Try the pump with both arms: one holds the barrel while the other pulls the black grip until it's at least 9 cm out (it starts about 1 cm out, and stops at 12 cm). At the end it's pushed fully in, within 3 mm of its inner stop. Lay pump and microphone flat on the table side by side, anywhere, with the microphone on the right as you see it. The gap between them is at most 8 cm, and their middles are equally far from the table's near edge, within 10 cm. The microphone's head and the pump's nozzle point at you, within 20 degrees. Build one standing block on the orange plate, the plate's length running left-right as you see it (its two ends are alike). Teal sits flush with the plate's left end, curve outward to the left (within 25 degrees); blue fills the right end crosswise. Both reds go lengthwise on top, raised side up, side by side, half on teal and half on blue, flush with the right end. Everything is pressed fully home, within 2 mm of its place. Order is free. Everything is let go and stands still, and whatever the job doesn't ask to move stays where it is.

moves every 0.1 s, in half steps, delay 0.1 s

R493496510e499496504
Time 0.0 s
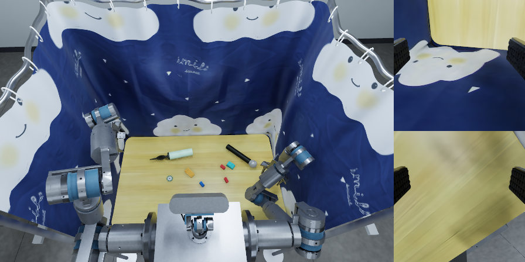C557 R601803368498600500574501433092e568772337 L407748395498595532502532405093e442637301

R477486536501502501500e491482516 L498502496
R457474566e485466527 L500502494
R437464587503500503500e480454536
R426456593502502504500e480446539
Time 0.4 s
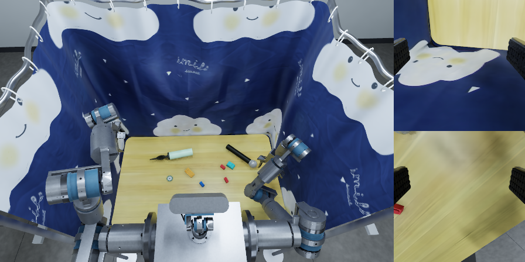C557 R593799380496600500572503431092e566767341 L407748395498595532502532405093e442637301

R422450589e478442537
R426452576503500500500e480446530
R439460556503502500500e484458520
R461472532e489472514
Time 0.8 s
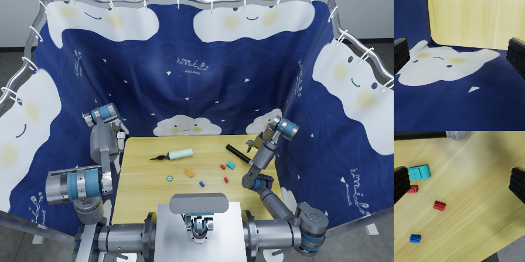C557 R578790396495600501570505429092e563757347 L407748395498595532502532405093e442637301

R483488512e494488503
R496496502
hold
hold
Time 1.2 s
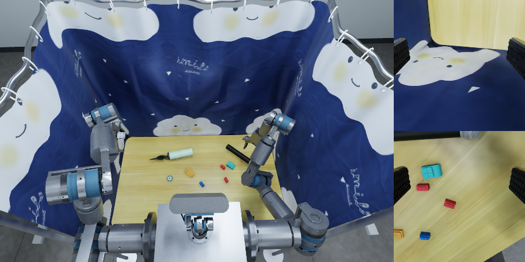C557 R576789398495600502571505430092e561754348 L407748395498595532502532405093e442637301

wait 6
R500500500499548499500
R500500500497594500500
R497500500496602502500
R497500500494602503500e499498501
R500498500497600503500e509504503
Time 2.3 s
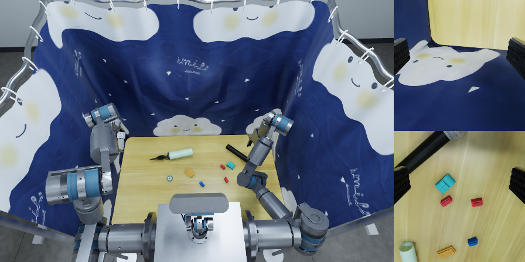C557 R576788398495600502500502400092e556752347 L407748395498595532502532405093e442637301

R503500500496602502500
R500500500496604502500
R500500500496602502500
R499500499499554501500e507506501
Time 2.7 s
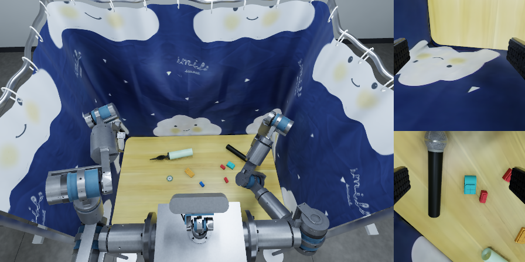C557 R576789398496600502427498431092e555751346 L407748395498595532502532405093e442637301

R499500501500508500500e516512504
hold
hold
hold
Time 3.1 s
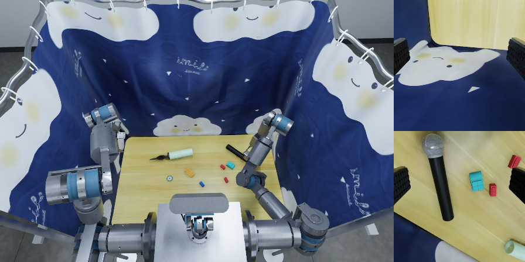C557 R576789398496600502425498434092e556751346 L407748395498595532502532405093e442637301

hold
R497498503501498499500e500500500
R493496513504488498500e499502499
R484492529510474495500e499502499
R473490540513460493500e499504499
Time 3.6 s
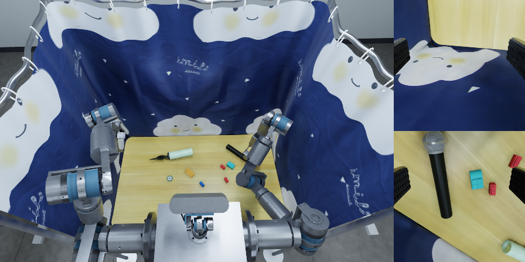C557 R574788401497600505432502427092e556751346 L407748395498595532502532405093e442637301

R460486551515450490500e499504499
R448484558518440487500e497506497
R434484561518430484500e497506497
R418486560518424481500e498506496
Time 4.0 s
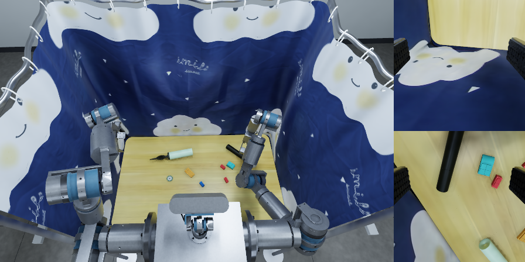C557 R563785413501598518472518406092e555752346 L407748395498595532502532405093e442637301

R403490557519418480500e498510496
R390498547516412480500e498510496
R379506535513410477500e498508496
R372516522512408476500e500510497
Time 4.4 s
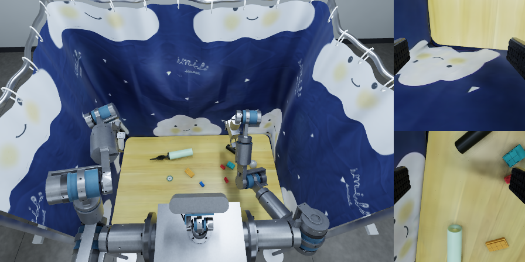C557 R539784424500595531540529413092e555754345 L407748395498595532502532405093e442637301

R370530509511408477500e503512497
R371542494508410477500e503512497
R376556480505410477500e503512497
R386566467502414477500e504510498
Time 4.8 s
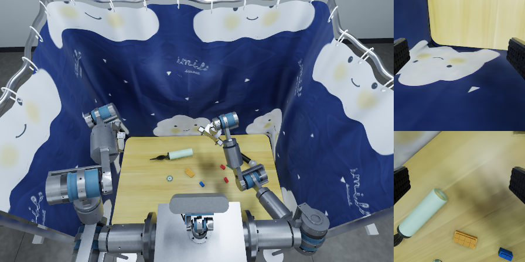C557 R511792423493593535591521464092e555756344 L407748395498595532502532405093e442637301

R397572458499420480500e504510498
R409578453497424483500e506508500
R426580450497430483500e506508500
R440580447495438487500e506510500
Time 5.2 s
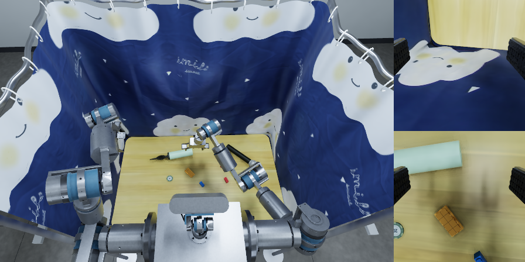C557 R491809413487595528597507521092e556758344 L407748395498595532502532405093e442637301

R456576450494446489500e507508501
R466572454494452489500e504506501
R476566458494458492500e506506500
R483552468496468496500e507506501
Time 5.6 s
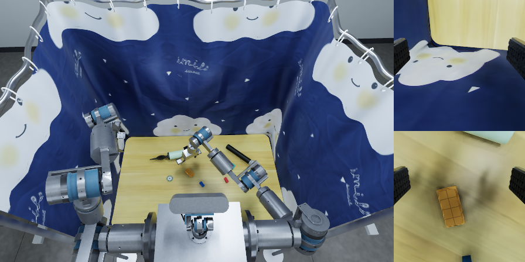C557 R483825403485597519583501556092e557760344 L407748395498595532502532405093e442637301

R489542473496476496500e504504501
R495530482497482497500e501502501
R497516489499490499500e501502499
R498506496e500500500
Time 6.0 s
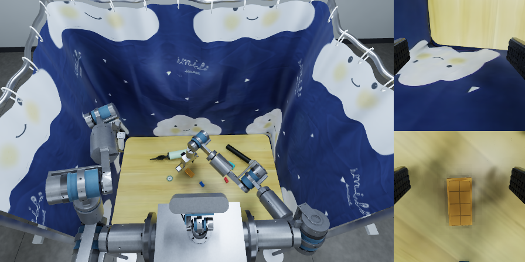C557 R481831399485598515574501567092e558760345 L407748395498595532502532405093e442637301

hold
hold
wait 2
R501502499500498500493
R504506496500498500493
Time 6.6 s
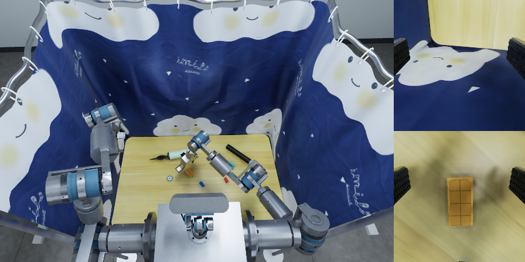C557 R482832399485598515574501568091e559761344 L407748395498595532502532405093e442637301

R508510491500500500486
R512514487500500500486
R512516487500498500486
R511514488500498500486
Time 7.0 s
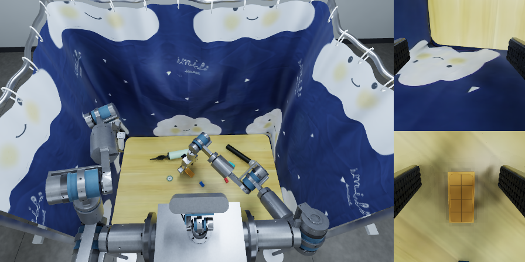C557 R483834396484598515573501568071e561764343 L407748395498595532502532405093e442637301

R508510491500500500486
R508510491500500500486
R508510491500498500488
R508510491499498499493e501514487
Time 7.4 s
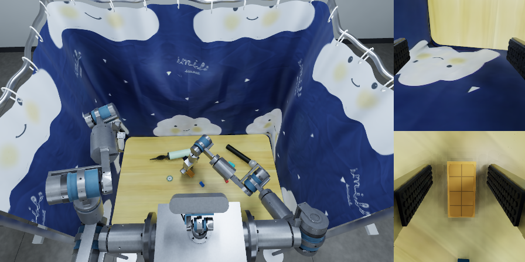C557 R485836395485598515572501569050e563767342 L407748395498595532502532405093e442637301

R505506494e497510489
R506504497
R504506496
R503504497500500500493
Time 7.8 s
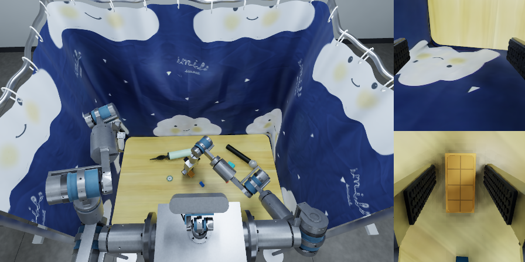C557 R486837394485598514572501569049e563768341 L407748395498595532502532405093e442637301

R501502499500500500493
R501500499500500500486
R501500499500500500486
R500500500500500500486
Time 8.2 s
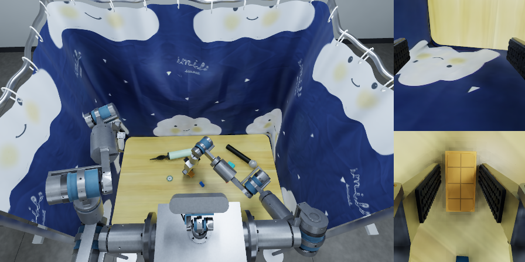C557 R486837393485598514572501569032e563768341 L407748395498595532502532405093e442637301

R500500500500500500486
R500500500500500500486
R500500500500500500486
R500500500500500500493
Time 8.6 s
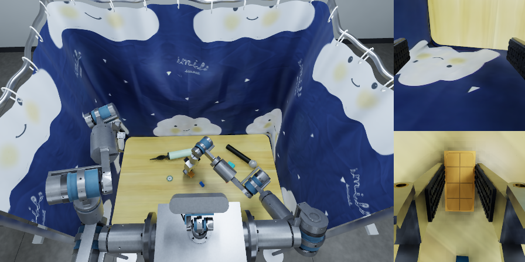C557 R486837393485598514572501569030e563769341 L407748395498595532502532405093e442637301

R500500500500500500493
R500496500500500500493
R500490500
R500482500
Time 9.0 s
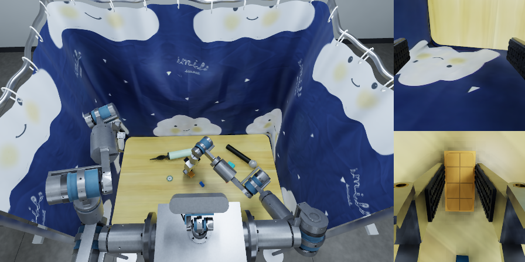C557 R486837393485598514572501569030e563768341 L407748395498595532502532405093e442637301

R500476500
R500480500
R500486500
R500492500
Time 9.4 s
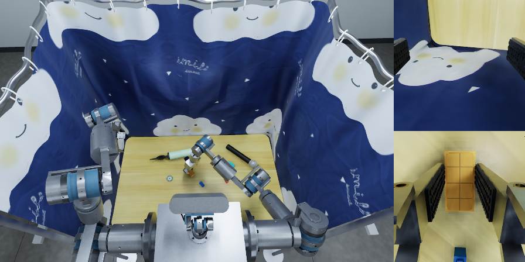C557 R487833394485598514572500569030e563767342 L407748395498595532502532405093e442637301

hold
hold
hold
R501500499500498500490e501502499
R505500491500492500490e504508496
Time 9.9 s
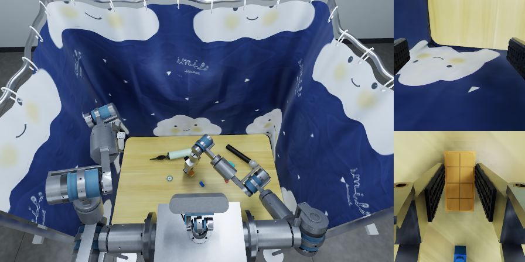C557 R487832393485598514572501570030e563768342 L407748395498595532502532405093e442637301

R511498486499486501490e510514493
R519498480497480500490e512518490
R528498477497474500490e517522485
R533498474497470500490e519528482
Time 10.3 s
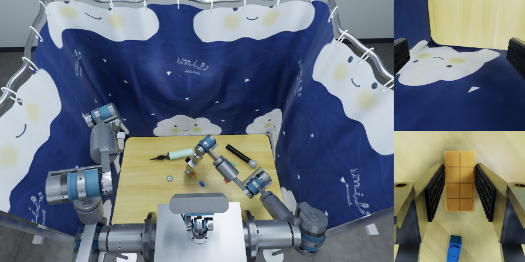C557 R490831389483598511560502580030e566771339 L407748395498595532502532405093e442637301

R543498472497466500490e523530478
R547498473499466501490e525532477
R556498473499466501490e528534474
R561500473499466501490e527532471
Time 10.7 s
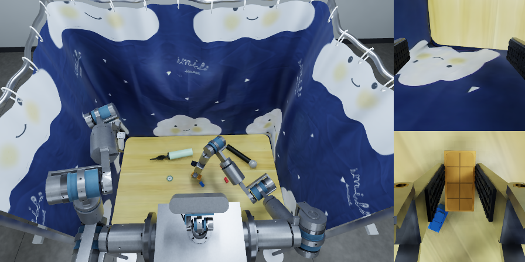C557 R502830383480598504533503594030e572778334 L407748395498595532502532405093e442637301

R563500474501468501490e529532469
R567502473501468501490e529530469
R567504475500472500490e527528471
R562504478501476499490e523522472
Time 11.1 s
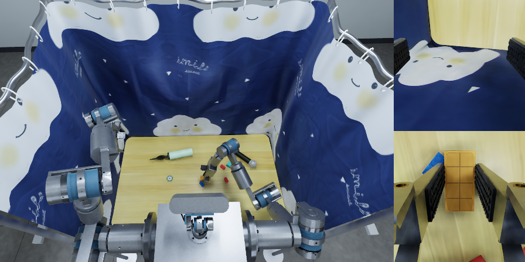C557 R514830378478598501512502599030e576783329 L407748395498595532502532405093e442637301

R556502479503478500490e520520475
R546502480500482500490e518516478
R535504486500488500490e514510485
R520502494501494499490e510508490
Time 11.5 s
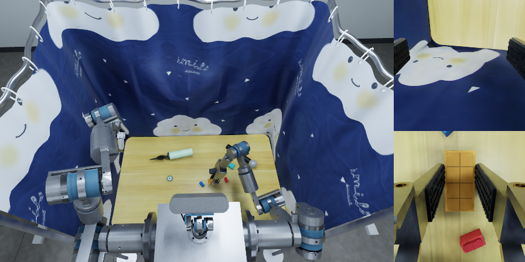C557 R524831375478598499498500600030e580787325 L407748395498595532502532405093e442637301

R508502497e503502497
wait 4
R500502500
R500506500
R500510500
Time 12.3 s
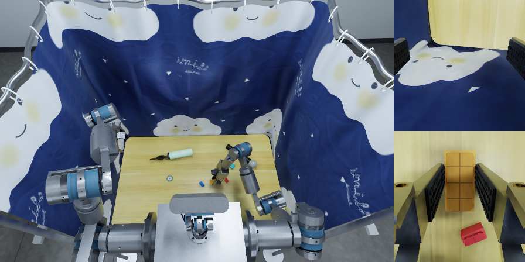C557 R525831374479598499497500600030e581787324 L407748395498595532502532405093e442637301

R500514500
R500518500
R500518500
R500510500
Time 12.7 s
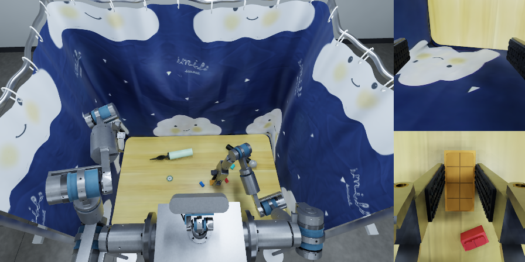C557 R525834374479598499497500600030e581788323 L407748395498595532502532405093e442637301

R500510500
R500512500
R500510500
R500506500
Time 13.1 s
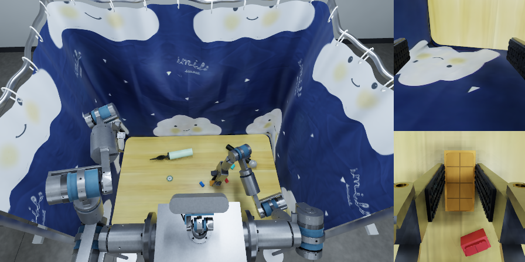C557 R525836374479598499497500600030e582789322 L407748395498595532502532405093e442637301

R500506500e511502502
R500504500500500500519e511502502
R501502499500500500519
R500500500500500500515
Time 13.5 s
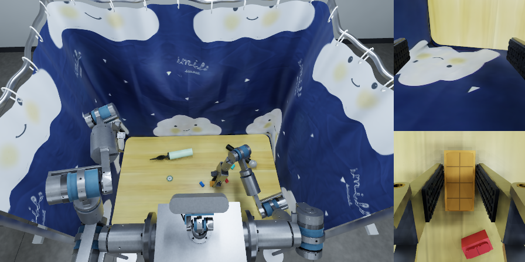C557 R525838374479598499497500600044e583789322 L407748395498595532502532405093e442637301

hold
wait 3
R500496500
R500490500
R500482500
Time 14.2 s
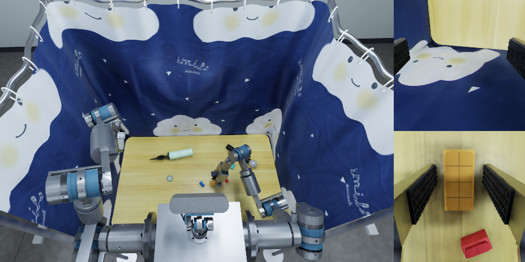C557 R526837374480598499497500600047e583789322 L407748395498595532502532405093e442637301

R500474500
R500478500
R500486500
R500494500492540500500
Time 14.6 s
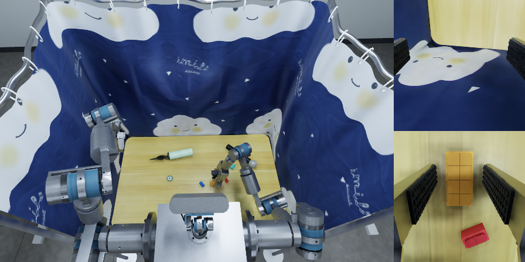C557 R526833374480598499497500600047e581788323 L407748395498595532502532405093e442637301

R499498501483580500500
R499500499482586499500
R499500499482586499500
R497500497480588501500e471500481
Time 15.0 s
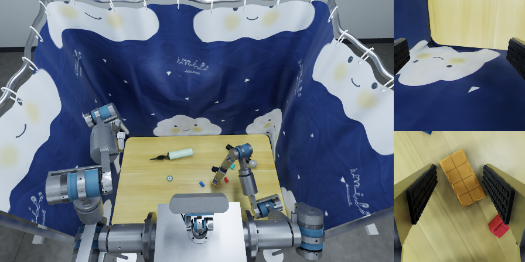C557 R525832375479598499558513580047e574787320 L407748395498595532502532405093e442637301

R499500499482586499500e478498485
R500500500482586499500
R499500499483588500500
R499500499482586499500
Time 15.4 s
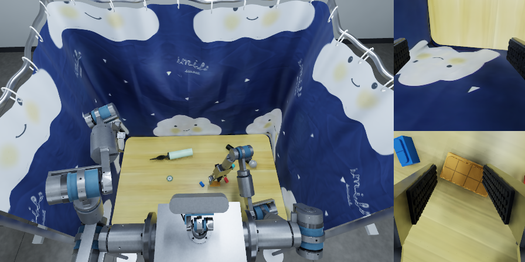C557 R526832374479598500595520522047e568787316 L407748395498595532502532405093e442637301

R497500497480588501500e481496491
R499500499482588499500e493498493
R500500500482586499500
R499500499483586500500
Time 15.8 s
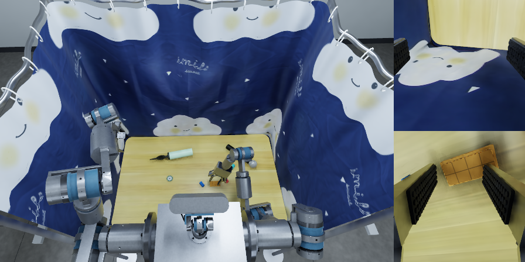C557 R525832374479598499586518453047e562785313 L407748395498595532502532405093e442637301

R499500499482586499500e480494489
R499500499489548500500e497498500
R500500500499506501500
hold
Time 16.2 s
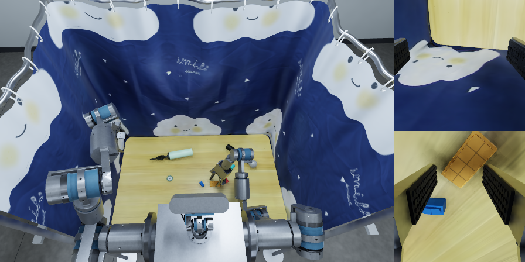C557 R525832374479598500562513423047e559784311 L407748395498595532502532405093e442637301

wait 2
R489494503501498499500e502498507
R458480513506494500500e506496525
R428468518508490500500e514490546
R421470511507488496500e522484564
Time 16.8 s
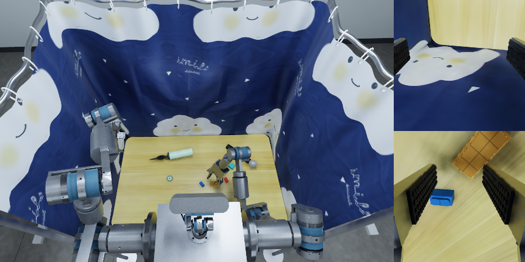C557 R517829376478598502564515425047e561783316 L407748395498595532502532405093e442637301

R431480503504490490500e526478577
R455496493501494484500e531472581
R484510493499500480500e532466580
R513522498498504476500e530466570
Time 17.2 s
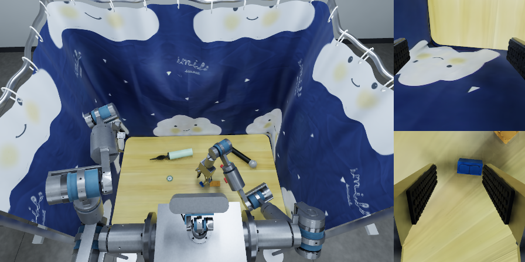C557 R506828374489599501568508427047e566778330 L407748395498595532502532405093e442637301

R527520503498508479500e524468556
R523512505498506487500e517480532
R510504504e506492511
hold
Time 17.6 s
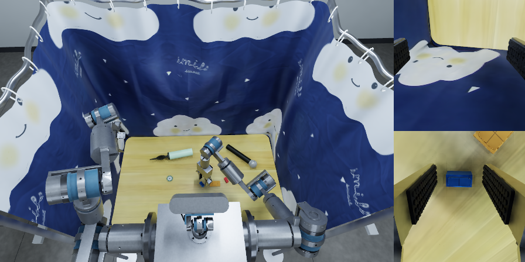C557 R510831375499600500565500424047e570774339 L407748395498595532502532405093e442637301

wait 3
R499504499
R497508497
R496512496
R496514496500502500500
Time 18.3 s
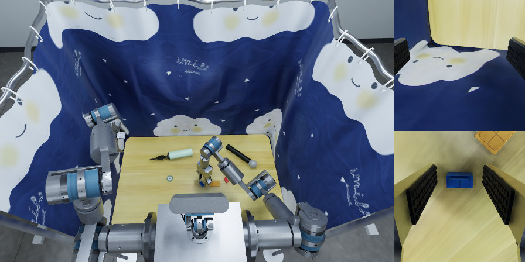C557 R509832375499600500565500424047e570774339 L407748395498595532502532405093e442637301

R497512497
R497512497
R496512496
R496510496
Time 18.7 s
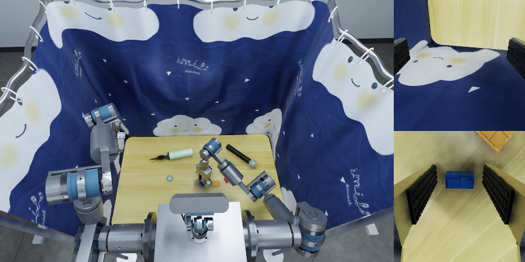C557 R509835374499600500565500424047e570775338 L407748395498595532502532405093e442637301

R497508497500502500500
R499508499
R497508497e509500505
R499506499e509498508
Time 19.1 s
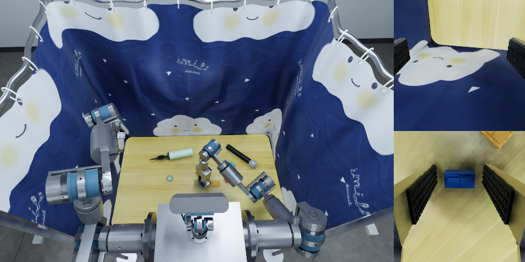C557 R508837373499600499564500423047e570775337 L407748395498595532502532405093e442637301

R501502501500500500493
R500500500500502500493
R500500500500500500486
R500500500500500500486
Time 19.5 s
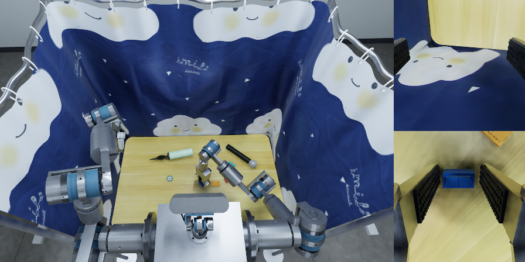C557 R508837373499600500564500423037e571775338 L407748395498595532502532405093e442637301

R500500500500500500486
R500500500500500500486
R500500500500500500493
R500500500500500500493
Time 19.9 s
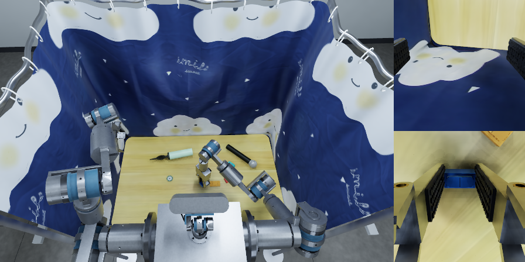C557 R508837373499600500564500423030e571775338 L407748395498595532502532405093e442637301

R500496500500500500493
R500492500
R500486500
R500482500
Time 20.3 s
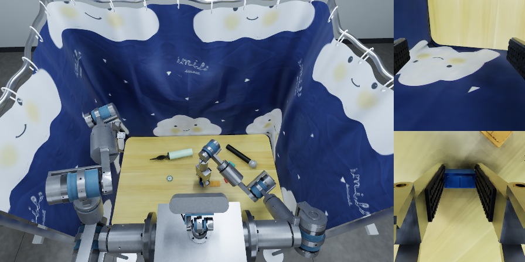C557 R509836373500600500564500423030e571775338 L407748395498595532502532405093e442637301

R500484500
R500490500
R500496500
hold
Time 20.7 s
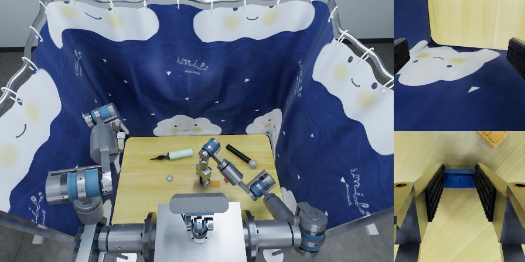C557 R509833373499600500564500423030e571774339 L407748395498595532502532405093e442637301

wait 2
R508498500500508500490e504504498
R535492503500530500490e521514495
R567488505499552501490e539524490
R589488504499566501490e552530486
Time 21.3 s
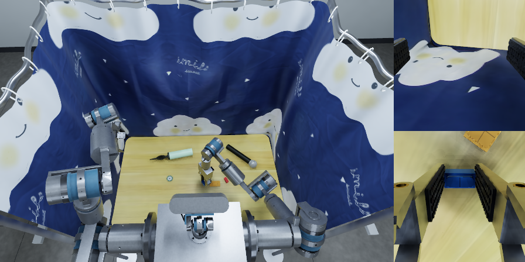C557 R515831374498600500546500411030e574776338 L407748395498595532502532405093e442637301

R599488503499570499490e553528484
R588490503501560499490e546524486
R558494500501538499490e529516489
R523498499499512499490e511506497
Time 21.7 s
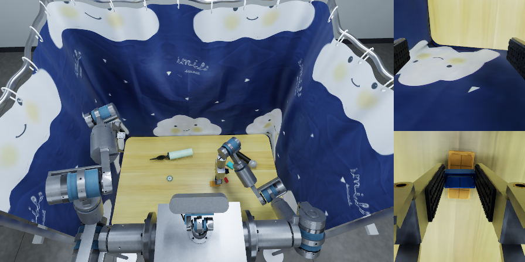C557 R533829374499600500504500400030e583781335 L407748395498595532502532405093e442637301

R504500501
hold
hold
hold
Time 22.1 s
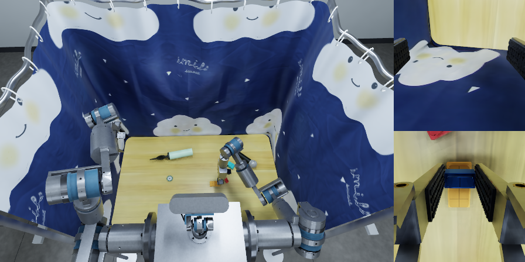C557 R534829374500600500503500400030e584781335 L407748395498595532502532405093e442637301

R501502499
R503506500
R503506500
R503504500
R501504501
R501506501
R503504500
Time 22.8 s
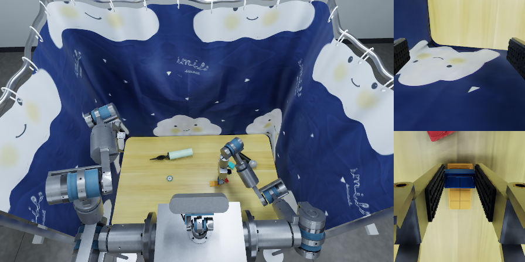C557 R534830375499600500503500400030e585782335 L407748395498595532502532405093e442637301

R501504499
R500504500
R500504500
R500506500
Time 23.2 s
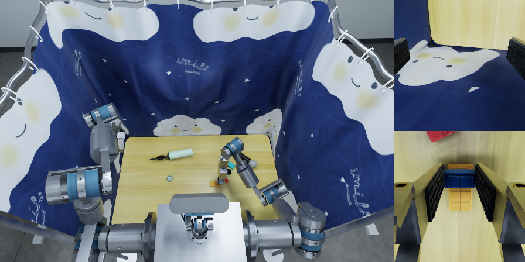C557 R534831375499600500503500400030e585782334 L407748395498595532502532405093e442637301

R500506500
R501506501
R500504500
hold
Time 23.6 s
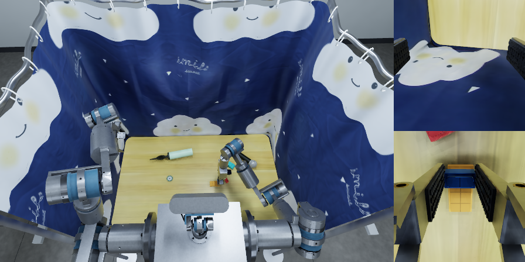C557 R534832375499600500503500400030e585782334 L407748395498595532502532405093e442637301

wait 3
R503502500
R503504500
R500506500
R500506500
hold
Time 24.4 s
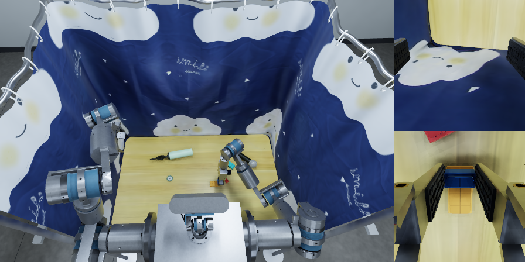C557 R534833374499600500503500400030e585783333 L407748395498595532502532405093e442637301

R501502499
R501504499
R500506500
R500504500
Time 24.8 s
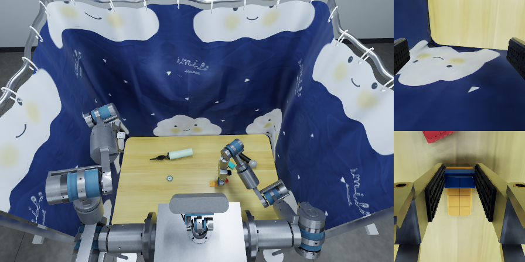C557 R534834374499600500503500400030e586783333 L407748395498595532502532405093e442637301

hold
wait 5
R500504500
R500506500
R500504500
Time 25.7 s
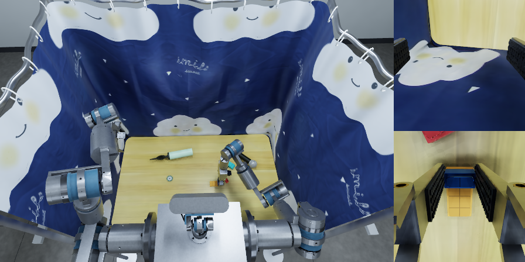C557 R534834374499600500503500400030e586783333 L407748395498595532502532405093e442637301

R500504500
hold
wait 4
R500502500500500500519
R500502500500500500519
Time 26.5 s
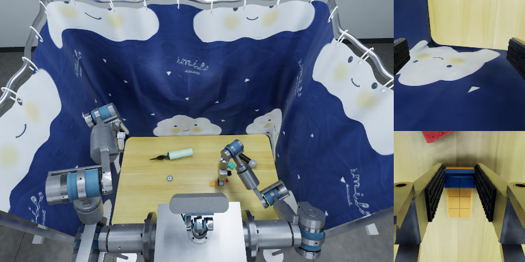C557 R534835374499600500503500400039e586783333 L407748395498595532502532405093e442637301

R500502500500500500514
hold
hold
hold
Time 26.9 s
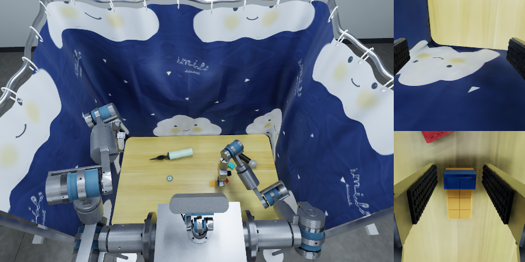C557 R534835374499600500503500400046e586783333 L407748395498595532502532405093e442637301

hold
R500494500
R500488500
R500480500
R500474500
R500484500
R500490500
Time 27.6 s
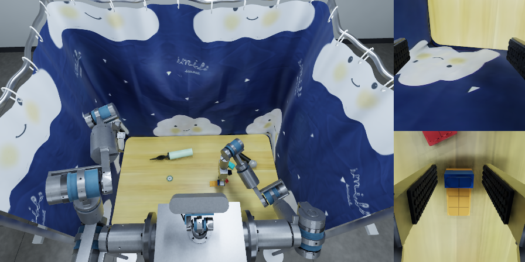C557 R535831374500600500503500400046e585782334 L407748395498595532502532405093e442637301

R499488501
R497492500
hold
hold
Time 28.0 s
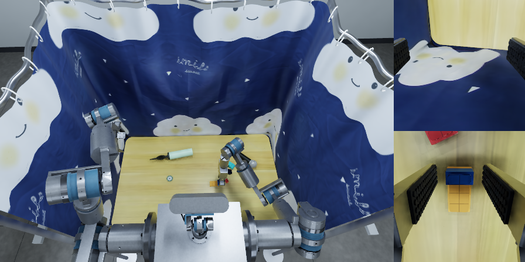C557 R535830374500600500503500400046e585782335 L407748395498595532502532405093e442637301

hold
R499496507501502501500e499500499
R497488527504508504500e490498499
R496480551509516505500e479496496
R498474569512524508500e469494495
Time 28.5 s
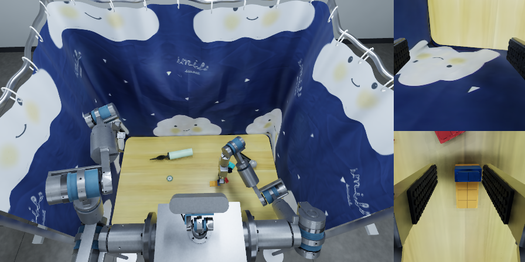C557 R534827380498600504497504400046e582781334 L407748395498595532502532405093e442637301

R507470580512528508500e462492494
R519472581509534508500e455488493
R535480574507536507500e453486491
R551492562503536503500e453484491
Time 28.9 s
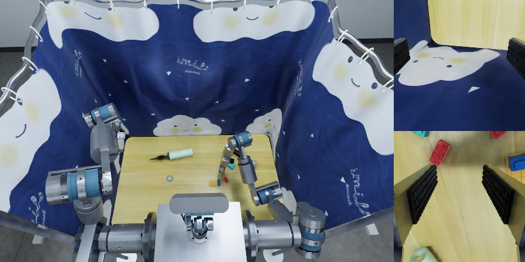C557 R540821399494599513469510406046e572778333 L407748395498595532502532405093e442637301

R558506544496536502500e452482493
R564518525492534500500e456480491
R560528504489528498500e460484490
R556534490487524496500e467484491
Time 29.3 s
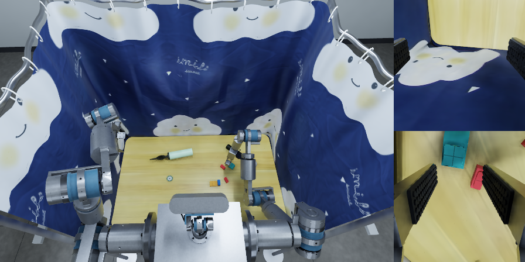C557 R552825404497600508449506414046e564775332 L407748395498595532502532405093e442637301

R545534482487518496500e473488491
R533528479490512496500e479490494
R518516487494506497500e489494498
R505506494e497496500
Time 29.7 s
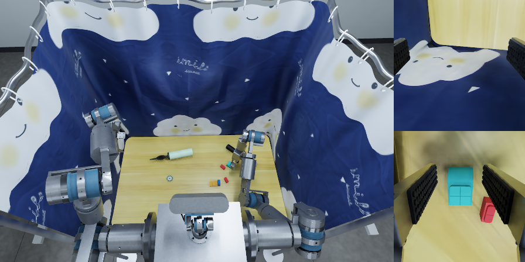C557 R560831400500600501441501419046e559773330 L407748395498595532502532405093e442637301

hold
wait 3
R499502501
R497504503
R490510507e524508509
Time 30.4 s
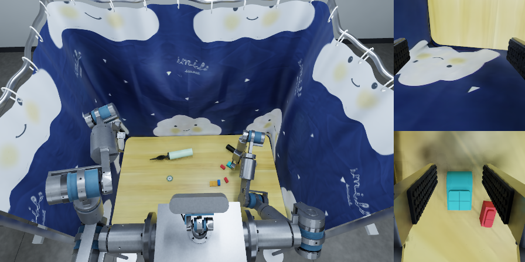C557 R559831400500600501441501419046e560773330 L407748395498595532502532405093e442637301

R486514509e530512512
R488514510
R486514512
R492508506
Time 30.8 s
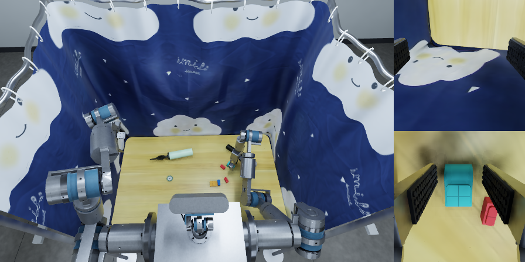C557 R557835402500600500441500419046e564775332 L407748395498595532502532405093e442637301

R492508506e527508512
R489512509e533508515
R493508507
R494504503
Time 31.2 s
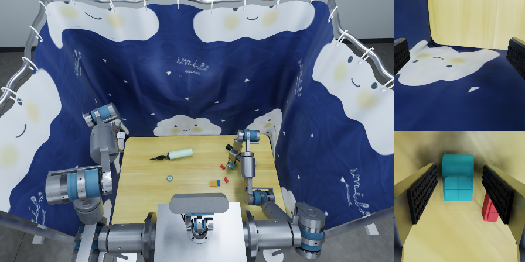C557 R554836403500600500441500419046e566775333 L407748395498595532502532405093e442637301

R493506504
R497504503500500500493e517502508
R500500500500500500493e517504508
R501500501500500500486
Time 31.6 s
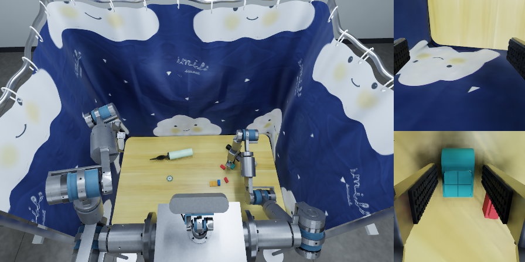C557 R554837404500600501441500419041e568775334 L407748395498595532502532405093e442637301

R500500500500500500486
R500500500500500500486
R501500501500500500486
R500500500500500500493
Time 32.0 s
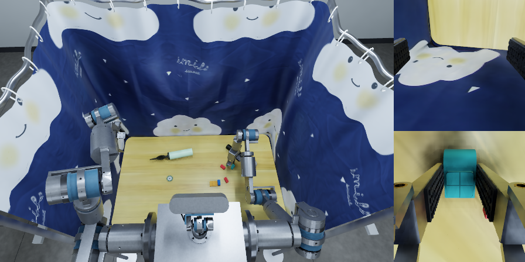C557 R554837404500600501441500419031e568775334 L407748395498595532502532405093e442637301

R500500500500500500493
R500496500500500500493
R500492500
R500484500
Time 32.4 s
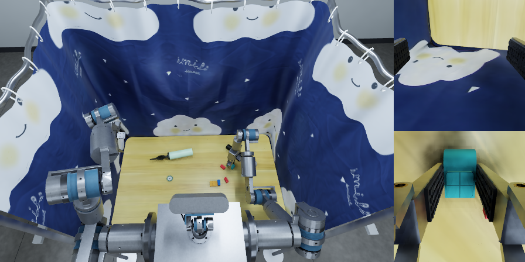C557 R554836404500600500441500419031e569775335 L407748395498595532502532405093e442637301

R500478500e516496515
R500476500e522496518
R501476501
R501482501
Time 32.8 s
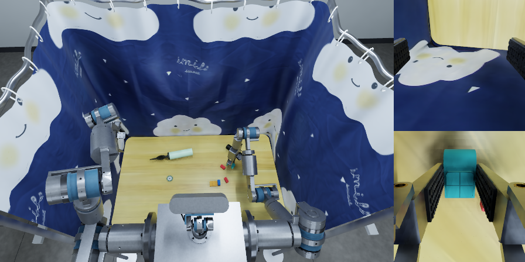C557 R554831404500600500441500419031e571775336 L407748395498595532502532405093e442637301

R501488501
R500494500500458500490
R500498500500414500490e543504519
R501500501500404500490e547502520
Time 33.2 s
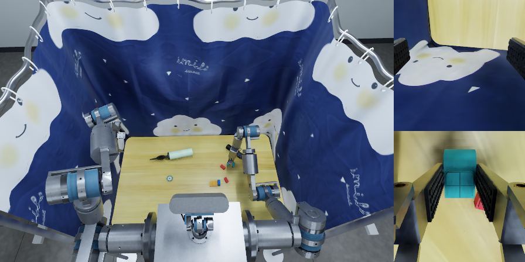C557 R553829404499600501480501402030e575774339 L407748395498595532502532405093e442637301

R504500501500402500490
R503500500500404500490
R503500500500406500490
R501500501500448500490
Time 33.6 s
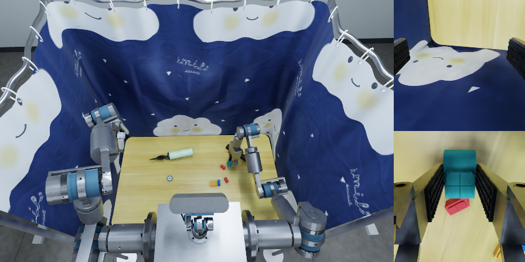C557 R553829404499600500546501411030e582775341 L407748395498595532502532405093e442637301

R501500501500492500490
hold
hold
R500500500501498499490e499500501
R497498500501494499490e499500501
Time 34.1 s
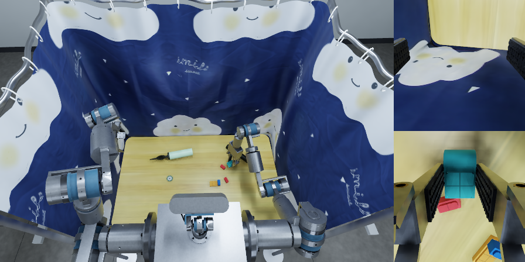C557 R553829404499600501549501413030e584774342 L407748395498595532502532405093e442637301

R494498497500486500490e499498501
R489498495500478500490e497500500
R484496493500472500490e497500500
R483496492501466501490e500500500
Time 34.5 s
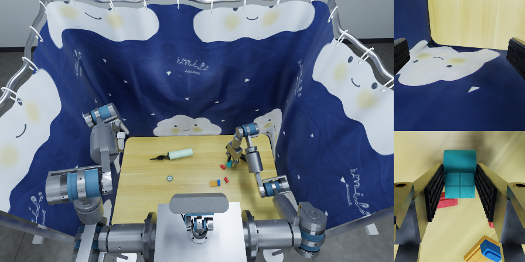C557 R551829403499600501565501424030e583774342 L407748395498595532502532405093e442637301

R480496489503460500490e500502497
R478496488501456499490e499502499
R476494488500452500490e497500500
R474494484501446501490e499502499
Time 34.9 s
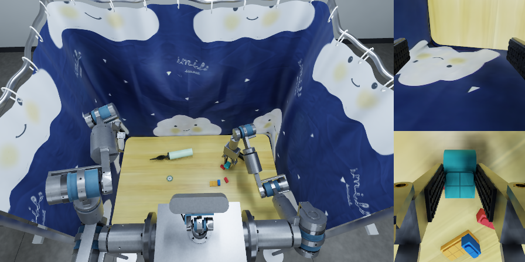C557 R547828401498600501585502447030e583775342 L407748395498595532502532405093e442637301

R473496482503444500490e500504497
R473496480501442499490e497502497
R471496478501438499490e497502497
R471496475503438500490e500502497
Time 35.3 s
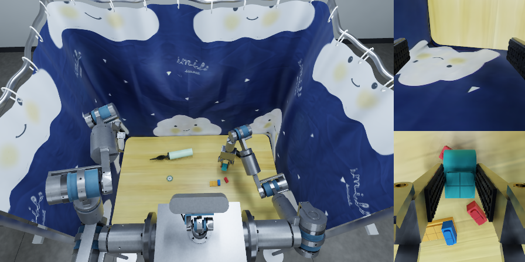C557 R541827397498600502600502491030e583775342 L407748395498595532502532405093e442637301

R472496474501436499490e500502497
R474498472501434499490e497502500
R474500472501436499490e499502499
R475500471501436499490e497500500
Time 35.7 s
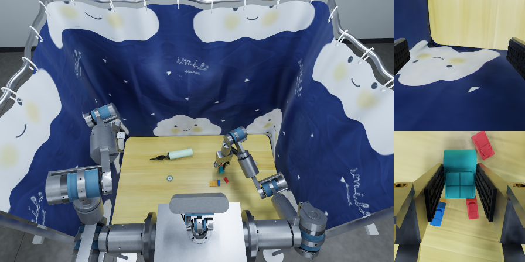C557 R535826391497600502592501540030e582775342 L407748395498595532502532405093e442637301

R476498470500436497490e497500500
R478500471500438497490e497500500
R478500471500438500490e499502499
R481500471499442499490e499502499
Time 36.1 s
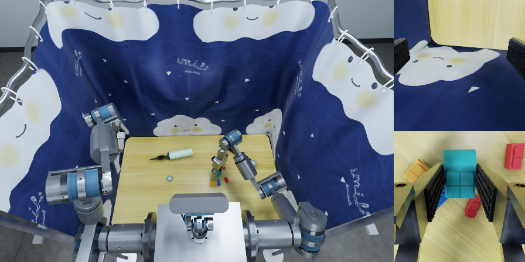C557 R530826385498600501562500579030e582776341 L407748395498595532502532405093e442637301

R484502471500446497490e499502499
R485502472501450499490e500502497
R486502474500452500490e501502499
R489502476499458499490e500500500
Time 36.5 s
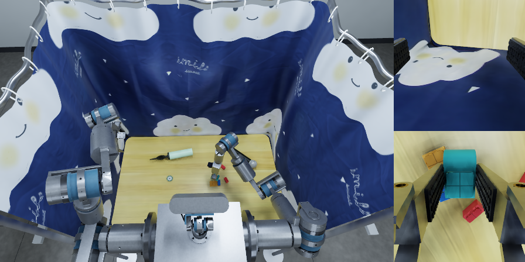C557 R526826378498600500522500597030e582776341 L407748395498595532502532405093e442637301

R492502479499464499490e497500500
R492502482499468499490e499500499
R494502486500476497490e499500499
R497500489500482500490e500500500
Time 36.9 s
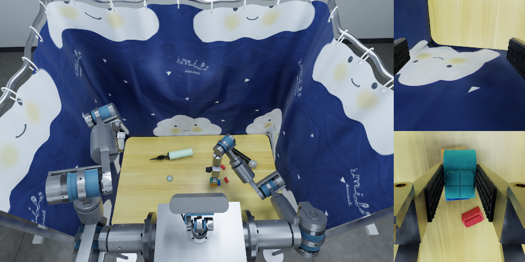C557 R525827375500600500503500600030e582776341 L407748395498595532502532405093e442637301

R498500493500490500490e501502499
Re499500499
hold
hold
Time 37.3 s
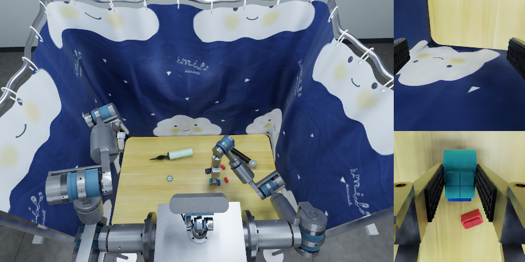C557 R524827374500600500498500600030e582776341 L407748395498595532502532405093e442637301

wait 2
R500504500
R499508499
R499510499
R500510500
R500508500
R500506500
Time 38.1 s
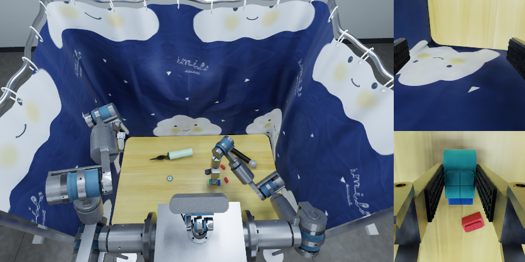C557 R524829374499600500497500600030e582777340 L407748395498595532502532405093e442637301

R500506500
R500504500
R500504500
R500506500
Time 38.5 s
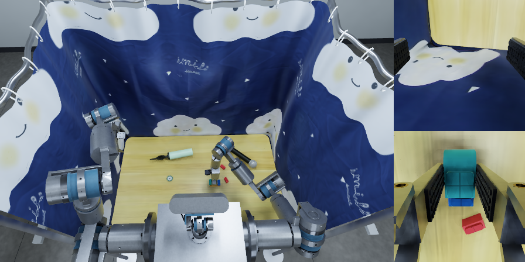C557 R524829374499600500498500600030e582777340 L407748395498595532502532405093e442637301

R500506500
R500504500
R500504500
R500506500
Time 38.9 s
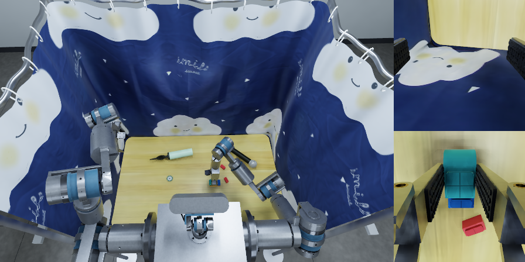C557 R524830374499600500498500600030e582777340 L407748395498595532502532405093e442637301

R500506500
R500506500
R501504501
R501504501
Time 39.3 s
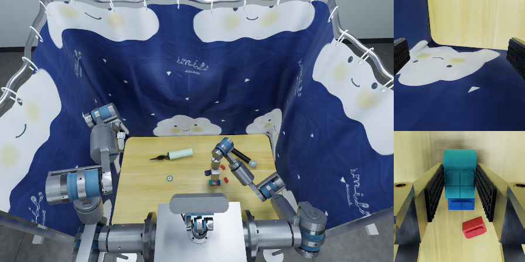C557 R524832374499600500498500600030e582778339 L407748395498595532502532405093e442637301

hold
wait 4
R501502501
R503504500
R503502500
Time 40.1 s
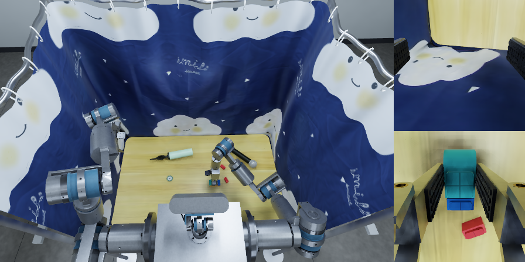C557 R524832374499600500498500600030e583778339 L407748395498595532502532405093e442637301

R504502501
R504502501
R504504501
hold
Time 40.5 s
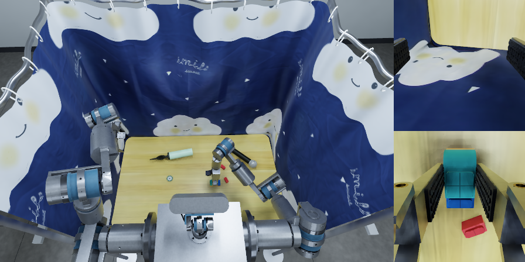C557 R525833374500600500498500600030e584778339 L407748395498595532502532405093e442637301

R500502500
R500504500
R500504500
R500504500
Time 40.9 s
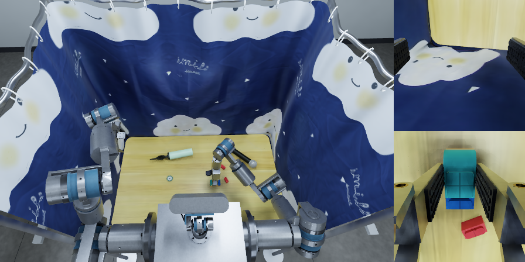C557 R525833374500600500498500600030e584779339 L407748395498595532502532405093e442637301

hold
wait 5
R500502500
R500504500
R500504500
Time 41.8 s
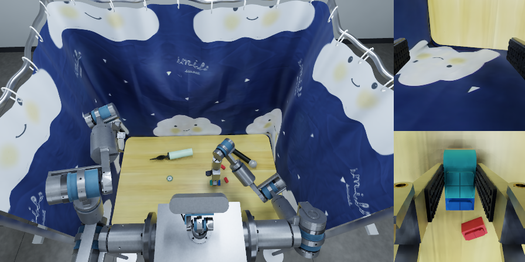C557 R525834374499600500498500600030e584779338 L407748395498595532502532405093e442637301

R500506500
hold
hold
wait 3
R499500501500500500519
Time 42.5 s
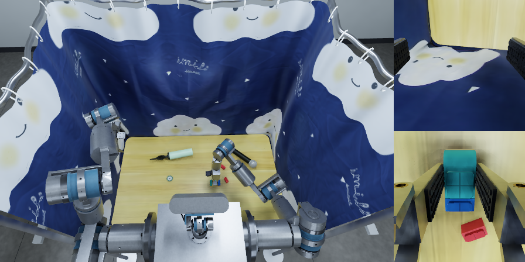C557 R525834374499600500497500600030e584779338 L407748395498595532502532405093e442637301

R500500500500500500519
R500502500500500500514
hold
hold
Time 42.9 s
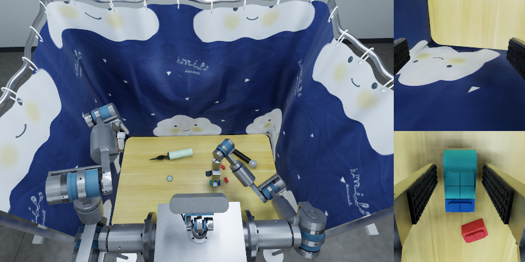C557 R525835374499600500498500600046e584779338 L407748395498595532502532405093e442637301

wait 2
R500496500
R500492500
R500484500
R500478500
R500476500
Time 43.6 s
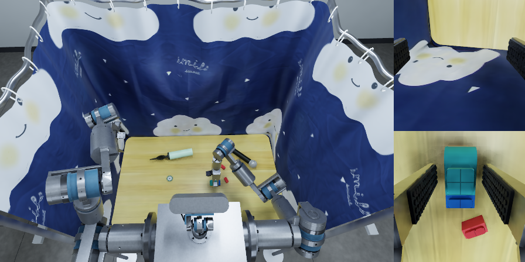C557 R526833374500600500497500600046e584778339 L407748395498595532502532405093e442637301

R500474500
R499482501
R499488501
R499494499500544500500
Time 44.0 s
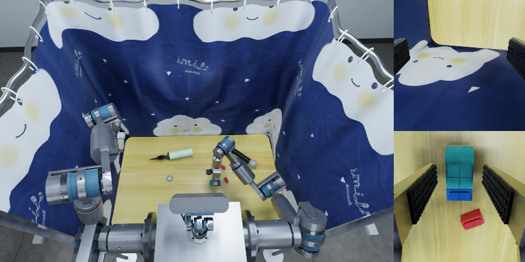C557 R526829374500600500497500600046e582777339 L407748395498595532502532405093e442637301

R500498500500588500500
R500500500500596500500
R499500499500594500500
R498502496500596500500
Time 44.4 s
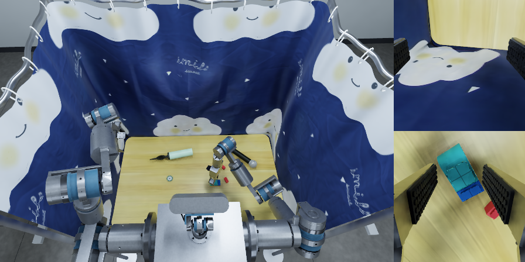C557 R526828374500600500564500577046e576779335 L407748395498595532502532405093e442637301

R500502497500594500500
R499500499500594500500
R499500499500596500500
R499500499500552500500e493502493
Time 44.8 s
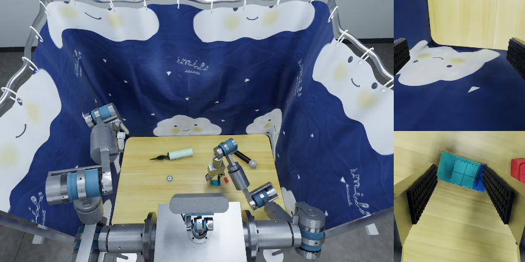C557 R526828374500600500599500512046e570781329 L407748395498595532502532405093e442637301

R499500499500508500500e510500507
hold
hold
hold
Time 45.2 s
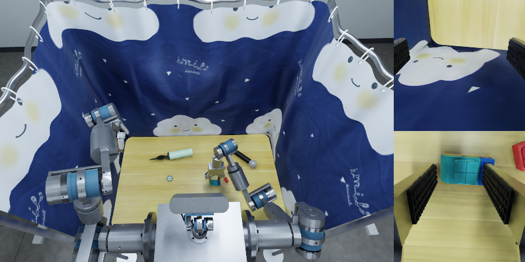C557 R525828374500600500600500508046e570781329 L407748395498595532502532405093e442637301

R503502506500506500500e503500503
R514504526500520500500e510494512
R527508550500536500500e516488526
R537508568500550500500e524482536
R545508578501558499500e527478542
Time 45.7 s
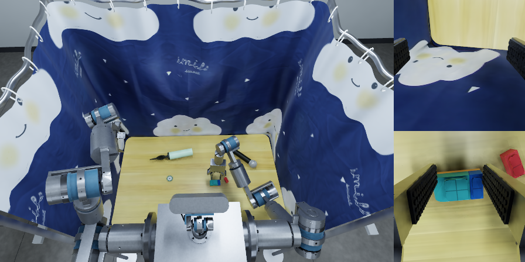C557 R531830383500600500598500482046e573779333 L407748395498595532502532405093e442637301

R551506583501562499500e528474543
R550502581500560500500e527472542
R543498571501554501500e524474536
R534498554501542501500e521480528
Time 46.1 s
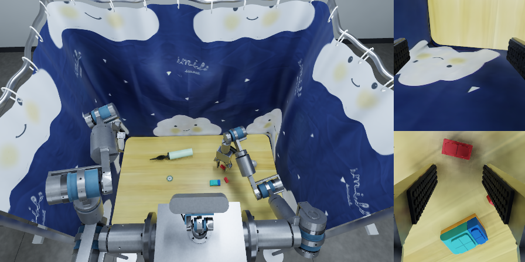C557 R541831400500600500580500440046e578774341 L407748395498595532502532405093e442637301

R522498532501524501500e512488517
R510498512500510500500e506496505
hold
hold
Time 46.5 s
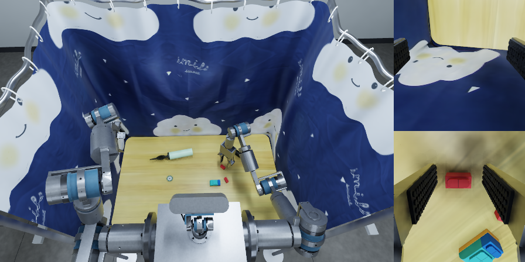C557 R544830404500600500573500432046e580772344 L407748395498595532502532405093e442637301

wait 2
R500504500
R499508499
R497512497
R496514496
R496514496
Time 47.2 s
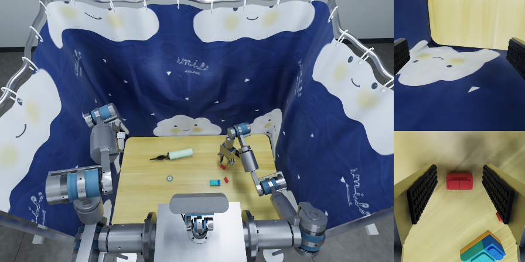C557 R543832404499600500573501431046e580773343 L407748395498595532502532405093e442637301

R499508499
R499506499
R497508497
R497510497
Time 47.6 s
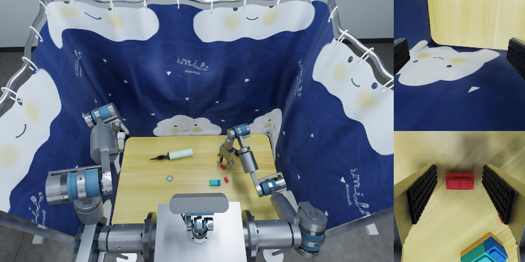C557 R542834403499600500573501432046e580773343 L407748395498595532502532405093e442637301

R497508497
R500506497
R499506499
R499506499
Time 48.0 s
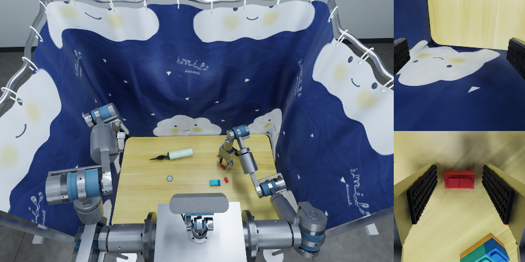C557 R542835403499600500573501432046e580774342 L407748395498595532502532405093e442637301

R499504499
R500502500500500500493
R500500500500500500493
R500500500500500500486
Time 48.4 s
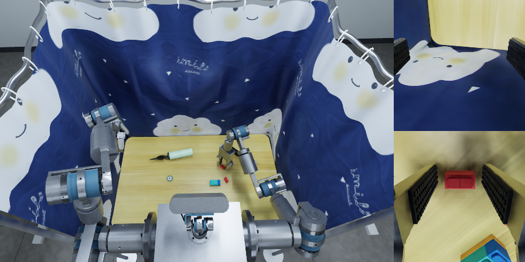C557 R542836403499600500573501432041e580774342 L407748395498595532502532405093e442637301

R500500500500500500486
R500500500500500500486
R500500500500500500486
R500500500500500500493
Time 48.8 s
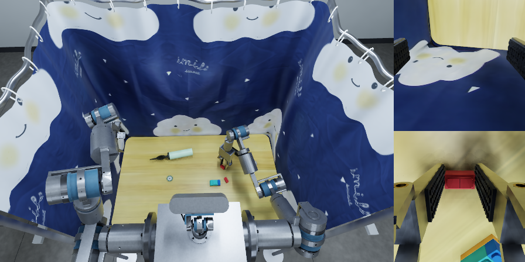C557 R542836403499600500573501432030e580774342 L407748395498595532502532405093e442637301

R500500500500500500493
R500494500500500500493
R500488500
R500488500
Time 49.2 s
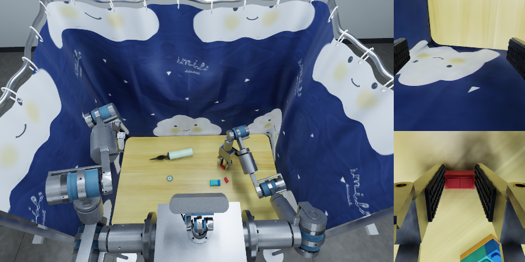C557 R542835402499600500573500432030e580774342 L407748395498595532502532405093e442637301

R500486500
R500492500
hold
hold
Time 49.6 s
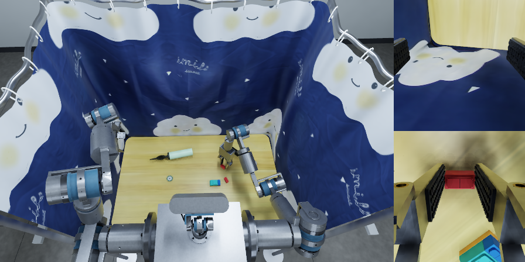C557 R542834402500600500573500432030e580774342 L407748395498595532502532405093e442637301

hold
R493492490501492501490e503504497
R475478465501468501490e505508494
R456466431501440501490e510514490
R452462400501422501490e512518487
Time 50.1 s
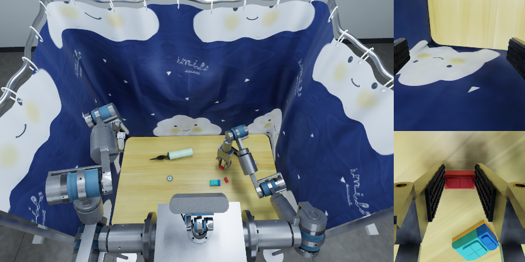C557 R536829395498600501587502451030e581775341 L407748395498595532502532405093e442637301

R460468385500416500490e512520484
R474478393499426499490e511516488
R491488428498454496490e507510493
R499496472499484499490e503504497
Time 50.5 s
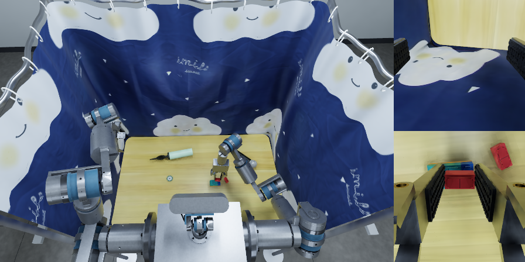C557 R531824374499600500600501501030e583778339 L407748395498595532502532405093e442637301

R501502496
hold
hold
hold
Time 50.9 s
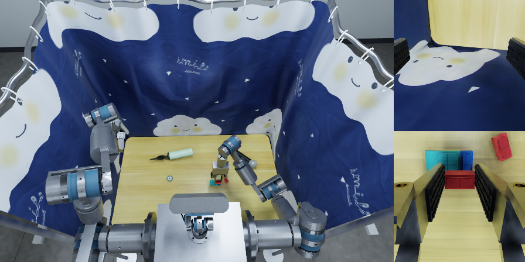C557 R531824373499600500600501503030e583778339 L407748395498595532502532405093e442637301

R500502500
R501504501
R501504501
R500506500
R500506500
R501504501
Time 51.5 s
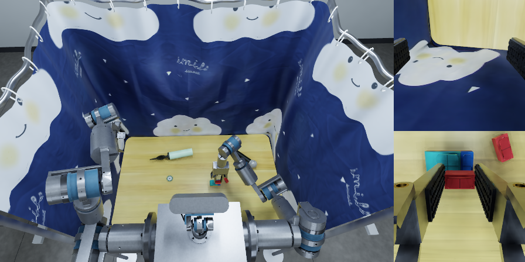C557 R531825373499600500600501503030e583779338 L407748395498595532502532405093e442637301

hold
R500504500
R500504500
R500504500
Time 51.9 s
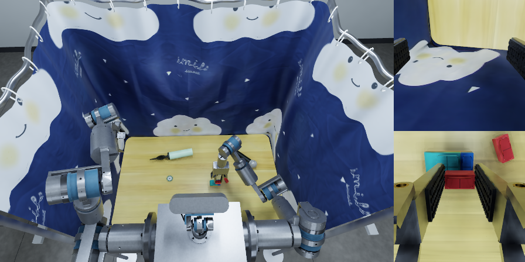C557 R531825373499600500600501502030e584779338 L407748395498595532502532405093e442637301

R500506500
R500506500
R500506500
hold
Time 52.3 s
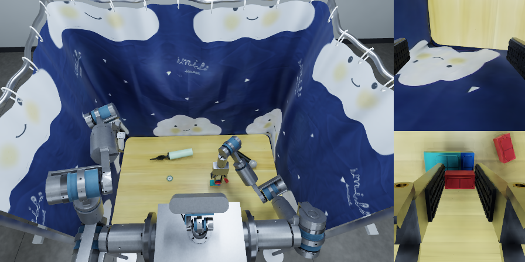C557 R531826373499600500600501503030e584779338 L407748395498595532502532405093e442637301

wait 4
R501502501
R501504501
R501504501
R503504503
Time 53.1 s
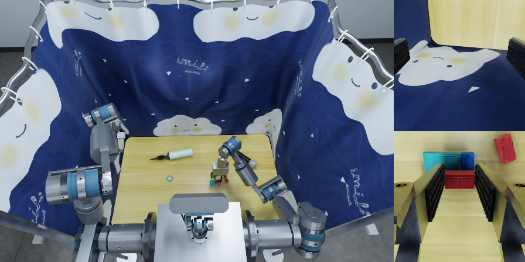C557 R531827374499600500600501503030e584780337 L407748395498595532502532405093e442637301

R503504503
R501504501
R500504500
R500504500
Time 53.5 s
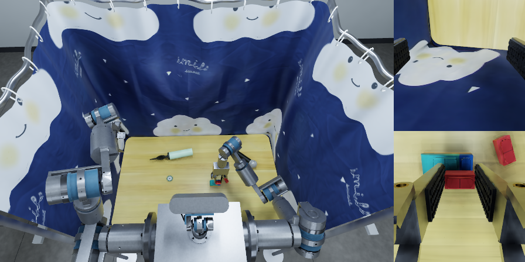C557 R531828374499600500600501503030e585780337 L407748395498595532502532405093e442637301

R500504500
hold
hold
hold
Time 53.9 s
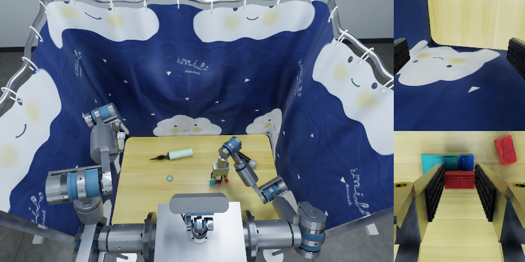C557 R531828374499600500600501503030e585780337 L407748395498595532502532405093e442637301

hold
hold
hold
R500504500
R500504500
hold
R500504500
R500506500
R499504501
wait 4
R500502500501500499519
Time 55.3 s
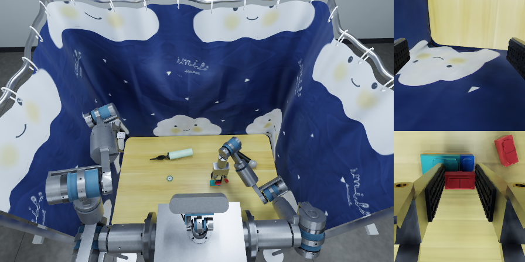C557 R531829374499600500600502503030e585780337 L407748395498595532502532405093e442637301

R500502500500500500519
R500502500500500500514
hold
hold
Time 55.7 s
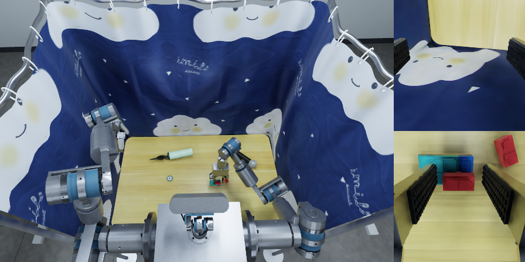C557 R532830374499600500600501503046e585780337 L407748395498595532502532405093e442637301

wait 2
R500496500
R500492500
R500486500
R500480500
R500478500
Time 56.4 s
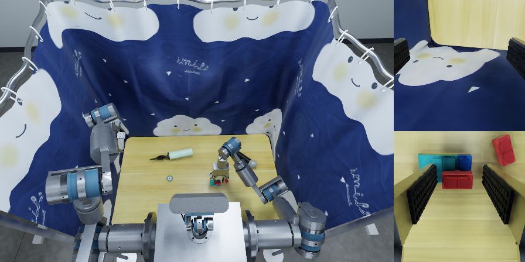C557 R532828374500600500600500503046e584780337 L407748395498595532502532405093e442637301

R500478500
R500484500
R500490500
R500496500
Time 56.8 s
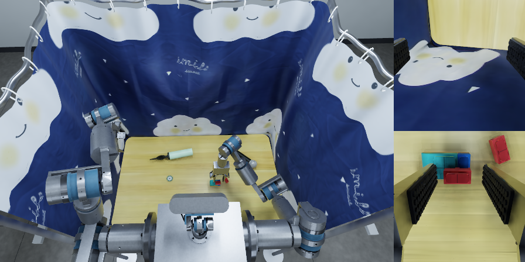C557 R532824374500600500600500503046e584778339 L407748395498595532502532405093e442637301

hold
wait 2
R501500501500504500500e500500500
R504502507501518501500e498504493
R510504512501536501500e495510487
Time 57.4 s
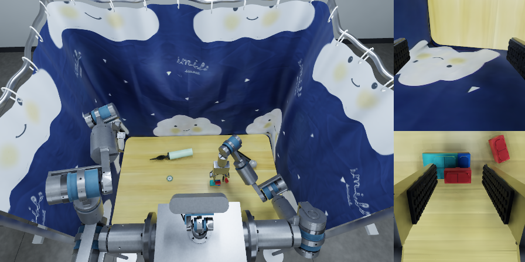C557 R532824375499600500600501497046e583779338 L407748395498595532502532405093e442637301

R517506516500552503500e495512482
R526508519500564503500e495514479
R533512520500572503500e495516476
R537516516499572501500e495516473
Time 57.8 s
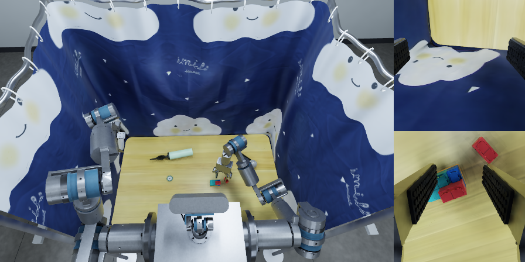C557 R537826379498600501588503452046e582781334 L407748395498595532502532405093e442637301

R541518512497570500500e494514475
R544518509499566499500e495514476
R540516504497558497500e497512480
R531514502497544497500e497508486
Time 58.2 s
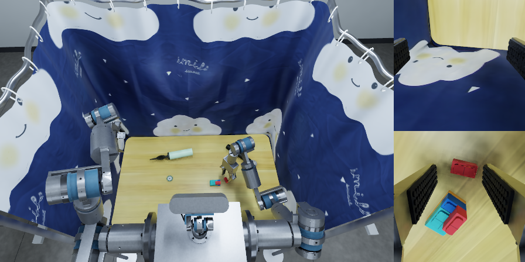C557 R546829381499600501554501416046e582784329 L407748395498595532502532405093e442637301

R518508501499526499500e498506490
R508504500500510500500e500504494
hold
hold
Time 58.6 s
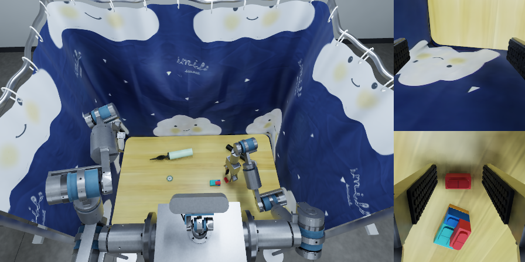C557 R549830381500600500544500410046e581785328 L407748395498595532502532405093e442637301

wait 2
R499504499
R497506500
R496514499
R494520497
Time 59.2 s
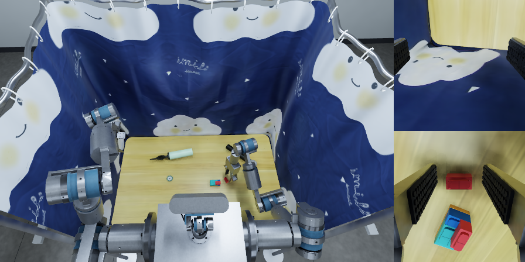C557 R548832381499600501543501410046e581786327 L407748395498595532502532405093e442637301

R494520497
R494520497
R497516497
R499510499
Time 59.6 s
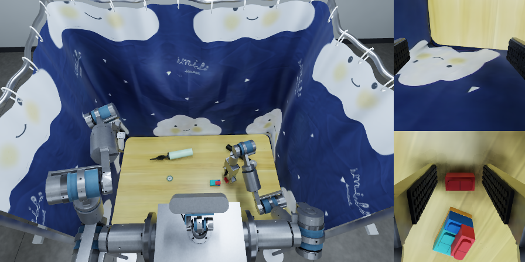C557 R547836381499600500543501410046e581787325 L407748395498595532502532405093e442637301

R499504499500500500493
R499502499500500500493
R500502500500500500486
R500500500500502500486
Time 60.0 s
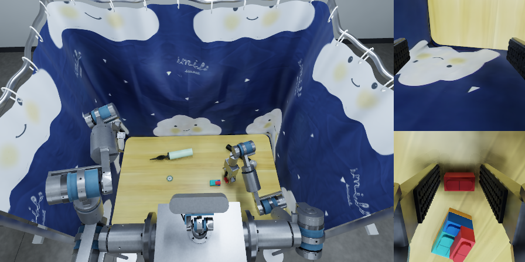C557 R547836380499600501543501410034e581787324 L407748395498595532502532405093e442637301

R500500500500500500486
R500500500500500500486
R500500500500500500493
R500500500500500500493
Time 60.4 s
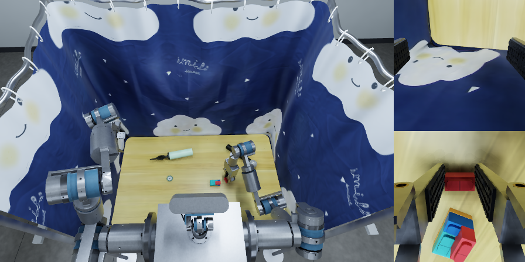C557 R547836380499600501543501410030e581787324 L407748395498595532502532405093e442637301

R500496500500500500493
R500490500
R500482500
R500476500e508492518
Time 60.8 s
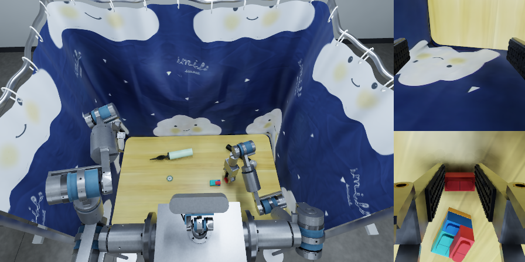C557 R547835380500600500543500410030e581786325 L407748395498595532502532405093e442637301

R500472500e508490521
R501472501
R501472501
R500472500
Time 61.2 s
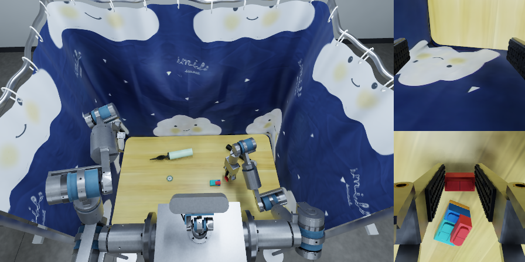C557 R547829380500600500543500410030e581784329 L407748395498595532502532405093e442637301

R499474501
R499474501
R500480500
R500486500
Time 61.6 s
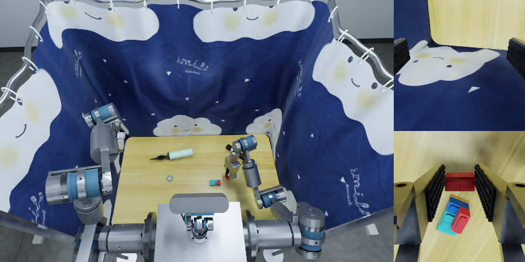C557 R547824380500600500543500410030e580783331 L407748395498595532502532405093e442637301

R500492500
hold
hold
hold
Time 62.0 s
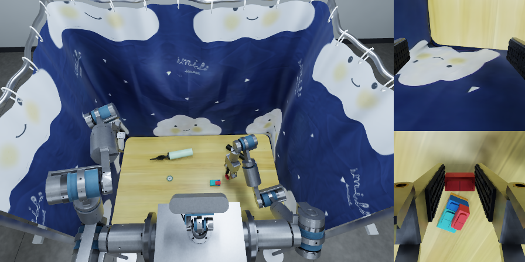C557 R547823380500600500543500410030e580782332 L407748395498595532502532405093e442637301

R496500502500496500490e500498503
R487498502500480500490e502496507
R477496503501460501490e502492513
R468496505501446501490e503490517
R463496504503436500490e505486521
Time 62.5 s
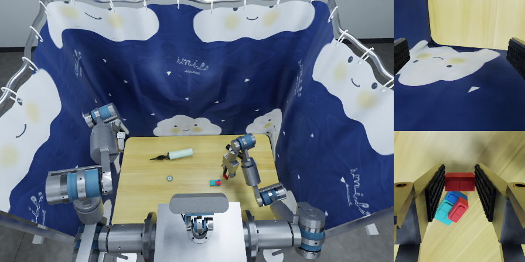C557 R542822381499600501566501425030e581781334 L407748395498595532502532405093e442637301

R462496503503430500490e505484524
R465498500501428499490e505482524
R467498497500430497490e505482524
R472500495499436499490e506482522
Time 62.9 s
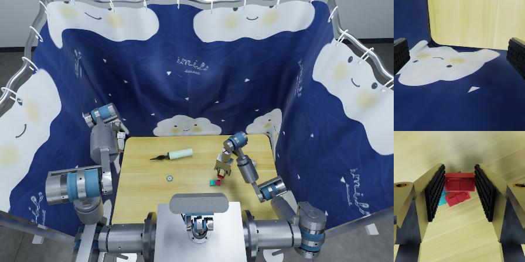C557 R534821380499600501596501471030e582777339 L407748395498595532502532405093e442637301

R480500495499446499490e506486517
R487500496499460499490e505490513
R491500497500476500490e503494508
R497500500500492500490e503498503
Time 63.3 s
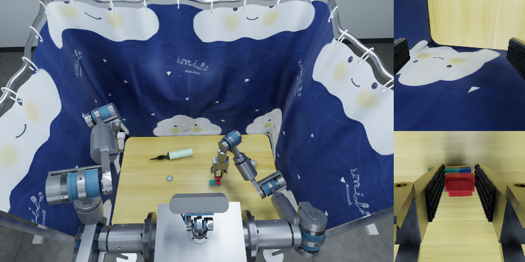C557 R531822379499600500600501502030e582775342 L407748395498595532502532405093e442637301

hold
hold
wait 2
R500504500
R500508500
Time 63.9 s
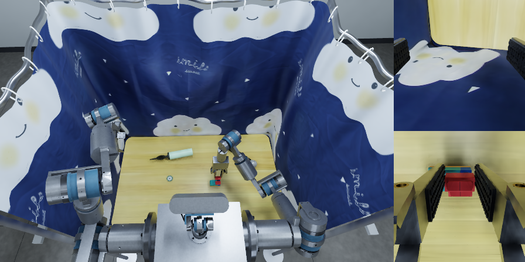C557 R531822379499600500600501503030e583775342 L407748395498595532502532405093e442637301

R500510500
R503510500
R503508500
R500506500
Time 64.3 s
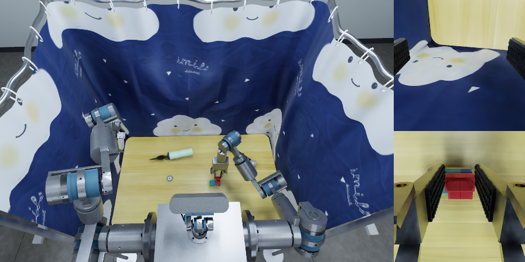C557 R531824380499600500600501503030e583775342 L407748395498595532502532405093e442637301

R500504500
R500504500
R500506500
R500506500
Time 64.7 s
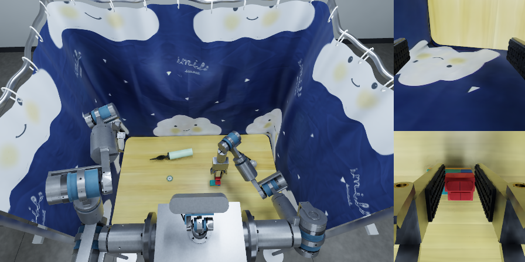C557 R531824379499600500600501503030e583776342 L407748395498595532502532405093e442637301

R500504500
R500504500
R500504500
R501506501e494506492
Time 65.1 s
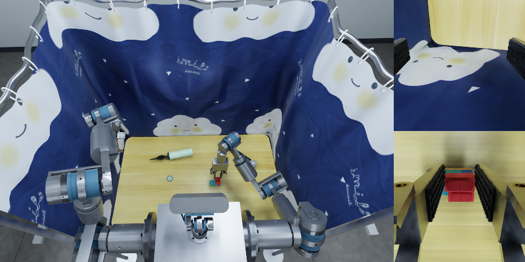C557 R531825379499600500600501503030e583776341 L407748395498595532502532405093e442637301

R500506500e494506492
R500504497
R500504500
R500504500
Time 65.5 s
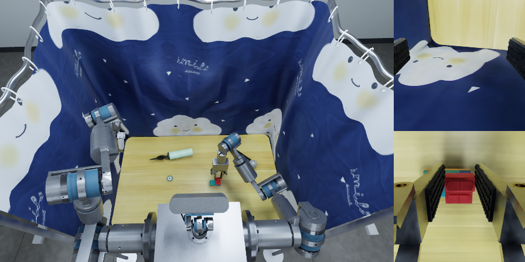C557 R531827379499600500600501503030e583777340 L407748395498595532502532405093e442637301

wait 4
R500502500
R500502497
R501502496
R501504496500502500490
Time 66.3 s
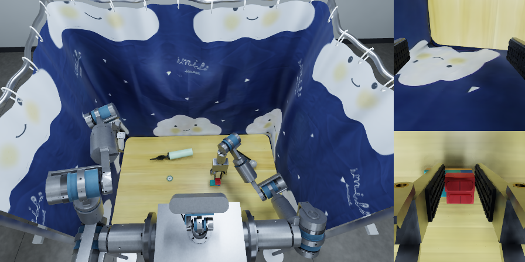C557 R531827379499600500600501503030e583778339 L407748395498595532502532405093e442637301

R501504496
R500504497
R500504500
R500504500
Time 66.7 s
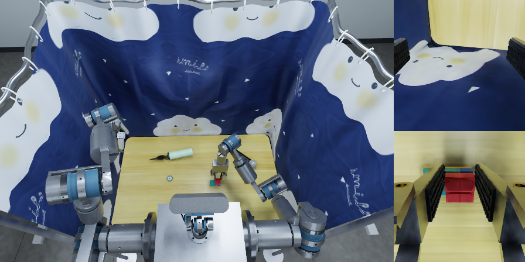C557 R531828378499600500600501502030e583778339 L407748395498595532502532405093e442637301

R500504500
hold
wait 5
R500504500
R500504500
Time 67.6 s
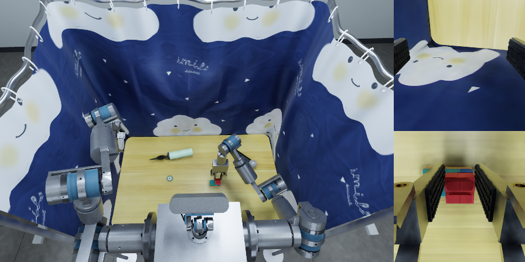C557 R531829378499600500600501502030e583778339 L407748395498595532502532405093e442637301

R500504500
R500506500
R500504500
hold
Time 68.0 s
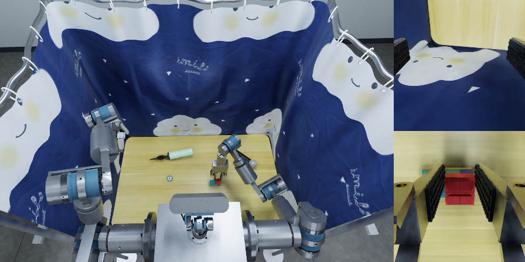C557 R531829379499600500600501502030e584779338 L407748395498595532502532405093e442637301

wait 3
R500500500500500500523
R500502500500500500523
R500502500500500500517
hold
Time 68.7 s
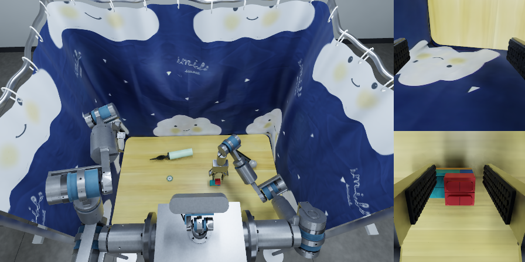C557 R531830378499600500600501502050e584779338 L407748395498595532502532405093e442637301

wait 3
R500496500
R501492499
R500482500
R500476500
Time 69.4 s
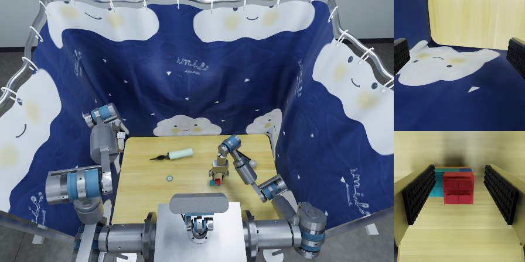C557 R532828378500600500600500502050e583778339 L407748395498595532502532405093e442637301

R500476500
R500476500
R499482501
R499488501
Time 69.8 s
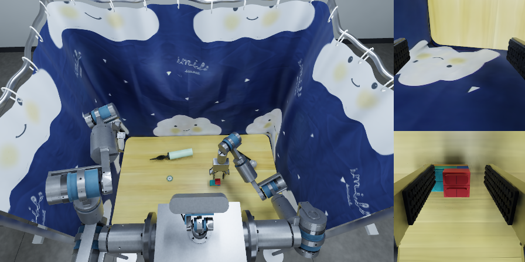C557 R532824378500600500600500502050e583777340 L407748395498595532502532405093e442637301

R500494500
hold
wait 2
L502502507e499502507
L505510521497498500500e502508524
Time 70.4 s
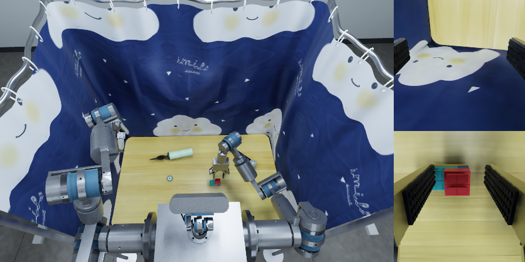C557 R532823378500600500600500502050e582776341 L407748395498595532502532405093e442638303

L510524537496498502500e503518547
L516536553493498502500e505528565
L529550566490498502500e507540583
L542566575490498502500e508554590
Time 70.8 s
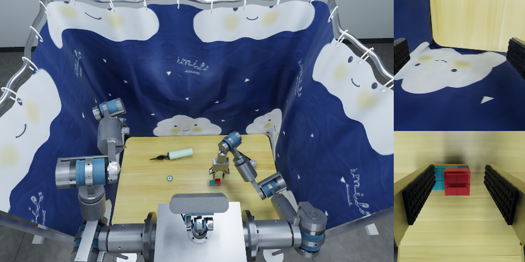C557 R532823378500600500600500502050e582776341 L410755406496596528504528404093e443644315

L556588578489498500500e509568599
L571606573487500499500e510582600
L585618564487500496500e510594595
L598632548486498492500e511602587
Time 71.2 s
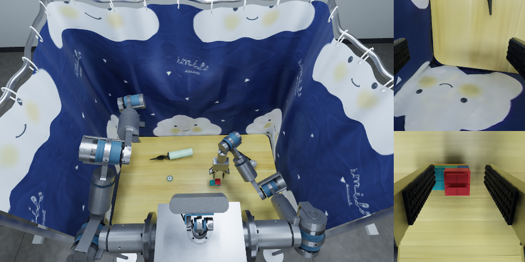C557 R532823378500600500600500502050e582776341 L425775423497598520506520402093e445660334

L606638534484498491500e509610578
L609638518486498489500e510612565
L610636502487498488500e510610551
L606622490487498488500e508602538
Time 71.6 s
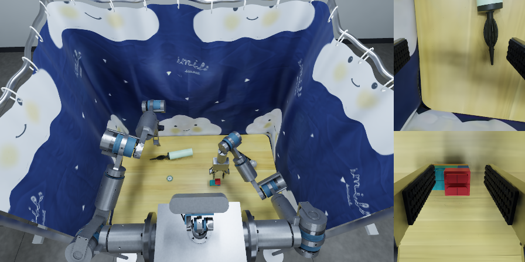C557 R532823378500600500600500502050e582776341 L448804429504599510509510401093e447682348

L594606482488498489500e508594527
L579584478490496490500e508576518
L557562480491496492500e503558511
L535536486496498496500e502536507
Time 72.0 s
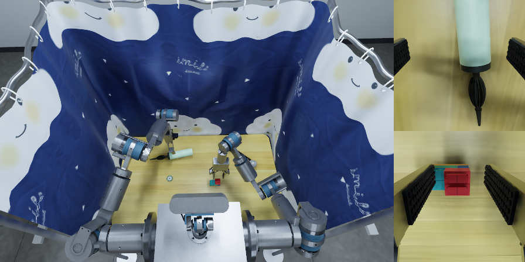C557 R532823378500600500600500502050e582776341 L466822425512599503512501401093e449697353

L513514493e501514501
L504504498
hold
hold
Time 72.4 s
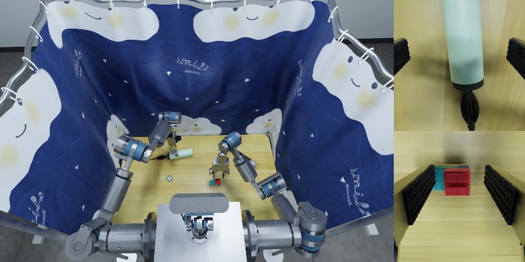C557 R532823378500600500600500502050e582776341 L468824424512599502513501401093e449700353

hold
hold
L500504500500500500482
L501508499499498499482
L503516497499496499488
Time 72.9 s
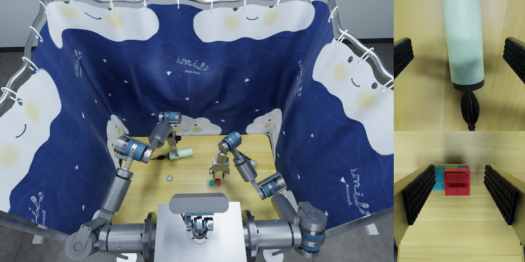C557 R532823378500600500600500502050e582776341 L468824424512599502513500401074e450701353

L506522497e518522495
L506524497500496500500e520524494
L504524496500494503500
L506514497
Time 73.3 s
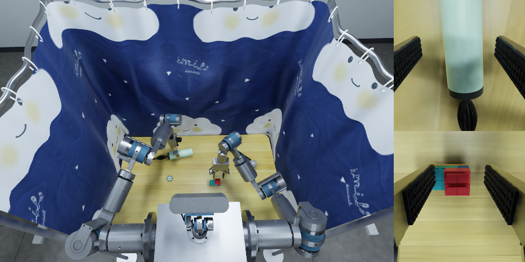C557 R532823378500600500600500502050e582776341 L468829423512599502517500401074e451704353

L501512499
L503516497500498500500
L503516497500496500500
L504514498
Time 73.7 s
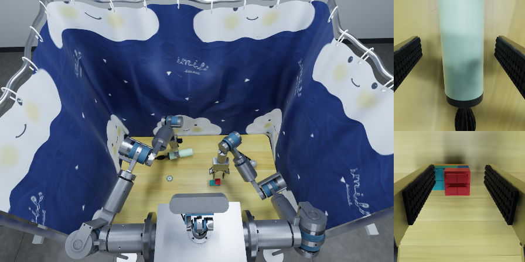C557 R532823378500600500600500502050e582776341 L469832423512599503519500402074e452707353

L504514498500498500500
L503514497
L501510499500498500500
L501508499
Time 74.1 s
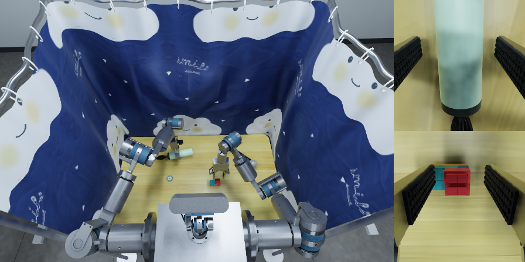C557 R532823378500600500600500502050e582776341 L470835423511599503520500402074e452708353

L504510498500498500500
L501506499
L500502500500500500460
L500500500500500500460
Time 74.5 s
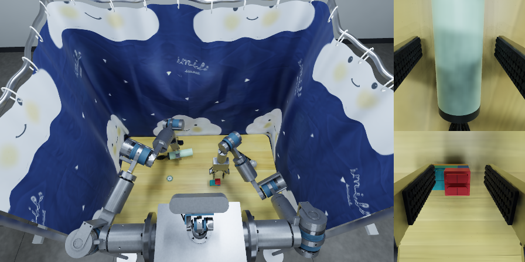C557 R532823378500600500600500502050e582776341 L470836423511599503521500402063e452709353

L500500500500500500460
L500500500500500500460
L500500500500500500460
L500500500500500500460
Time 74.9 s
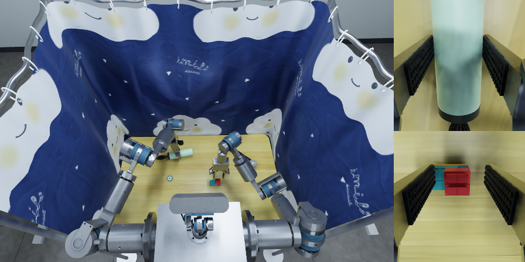C557 R532823378500600500600500502050e582776341 L470836423511599503521500402048e452708353

L500496500
L500492500
L500484500
L500478500
L501482501
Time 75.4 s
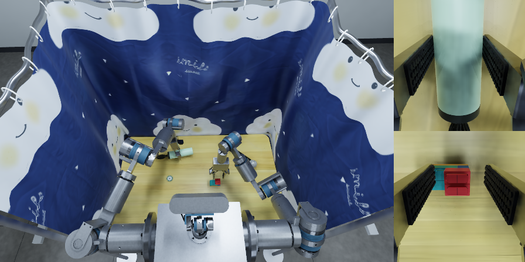C557 R532823378500600500600500502050e582776341 L470833423512599503521501402048e452707353

L501488501
L500494500
hold
hold
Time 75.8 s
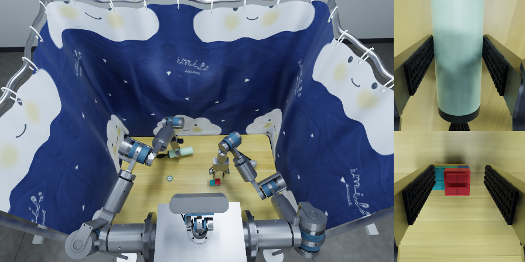C557 R532823378500600500600500502050e582776341 L470831423512599503521501402048e452705353

hold
L500500500499498499490e496498502
L499502499500490497490e496494502
L500504497500478497490e499486499
L503500500498470496490e494484500
L501502496497464494490e492480500
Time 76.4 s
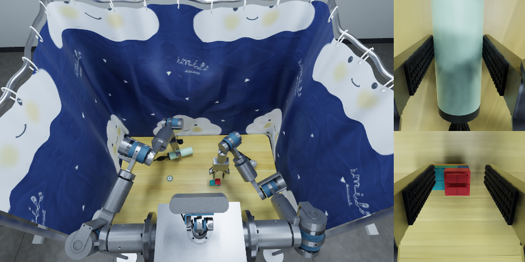C557 R532823378500600500600500502050e582776341 L471832422514599504535499406048e451702352

L501502493497456494490e492476500
L504502490497452492490e490472499
L507500490497448492490e490470499
L507498487494446492490e489468498
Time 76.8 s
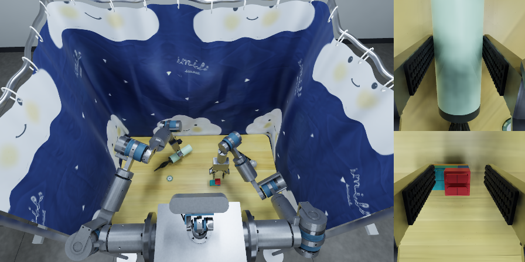C557 R532823378500600500600500502050e582776341 L472833420517598507567494426048e449697352

L508498483495448490490e489468498
L511498480495446490490e487466496
L512494478493446490490e487468496
L509494479493450490490e489470495
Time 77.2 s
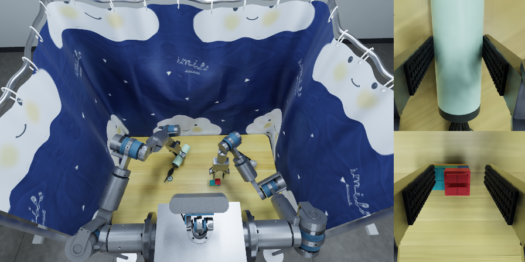C557 R532823378500600500600500502050e582776341 L474833415520597510591485461048e447690351

L509496476494456492490e489472495
L511494480494460492490e489474495
L509492481496466493490e491478495
L508494486497472494490e493480496
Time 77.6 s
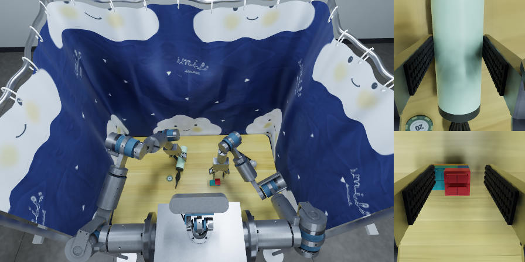C557 R532823378500600500600500502050e582776341 L475832410523597512597478492048e445685350

L507494490497480494490e494488497
L504496493498488496490e496494499
Le497498500
hold
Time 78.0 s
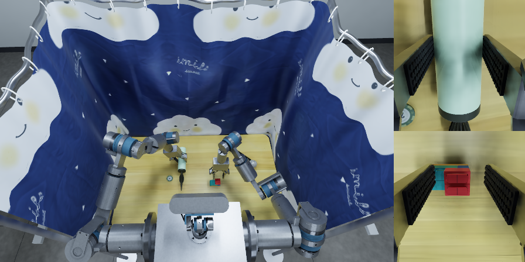C557 R532823378500600500600500502050e582776341 L476831408524596513597476501048e444682350

hold
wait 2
R476502502502500504500e493500499
R418504508507500513500e474498495
R352504509512498522500e453494491
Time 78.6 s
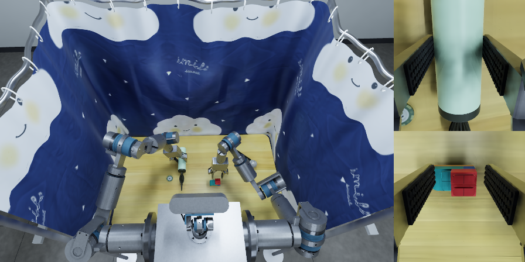C557 R519823380493600504600507501050e578775340 L476831408524596513597476502048e444682350

R309498499514498529500e442490489
R302490489512498534500e442490486
R330486482508498529500e450492486
R392488483505500518500e467492491
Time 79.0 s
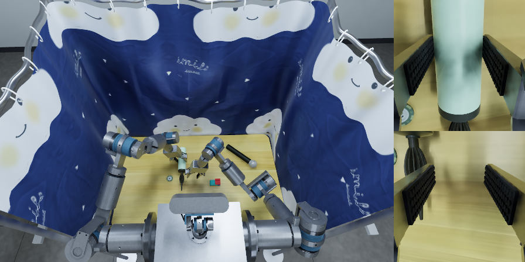C557 R484822378473596510596527503050e570774338 L476831408524596513597476502048e444682350

R457494493503500508500e490498496
R491498497
hold
hold
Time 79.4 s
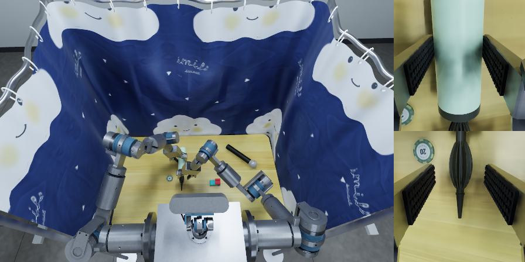C557 R479821377470595512595530504050e567773337 L476831408524596513597476502048e444682350

hold
R499504501
R497508503
R496516504
R496522504
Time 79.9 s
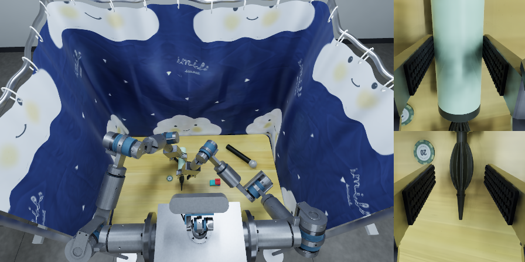C557 R478822377469594511595531503050e567774337 L476831408524596513597476502048e444682350

R494524503
R493524504e503498506
R493522504e504496507
R495522506
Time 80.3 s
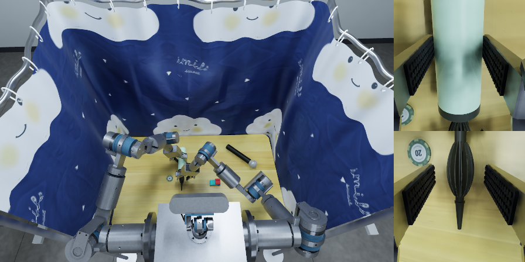C557 R477828378469595511595530503050e567774337 L476831408524596513597476502048e444682350

R496518504
R499512501
R500506500499500499492
R499500499499500499492
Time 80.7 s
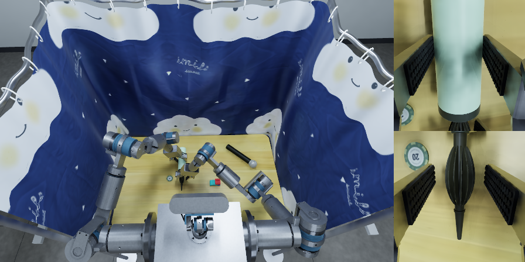C557 R476831379470595511595530502046e567774337 L476831408524596513597476502048e444682350

R499500499500500500484
R500500500501500499484
R500500500500500500484
R500500500500498500484
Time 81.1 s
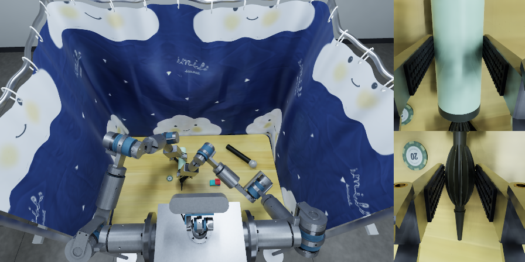C557 R476831379470595511595530503030e567774337 L476831408524596513597476502048e444682350

R500500500500500500484
R500500500500500500492
R500500500500500500492
R501500496500500500492
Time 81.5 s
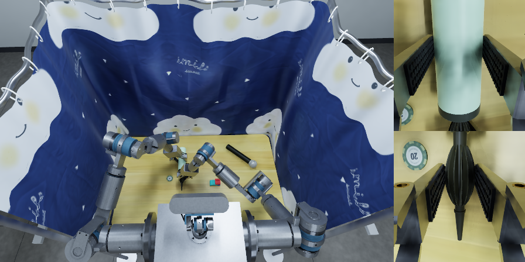C557 R476831379470595511595530503029e567774337 L476831408524596513597476502048e444682350

R500500492
R500500483
R501500476
R501502473e511506500
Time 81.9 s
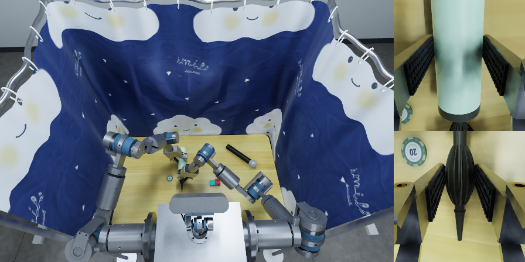C557 R477830376470595511596530503029e568775336 L476831408524596513597476502048e444682350

R501502473e511504502
R501500473
R501500473
R501502473
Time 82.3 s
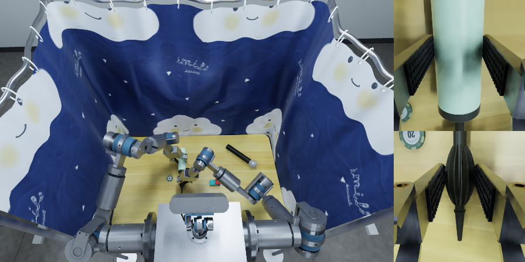C557 R477831370470595511596529502029e569777335 L476831407524596512597476503048e444682350

R501500473
R501500484
R501502484e510500507
R501500479e512500508
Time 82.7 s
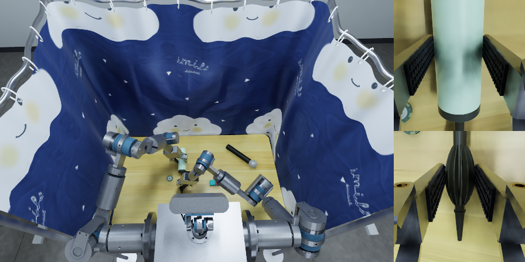C557 R476831365470595511595530502029e569778334 L476831407524596513597476502048e444682350

R501500484
R501502487
R500500483
R500500483
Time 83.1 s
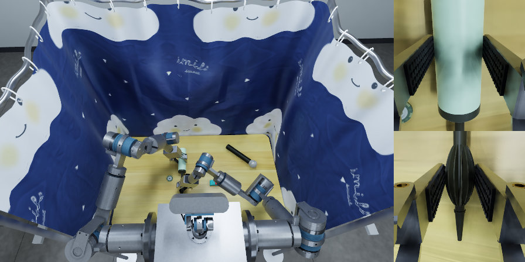C557 R477831362470595511595530502029e570778334 L476831407524596513597476502048e444682350

R500500489
R501500490e509498508
R502500489e509496511
R500500489
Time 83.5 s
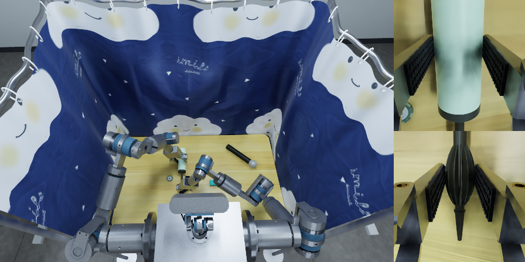C557 R477831359470595511595530502029e571779334 L476831407524596513597476502048e444682350

R500500489
R501500490
R501502496
R500502494
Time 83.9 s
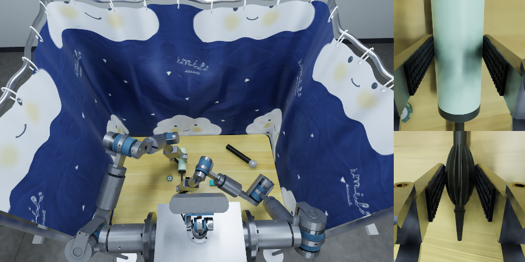C557 R477830358470595511595530502029e571779334 L476831407524596513597476502048e444682350

R500500492
R501500493
R500500494
R500500494
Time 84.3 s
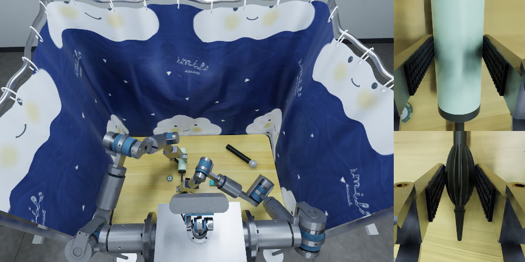C557 R477831357470595511595530502029e571779334 L476831407524596513597476502048e444682350

R501500496
R500500494e504496507
R500500494
R500500494
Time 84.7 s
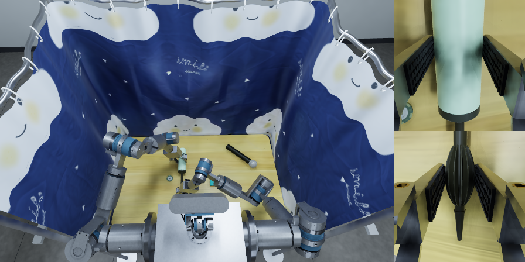C557 R477831355470595511595530502029e572779334 L476831407524596513597476502048e444682350

hold
R501500496
R501500496
R500500494
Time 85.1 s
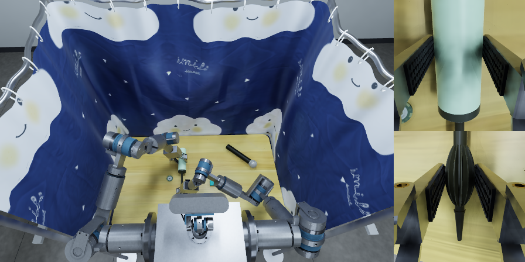C557 R477830354470595511595530502029e572779334 L476831407524596513597476502048e444682350

R500500494
hold
hold
hold
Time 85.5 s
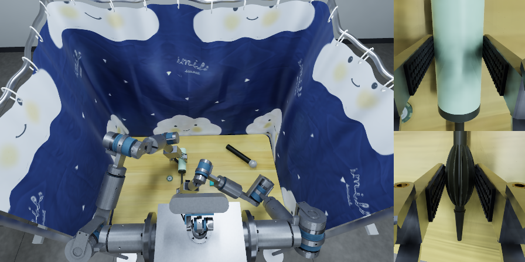C557 R477830354470595511595530502029e572779334 L476831407524596513597476502048e444682350

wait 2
R500500503
R500500508
R500500517
R498500523
R499500527
R499500527
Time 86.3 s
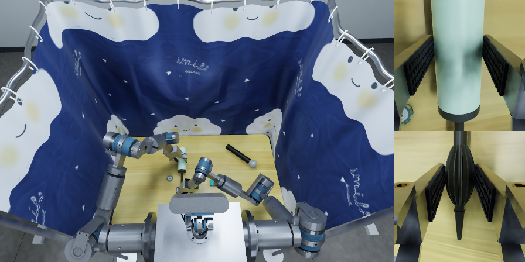C557 R477831357470595510596529503029e572778335 L476831408524596513597476502048e444682350

R499500527
R499498527
R501498528
R501500528
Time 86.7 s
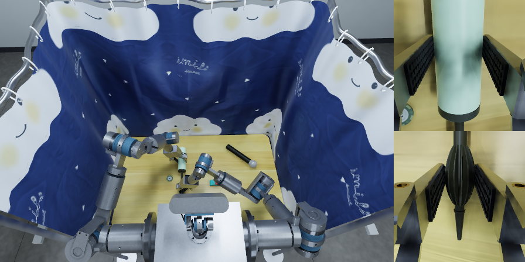C557 R477831363470595510596529503029e572776337 L476831408524596514597476502048e444682350

R499500527
R499500527
R499498527
R499498527
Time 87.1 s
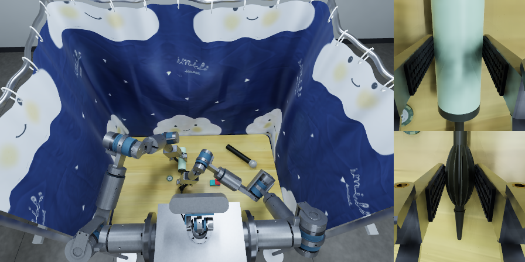C557 R476831368470595510596529503029e572775339 L476831408524596514597476502048e444682350

R499500527
R499500527
R499498527
R499498527
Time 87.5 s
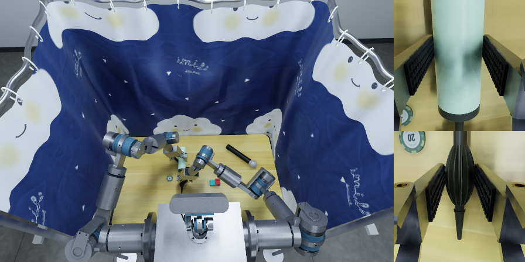C557 R476831375470595510596529504029e571772341 L476831409524596514597476502048e444682350

R499500527
R499500527e491498497
R499500521e491500495
R500500514
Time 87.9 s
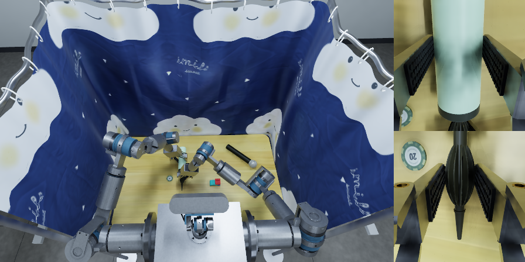C557 R476831380470595511595529504029e570771342 L476831409524596514597476502048e444682350

R499500513
R500500511
R500498508
R500500506
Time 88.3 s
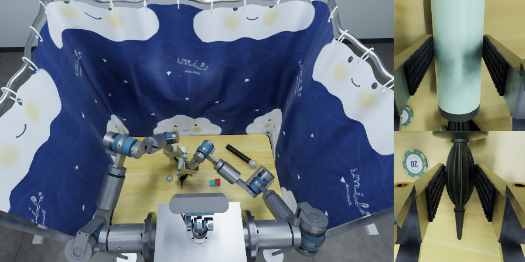C557 R476831382470595511595530504029e569771342 L476831409524596514597476502048e444682350

R500500503500500500523
R500500503500500500523
R501500501500500500517
hold
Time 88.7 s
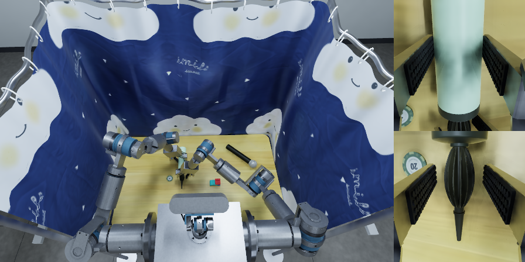C557 R476831382470595511596529503050e569770342 L476831409524596514597476502048e444682350

hold
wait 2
R501494499
R503490497
R506484497e496504493
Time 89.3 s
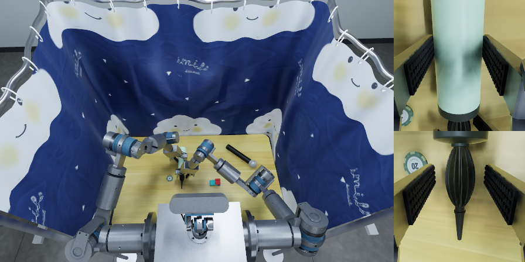C557 R476830382470595511595530504050e569770342 L476831409524596514597476502048e444682350

R507476496e496504493
R506484497
R506486497
R507478496
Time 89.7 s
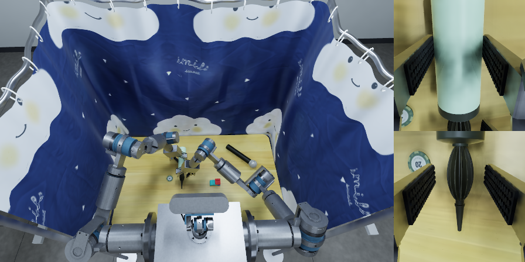C557 R478825381470595511595529504050e569770342 L476831409524596514597476502048e444682350

R504484496
R503490497
R504490498
R503494500
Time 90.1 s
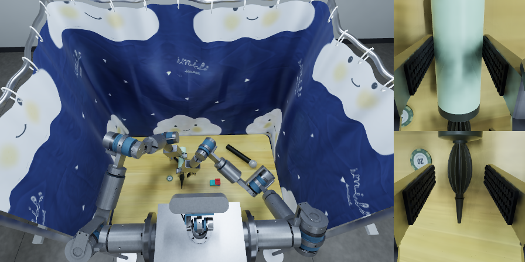C557 R479823381470595511595529504050e569770343 L476831409524596514597476502048e444682350

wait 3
L500504500
L499510501
L500516503
L500522500e520522499
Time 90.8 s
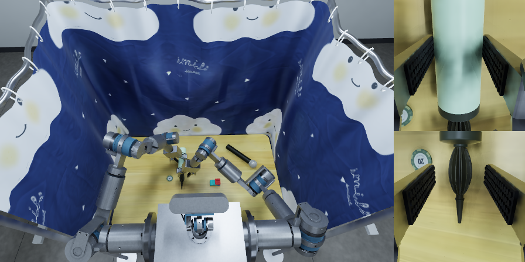C557 R479823381470595511595529504050e569770343 L476833408524596513597475502048e445684350

L501520499e521518498
L500514500
L500506500500500500525
L500502500500500500525
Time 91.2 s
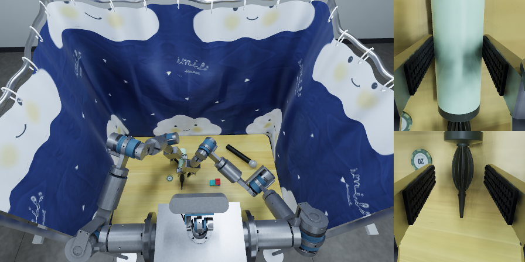C557 R479823381470595511595529504050e569770343 L476836408524596513597475502049e447686350

L499502499499500501523
L500500500500500500506
hold
hold
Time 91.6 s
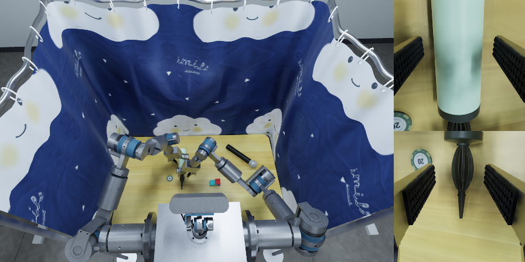C557 R479823381470595511595529504050e569770343 L476836409524596514597476502070e447686350

hold
L499496499
L497492500497502500500
L496484499
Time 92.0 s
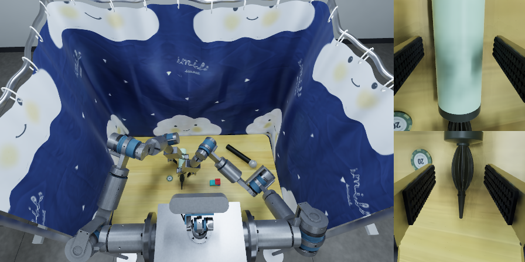C557 R479823381470595511595529504050e569770343 L476835407524596512597476502070e447686350

L493476499494500500500
L494472503494500500500
L494474497494502500500
L494474500494500500500
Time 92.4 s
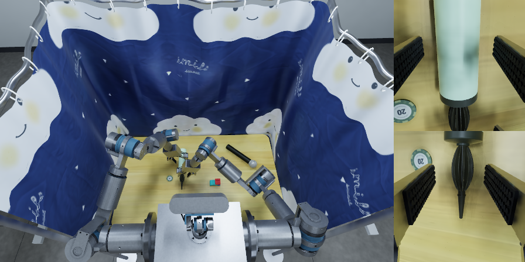C557 R479823381470595511595529504050e569770343 L475830407524597508597476502070e446684350

L493474502494500500500
L494474500496502499500
L494474500496500499500
L493474502494500500500e505494494
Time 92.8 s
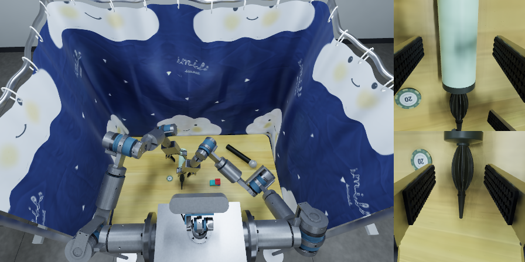C557 R479823381470595511595529504050e569770343 L474825407524597504597475503070e445682349

L493474502494500500500e507496496
L494482500
L497488500497500500500
L500494500
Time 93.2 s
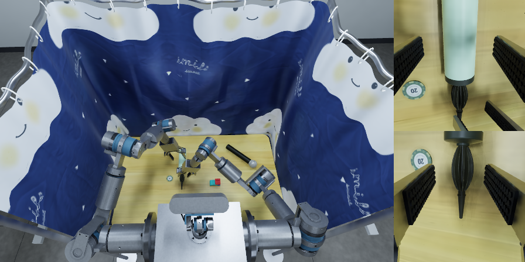C557 R479823381470595511595529504050e569770343 L473820407524597501597476504070e445681349

hold
hold
hold
R500498503e500500500
R506496511503498500500e500500500
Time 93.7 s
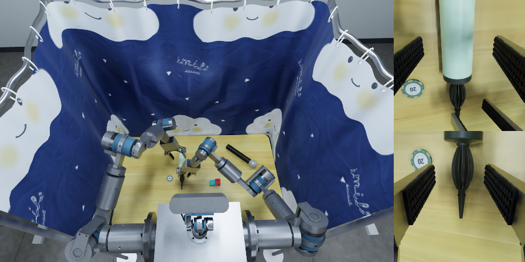C557 R479822381470595511595530503050e569770343 L473820408524597501597476503070e445681349

R513494521506496497500e503500500
R519494532506494497500e501500501
R525490540508492497500e503500500
R534488546510490495500e504500501
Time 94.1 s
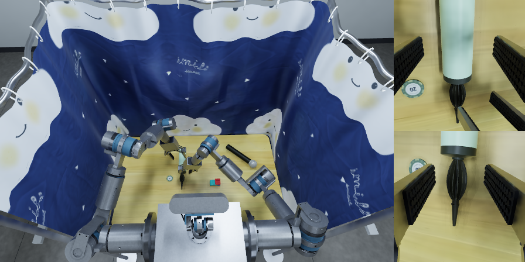C557 R483820388471595514596527510050e570769343 L473820408524597501597476503070e445681349

R543488554508490494500e504498501
R548488559510490493500e503498503
R557488562511488491500e506498503
R565488562510486490500e507498504
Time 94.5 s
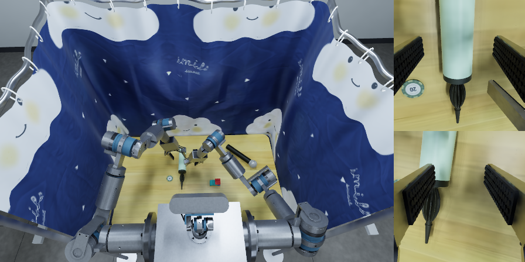C557 R495817402476595520595520523050e571769344 L473820408524597501597476503070e445681349

R577490561508486488500e507496504
R582492558507484487500e507496504
R586496554504484487500e506496505
R593498550502484486500e507496504
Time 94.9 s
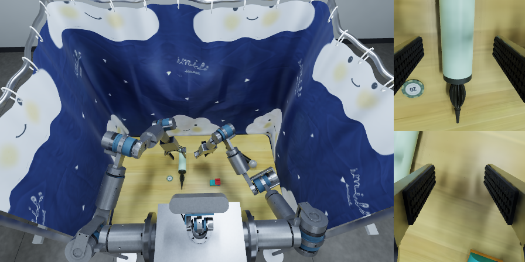C557 R513816414482596522593509536050e572769345 L473820408524597501597476503070e445681349

R595500542502484486500e509496505
R596502535500484486500e509496505
R598506527497484486500e509494505
R598506521495484487500e510496507
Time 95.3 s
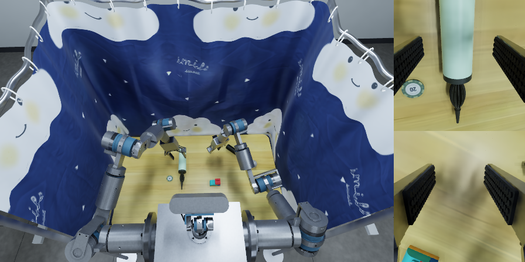C557 R531816421489597520588500547050e574768346 L473820408524597501597476503070e445681349

R595508513493482487500e510494507
R591510506491482489500e510496507
R588512500491484492500e510498504
R582514495490484493500e510498504
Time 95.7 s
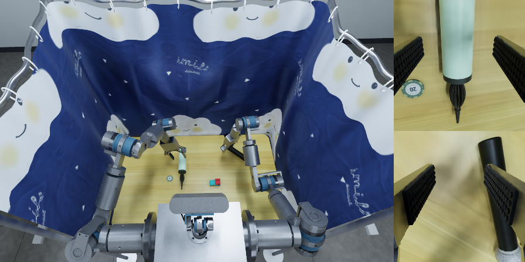C557 R551818423495599514580495560050e576767347 L473820408524597501597476503070e445681349

R576514489490484493500e510498504
R568512487491486495500e510498504
R558512486490488496500e509496505
R549510486490488496500e507494504
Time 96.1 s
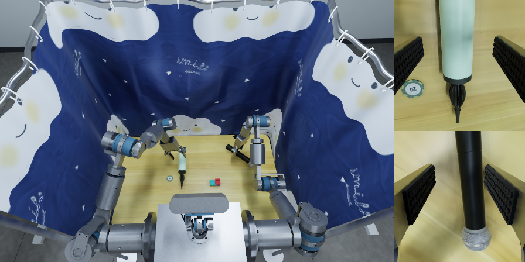C557 R566821420498600506572497569050e578767347 L473820408524597501597476503070e445681349

R542508487491490497500e506496503
R534506488493492499500e506498503
R522504491496494499500e504500501
R513502495e503502500
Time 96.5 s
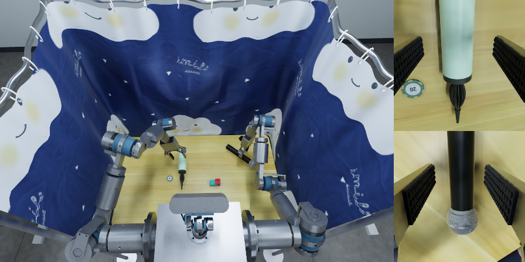C557 R574823418500600501567500574050e579766348 L473820408524597501597476503070e445681349

R506502497e500500500
hold
hold
hold
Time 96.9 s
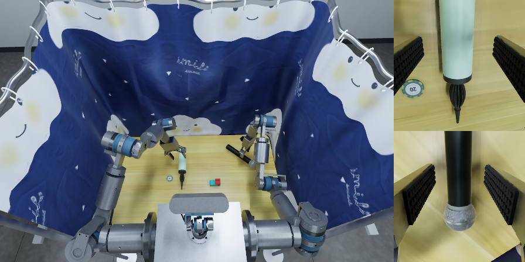C557 R575823417500600500567500574050e580766348 L473820408524597501597476503070e445681349

hold
R499504501499500501509
R500508500499500501509
R500514500500500500507
R500522500
R500524500
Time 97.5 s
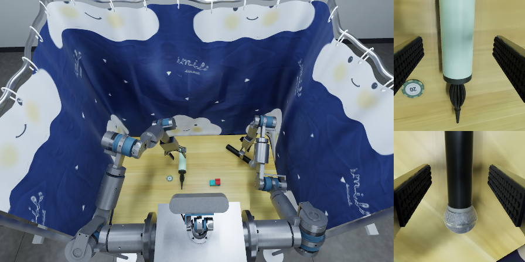C557 R575826417500600500567500574058e580767347 L473820408524597501597476503070e445681349

R500524500
R500514500
R500512500
R500518500
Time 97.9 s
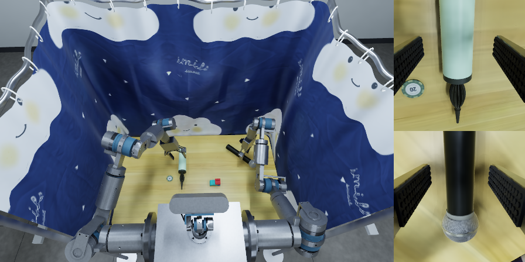C557 R575829417500600500567500574058e580768346 L473820408524597501597476503070e445681349

R501516499
R500514500
R500514500
R500514500
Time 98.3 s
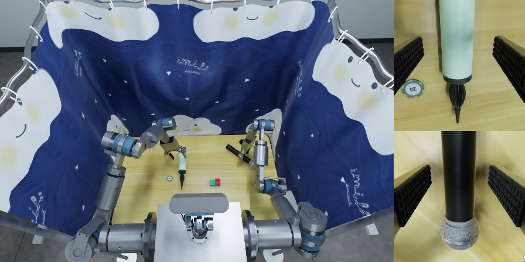C557 R575833417500600500567500574058e580769345 L473820408524597501597476503070e445681349

R500510500
R500508500
R500510500
R500506500e510506498
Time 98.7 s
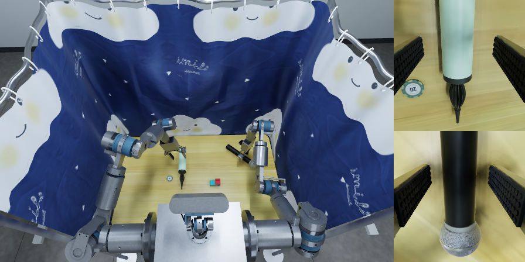C557 R575835417500600500567500574058e580770345 L473820408524597501597476503070e445681349

R500502500500500500460e511504500
R503500500500500500460
R501500499500500500460
R500500500500500500466
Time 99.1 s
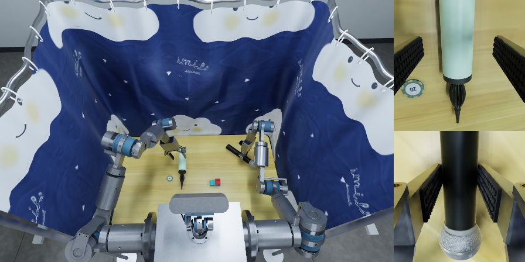C557 R575835417499600500567501574035e581770345 L473820408524597501597476503070e445681349

R500500500500500500466
R500500500500500500466
R500496500
R500492500
R500486500
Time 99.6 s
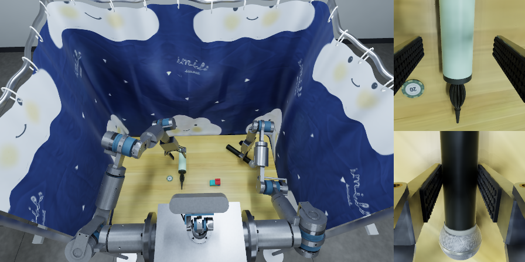C557 R575835417499600499567501574035e581770345 L473820408524597501597476503070e445681349

R501478501
R500482500
R499488501
R500494500500534500490
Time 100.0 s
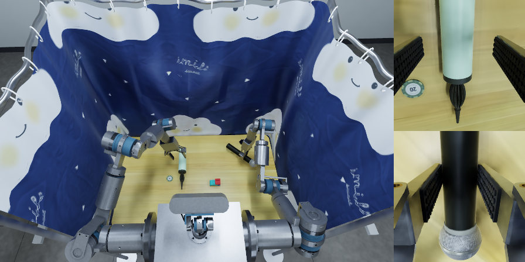C557 R575831417499600499572501570035e580769346 L473820408524597501597476503070e445681349

R500498500500568500490
R499500499500574500490
R500500500500574500490
R499500501500574500490
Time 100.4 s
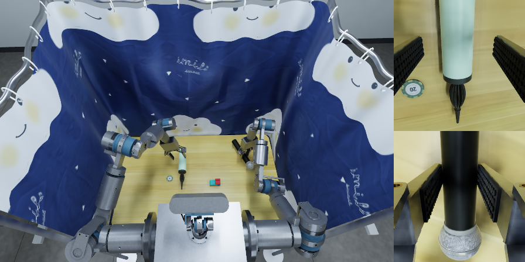C557 R575831417499600499596501526035e578768346 L473820408524597501597476503070e445681349

R499500501500574500490
R499500499500538500490
Re506506497
hold
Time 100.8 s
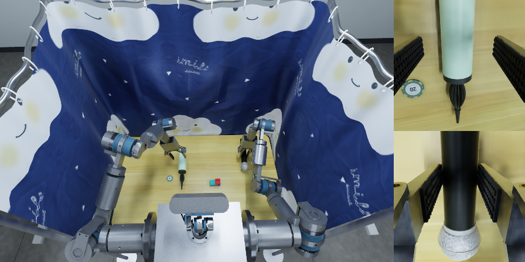C557 R574831417499600500600501495035e575767345 L473820408524597501597476503070e445681349

hold
hold
hold
R489498503e499500499
R459492508504498501490e493498499
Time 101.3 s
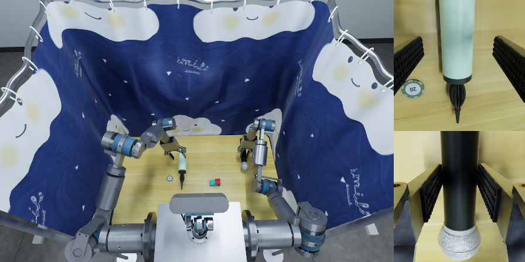C557 R574831417499600499600501495035e575767345 L473820408524597501597476503070e445681349

R421482514507496504490e484496499
R384476509507492504490e479492502
R360474500507490504490e476490502
R345476486506490505490e473488502
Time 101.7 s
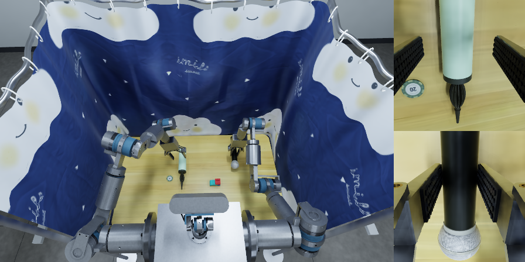C557 R547826418495600505600505499035e571766345 L473820408524597501597476503070e445681349

R343482468503490506490e473486502
R353490449501490501490e473486502
R365500436499492499490e473486502
R386506428496494499490e475484504
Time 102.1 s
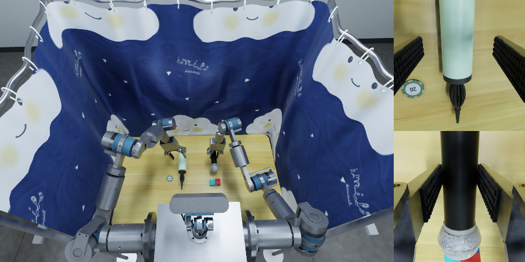C557 R519824408494600505600506504035e566763346 L473820408524597501597476503070e445681349

R412514428496498496490e480486503
R434518433494500495490e482486505
R456518445496500493490e483486503
R473514458496502493490e489490503
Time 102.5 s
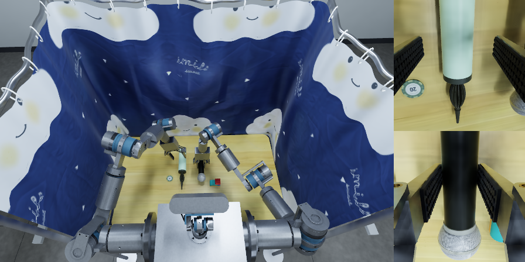C557 R503827394498600501600502503035e562761346 L473820408524597501597476503070e445681349

R487508476e493494502
R496504493e499498501
hold
hold
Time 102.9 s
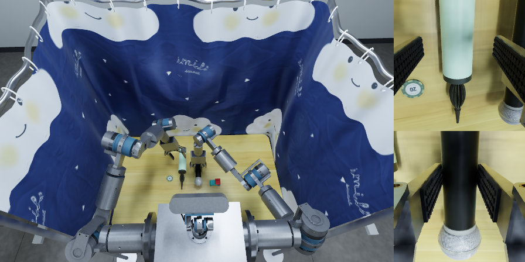C557 R501829391499600500600501503035e561760347 L473820408524597501597476503070e445681349

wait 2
R501504499
R501508501
R500516500
R500520500
R501522499
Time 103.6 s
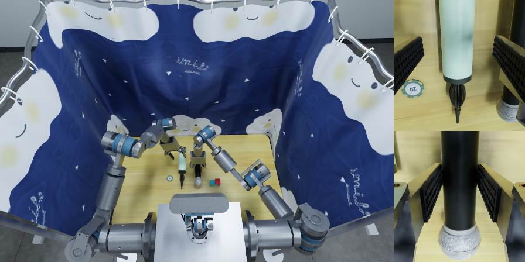C557 R501831391499600500600501503035e561760346 L473820408524597501597476503070e445681349

R500522500
R500518500
R500512500
R500506500500500500528
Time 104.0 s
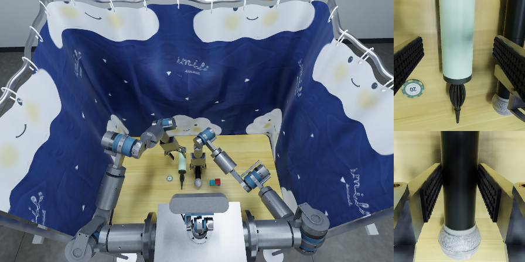C557 R501835391499600499600501503035e561762345 L473820408524597501597476503070e445681349

R500502500500500500528
R500500500500500500525
R500500500500500500508
hold
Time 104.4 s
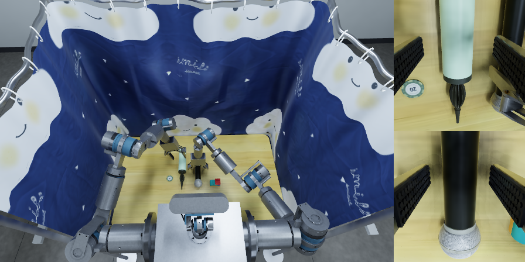C557 R501835391499600500600501503060e561762345 L473820408524597501597476503070e445681349

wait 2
R501496499
R500490500
R500482500
R500474500
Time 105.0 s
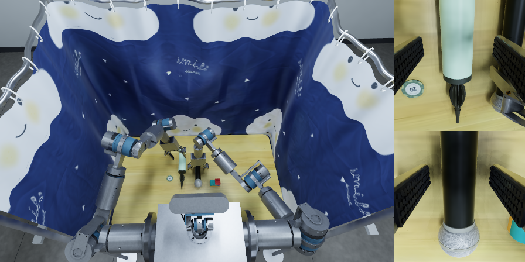C557 R502833391499600500600501503060e561761346 L473820408524597501597476503070e445681349

R500472500e490494499
R500472500e489494498
R500484500
R500484500
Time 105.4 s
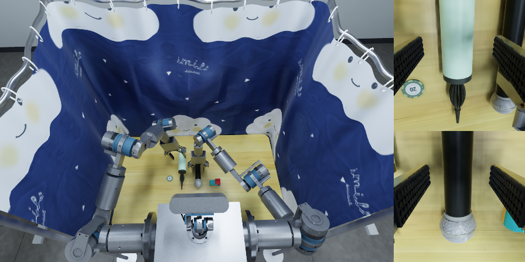C557 R502829391499600500600501502060e560760346 L473820408524597501597476503070e445681349

R500476500
R499484501
R500484500
R500474500
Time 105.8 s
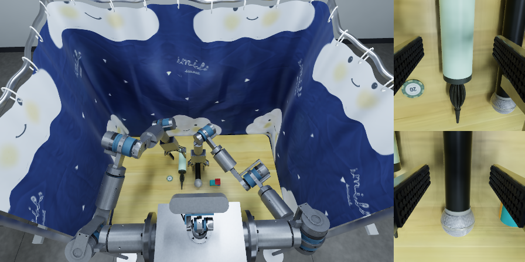C557 R502825391500600500600500503060e560758347 L473820408524597501597476503070e445681349

R500484500
R500484500
R499476499
R499478501
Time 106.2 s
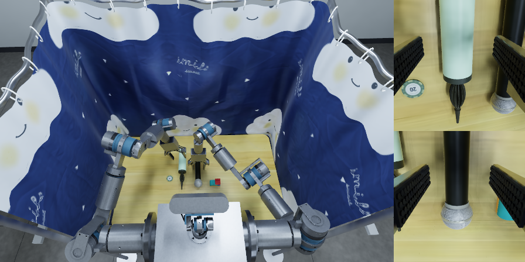C557 R502820391500600500600500503060e560757348 L473820408524597501597476503070e445681349

R500486500
R500494500
hold
hold
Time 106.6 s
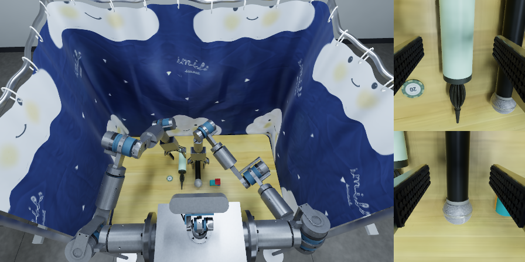C557 R502818392499600500600501503060e559756348 L473820408524597501597476503070e445681349

hold
hold
hold
hold
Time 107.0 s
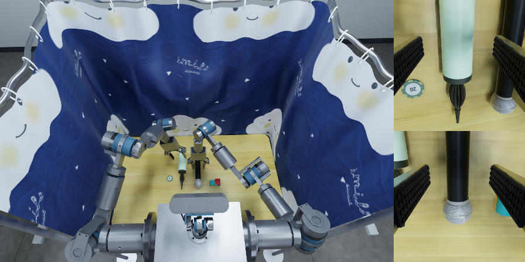C557 R502818392499600500600501503060e559756348 L473820408524597501597476503070e445681349

hold
hold
hold
hold
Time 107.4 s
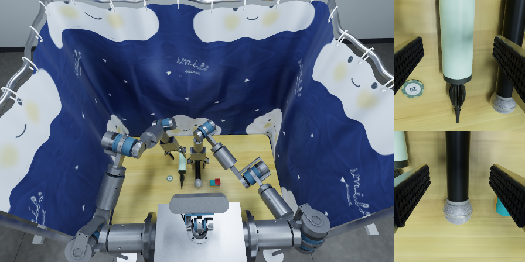C557 R502818392499600500600501503060e559756348 L473820408524597501597476503070e445681349

hold
hold
hold
hold
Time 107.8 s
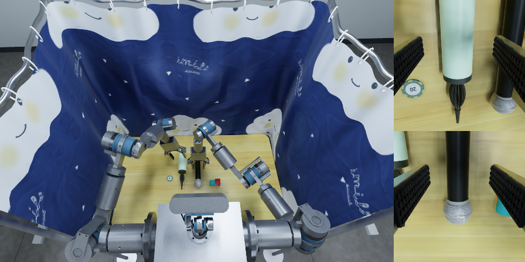C557 R502818392499600500600501503060e559756348 L473820408524597501597476503070e445681349

done
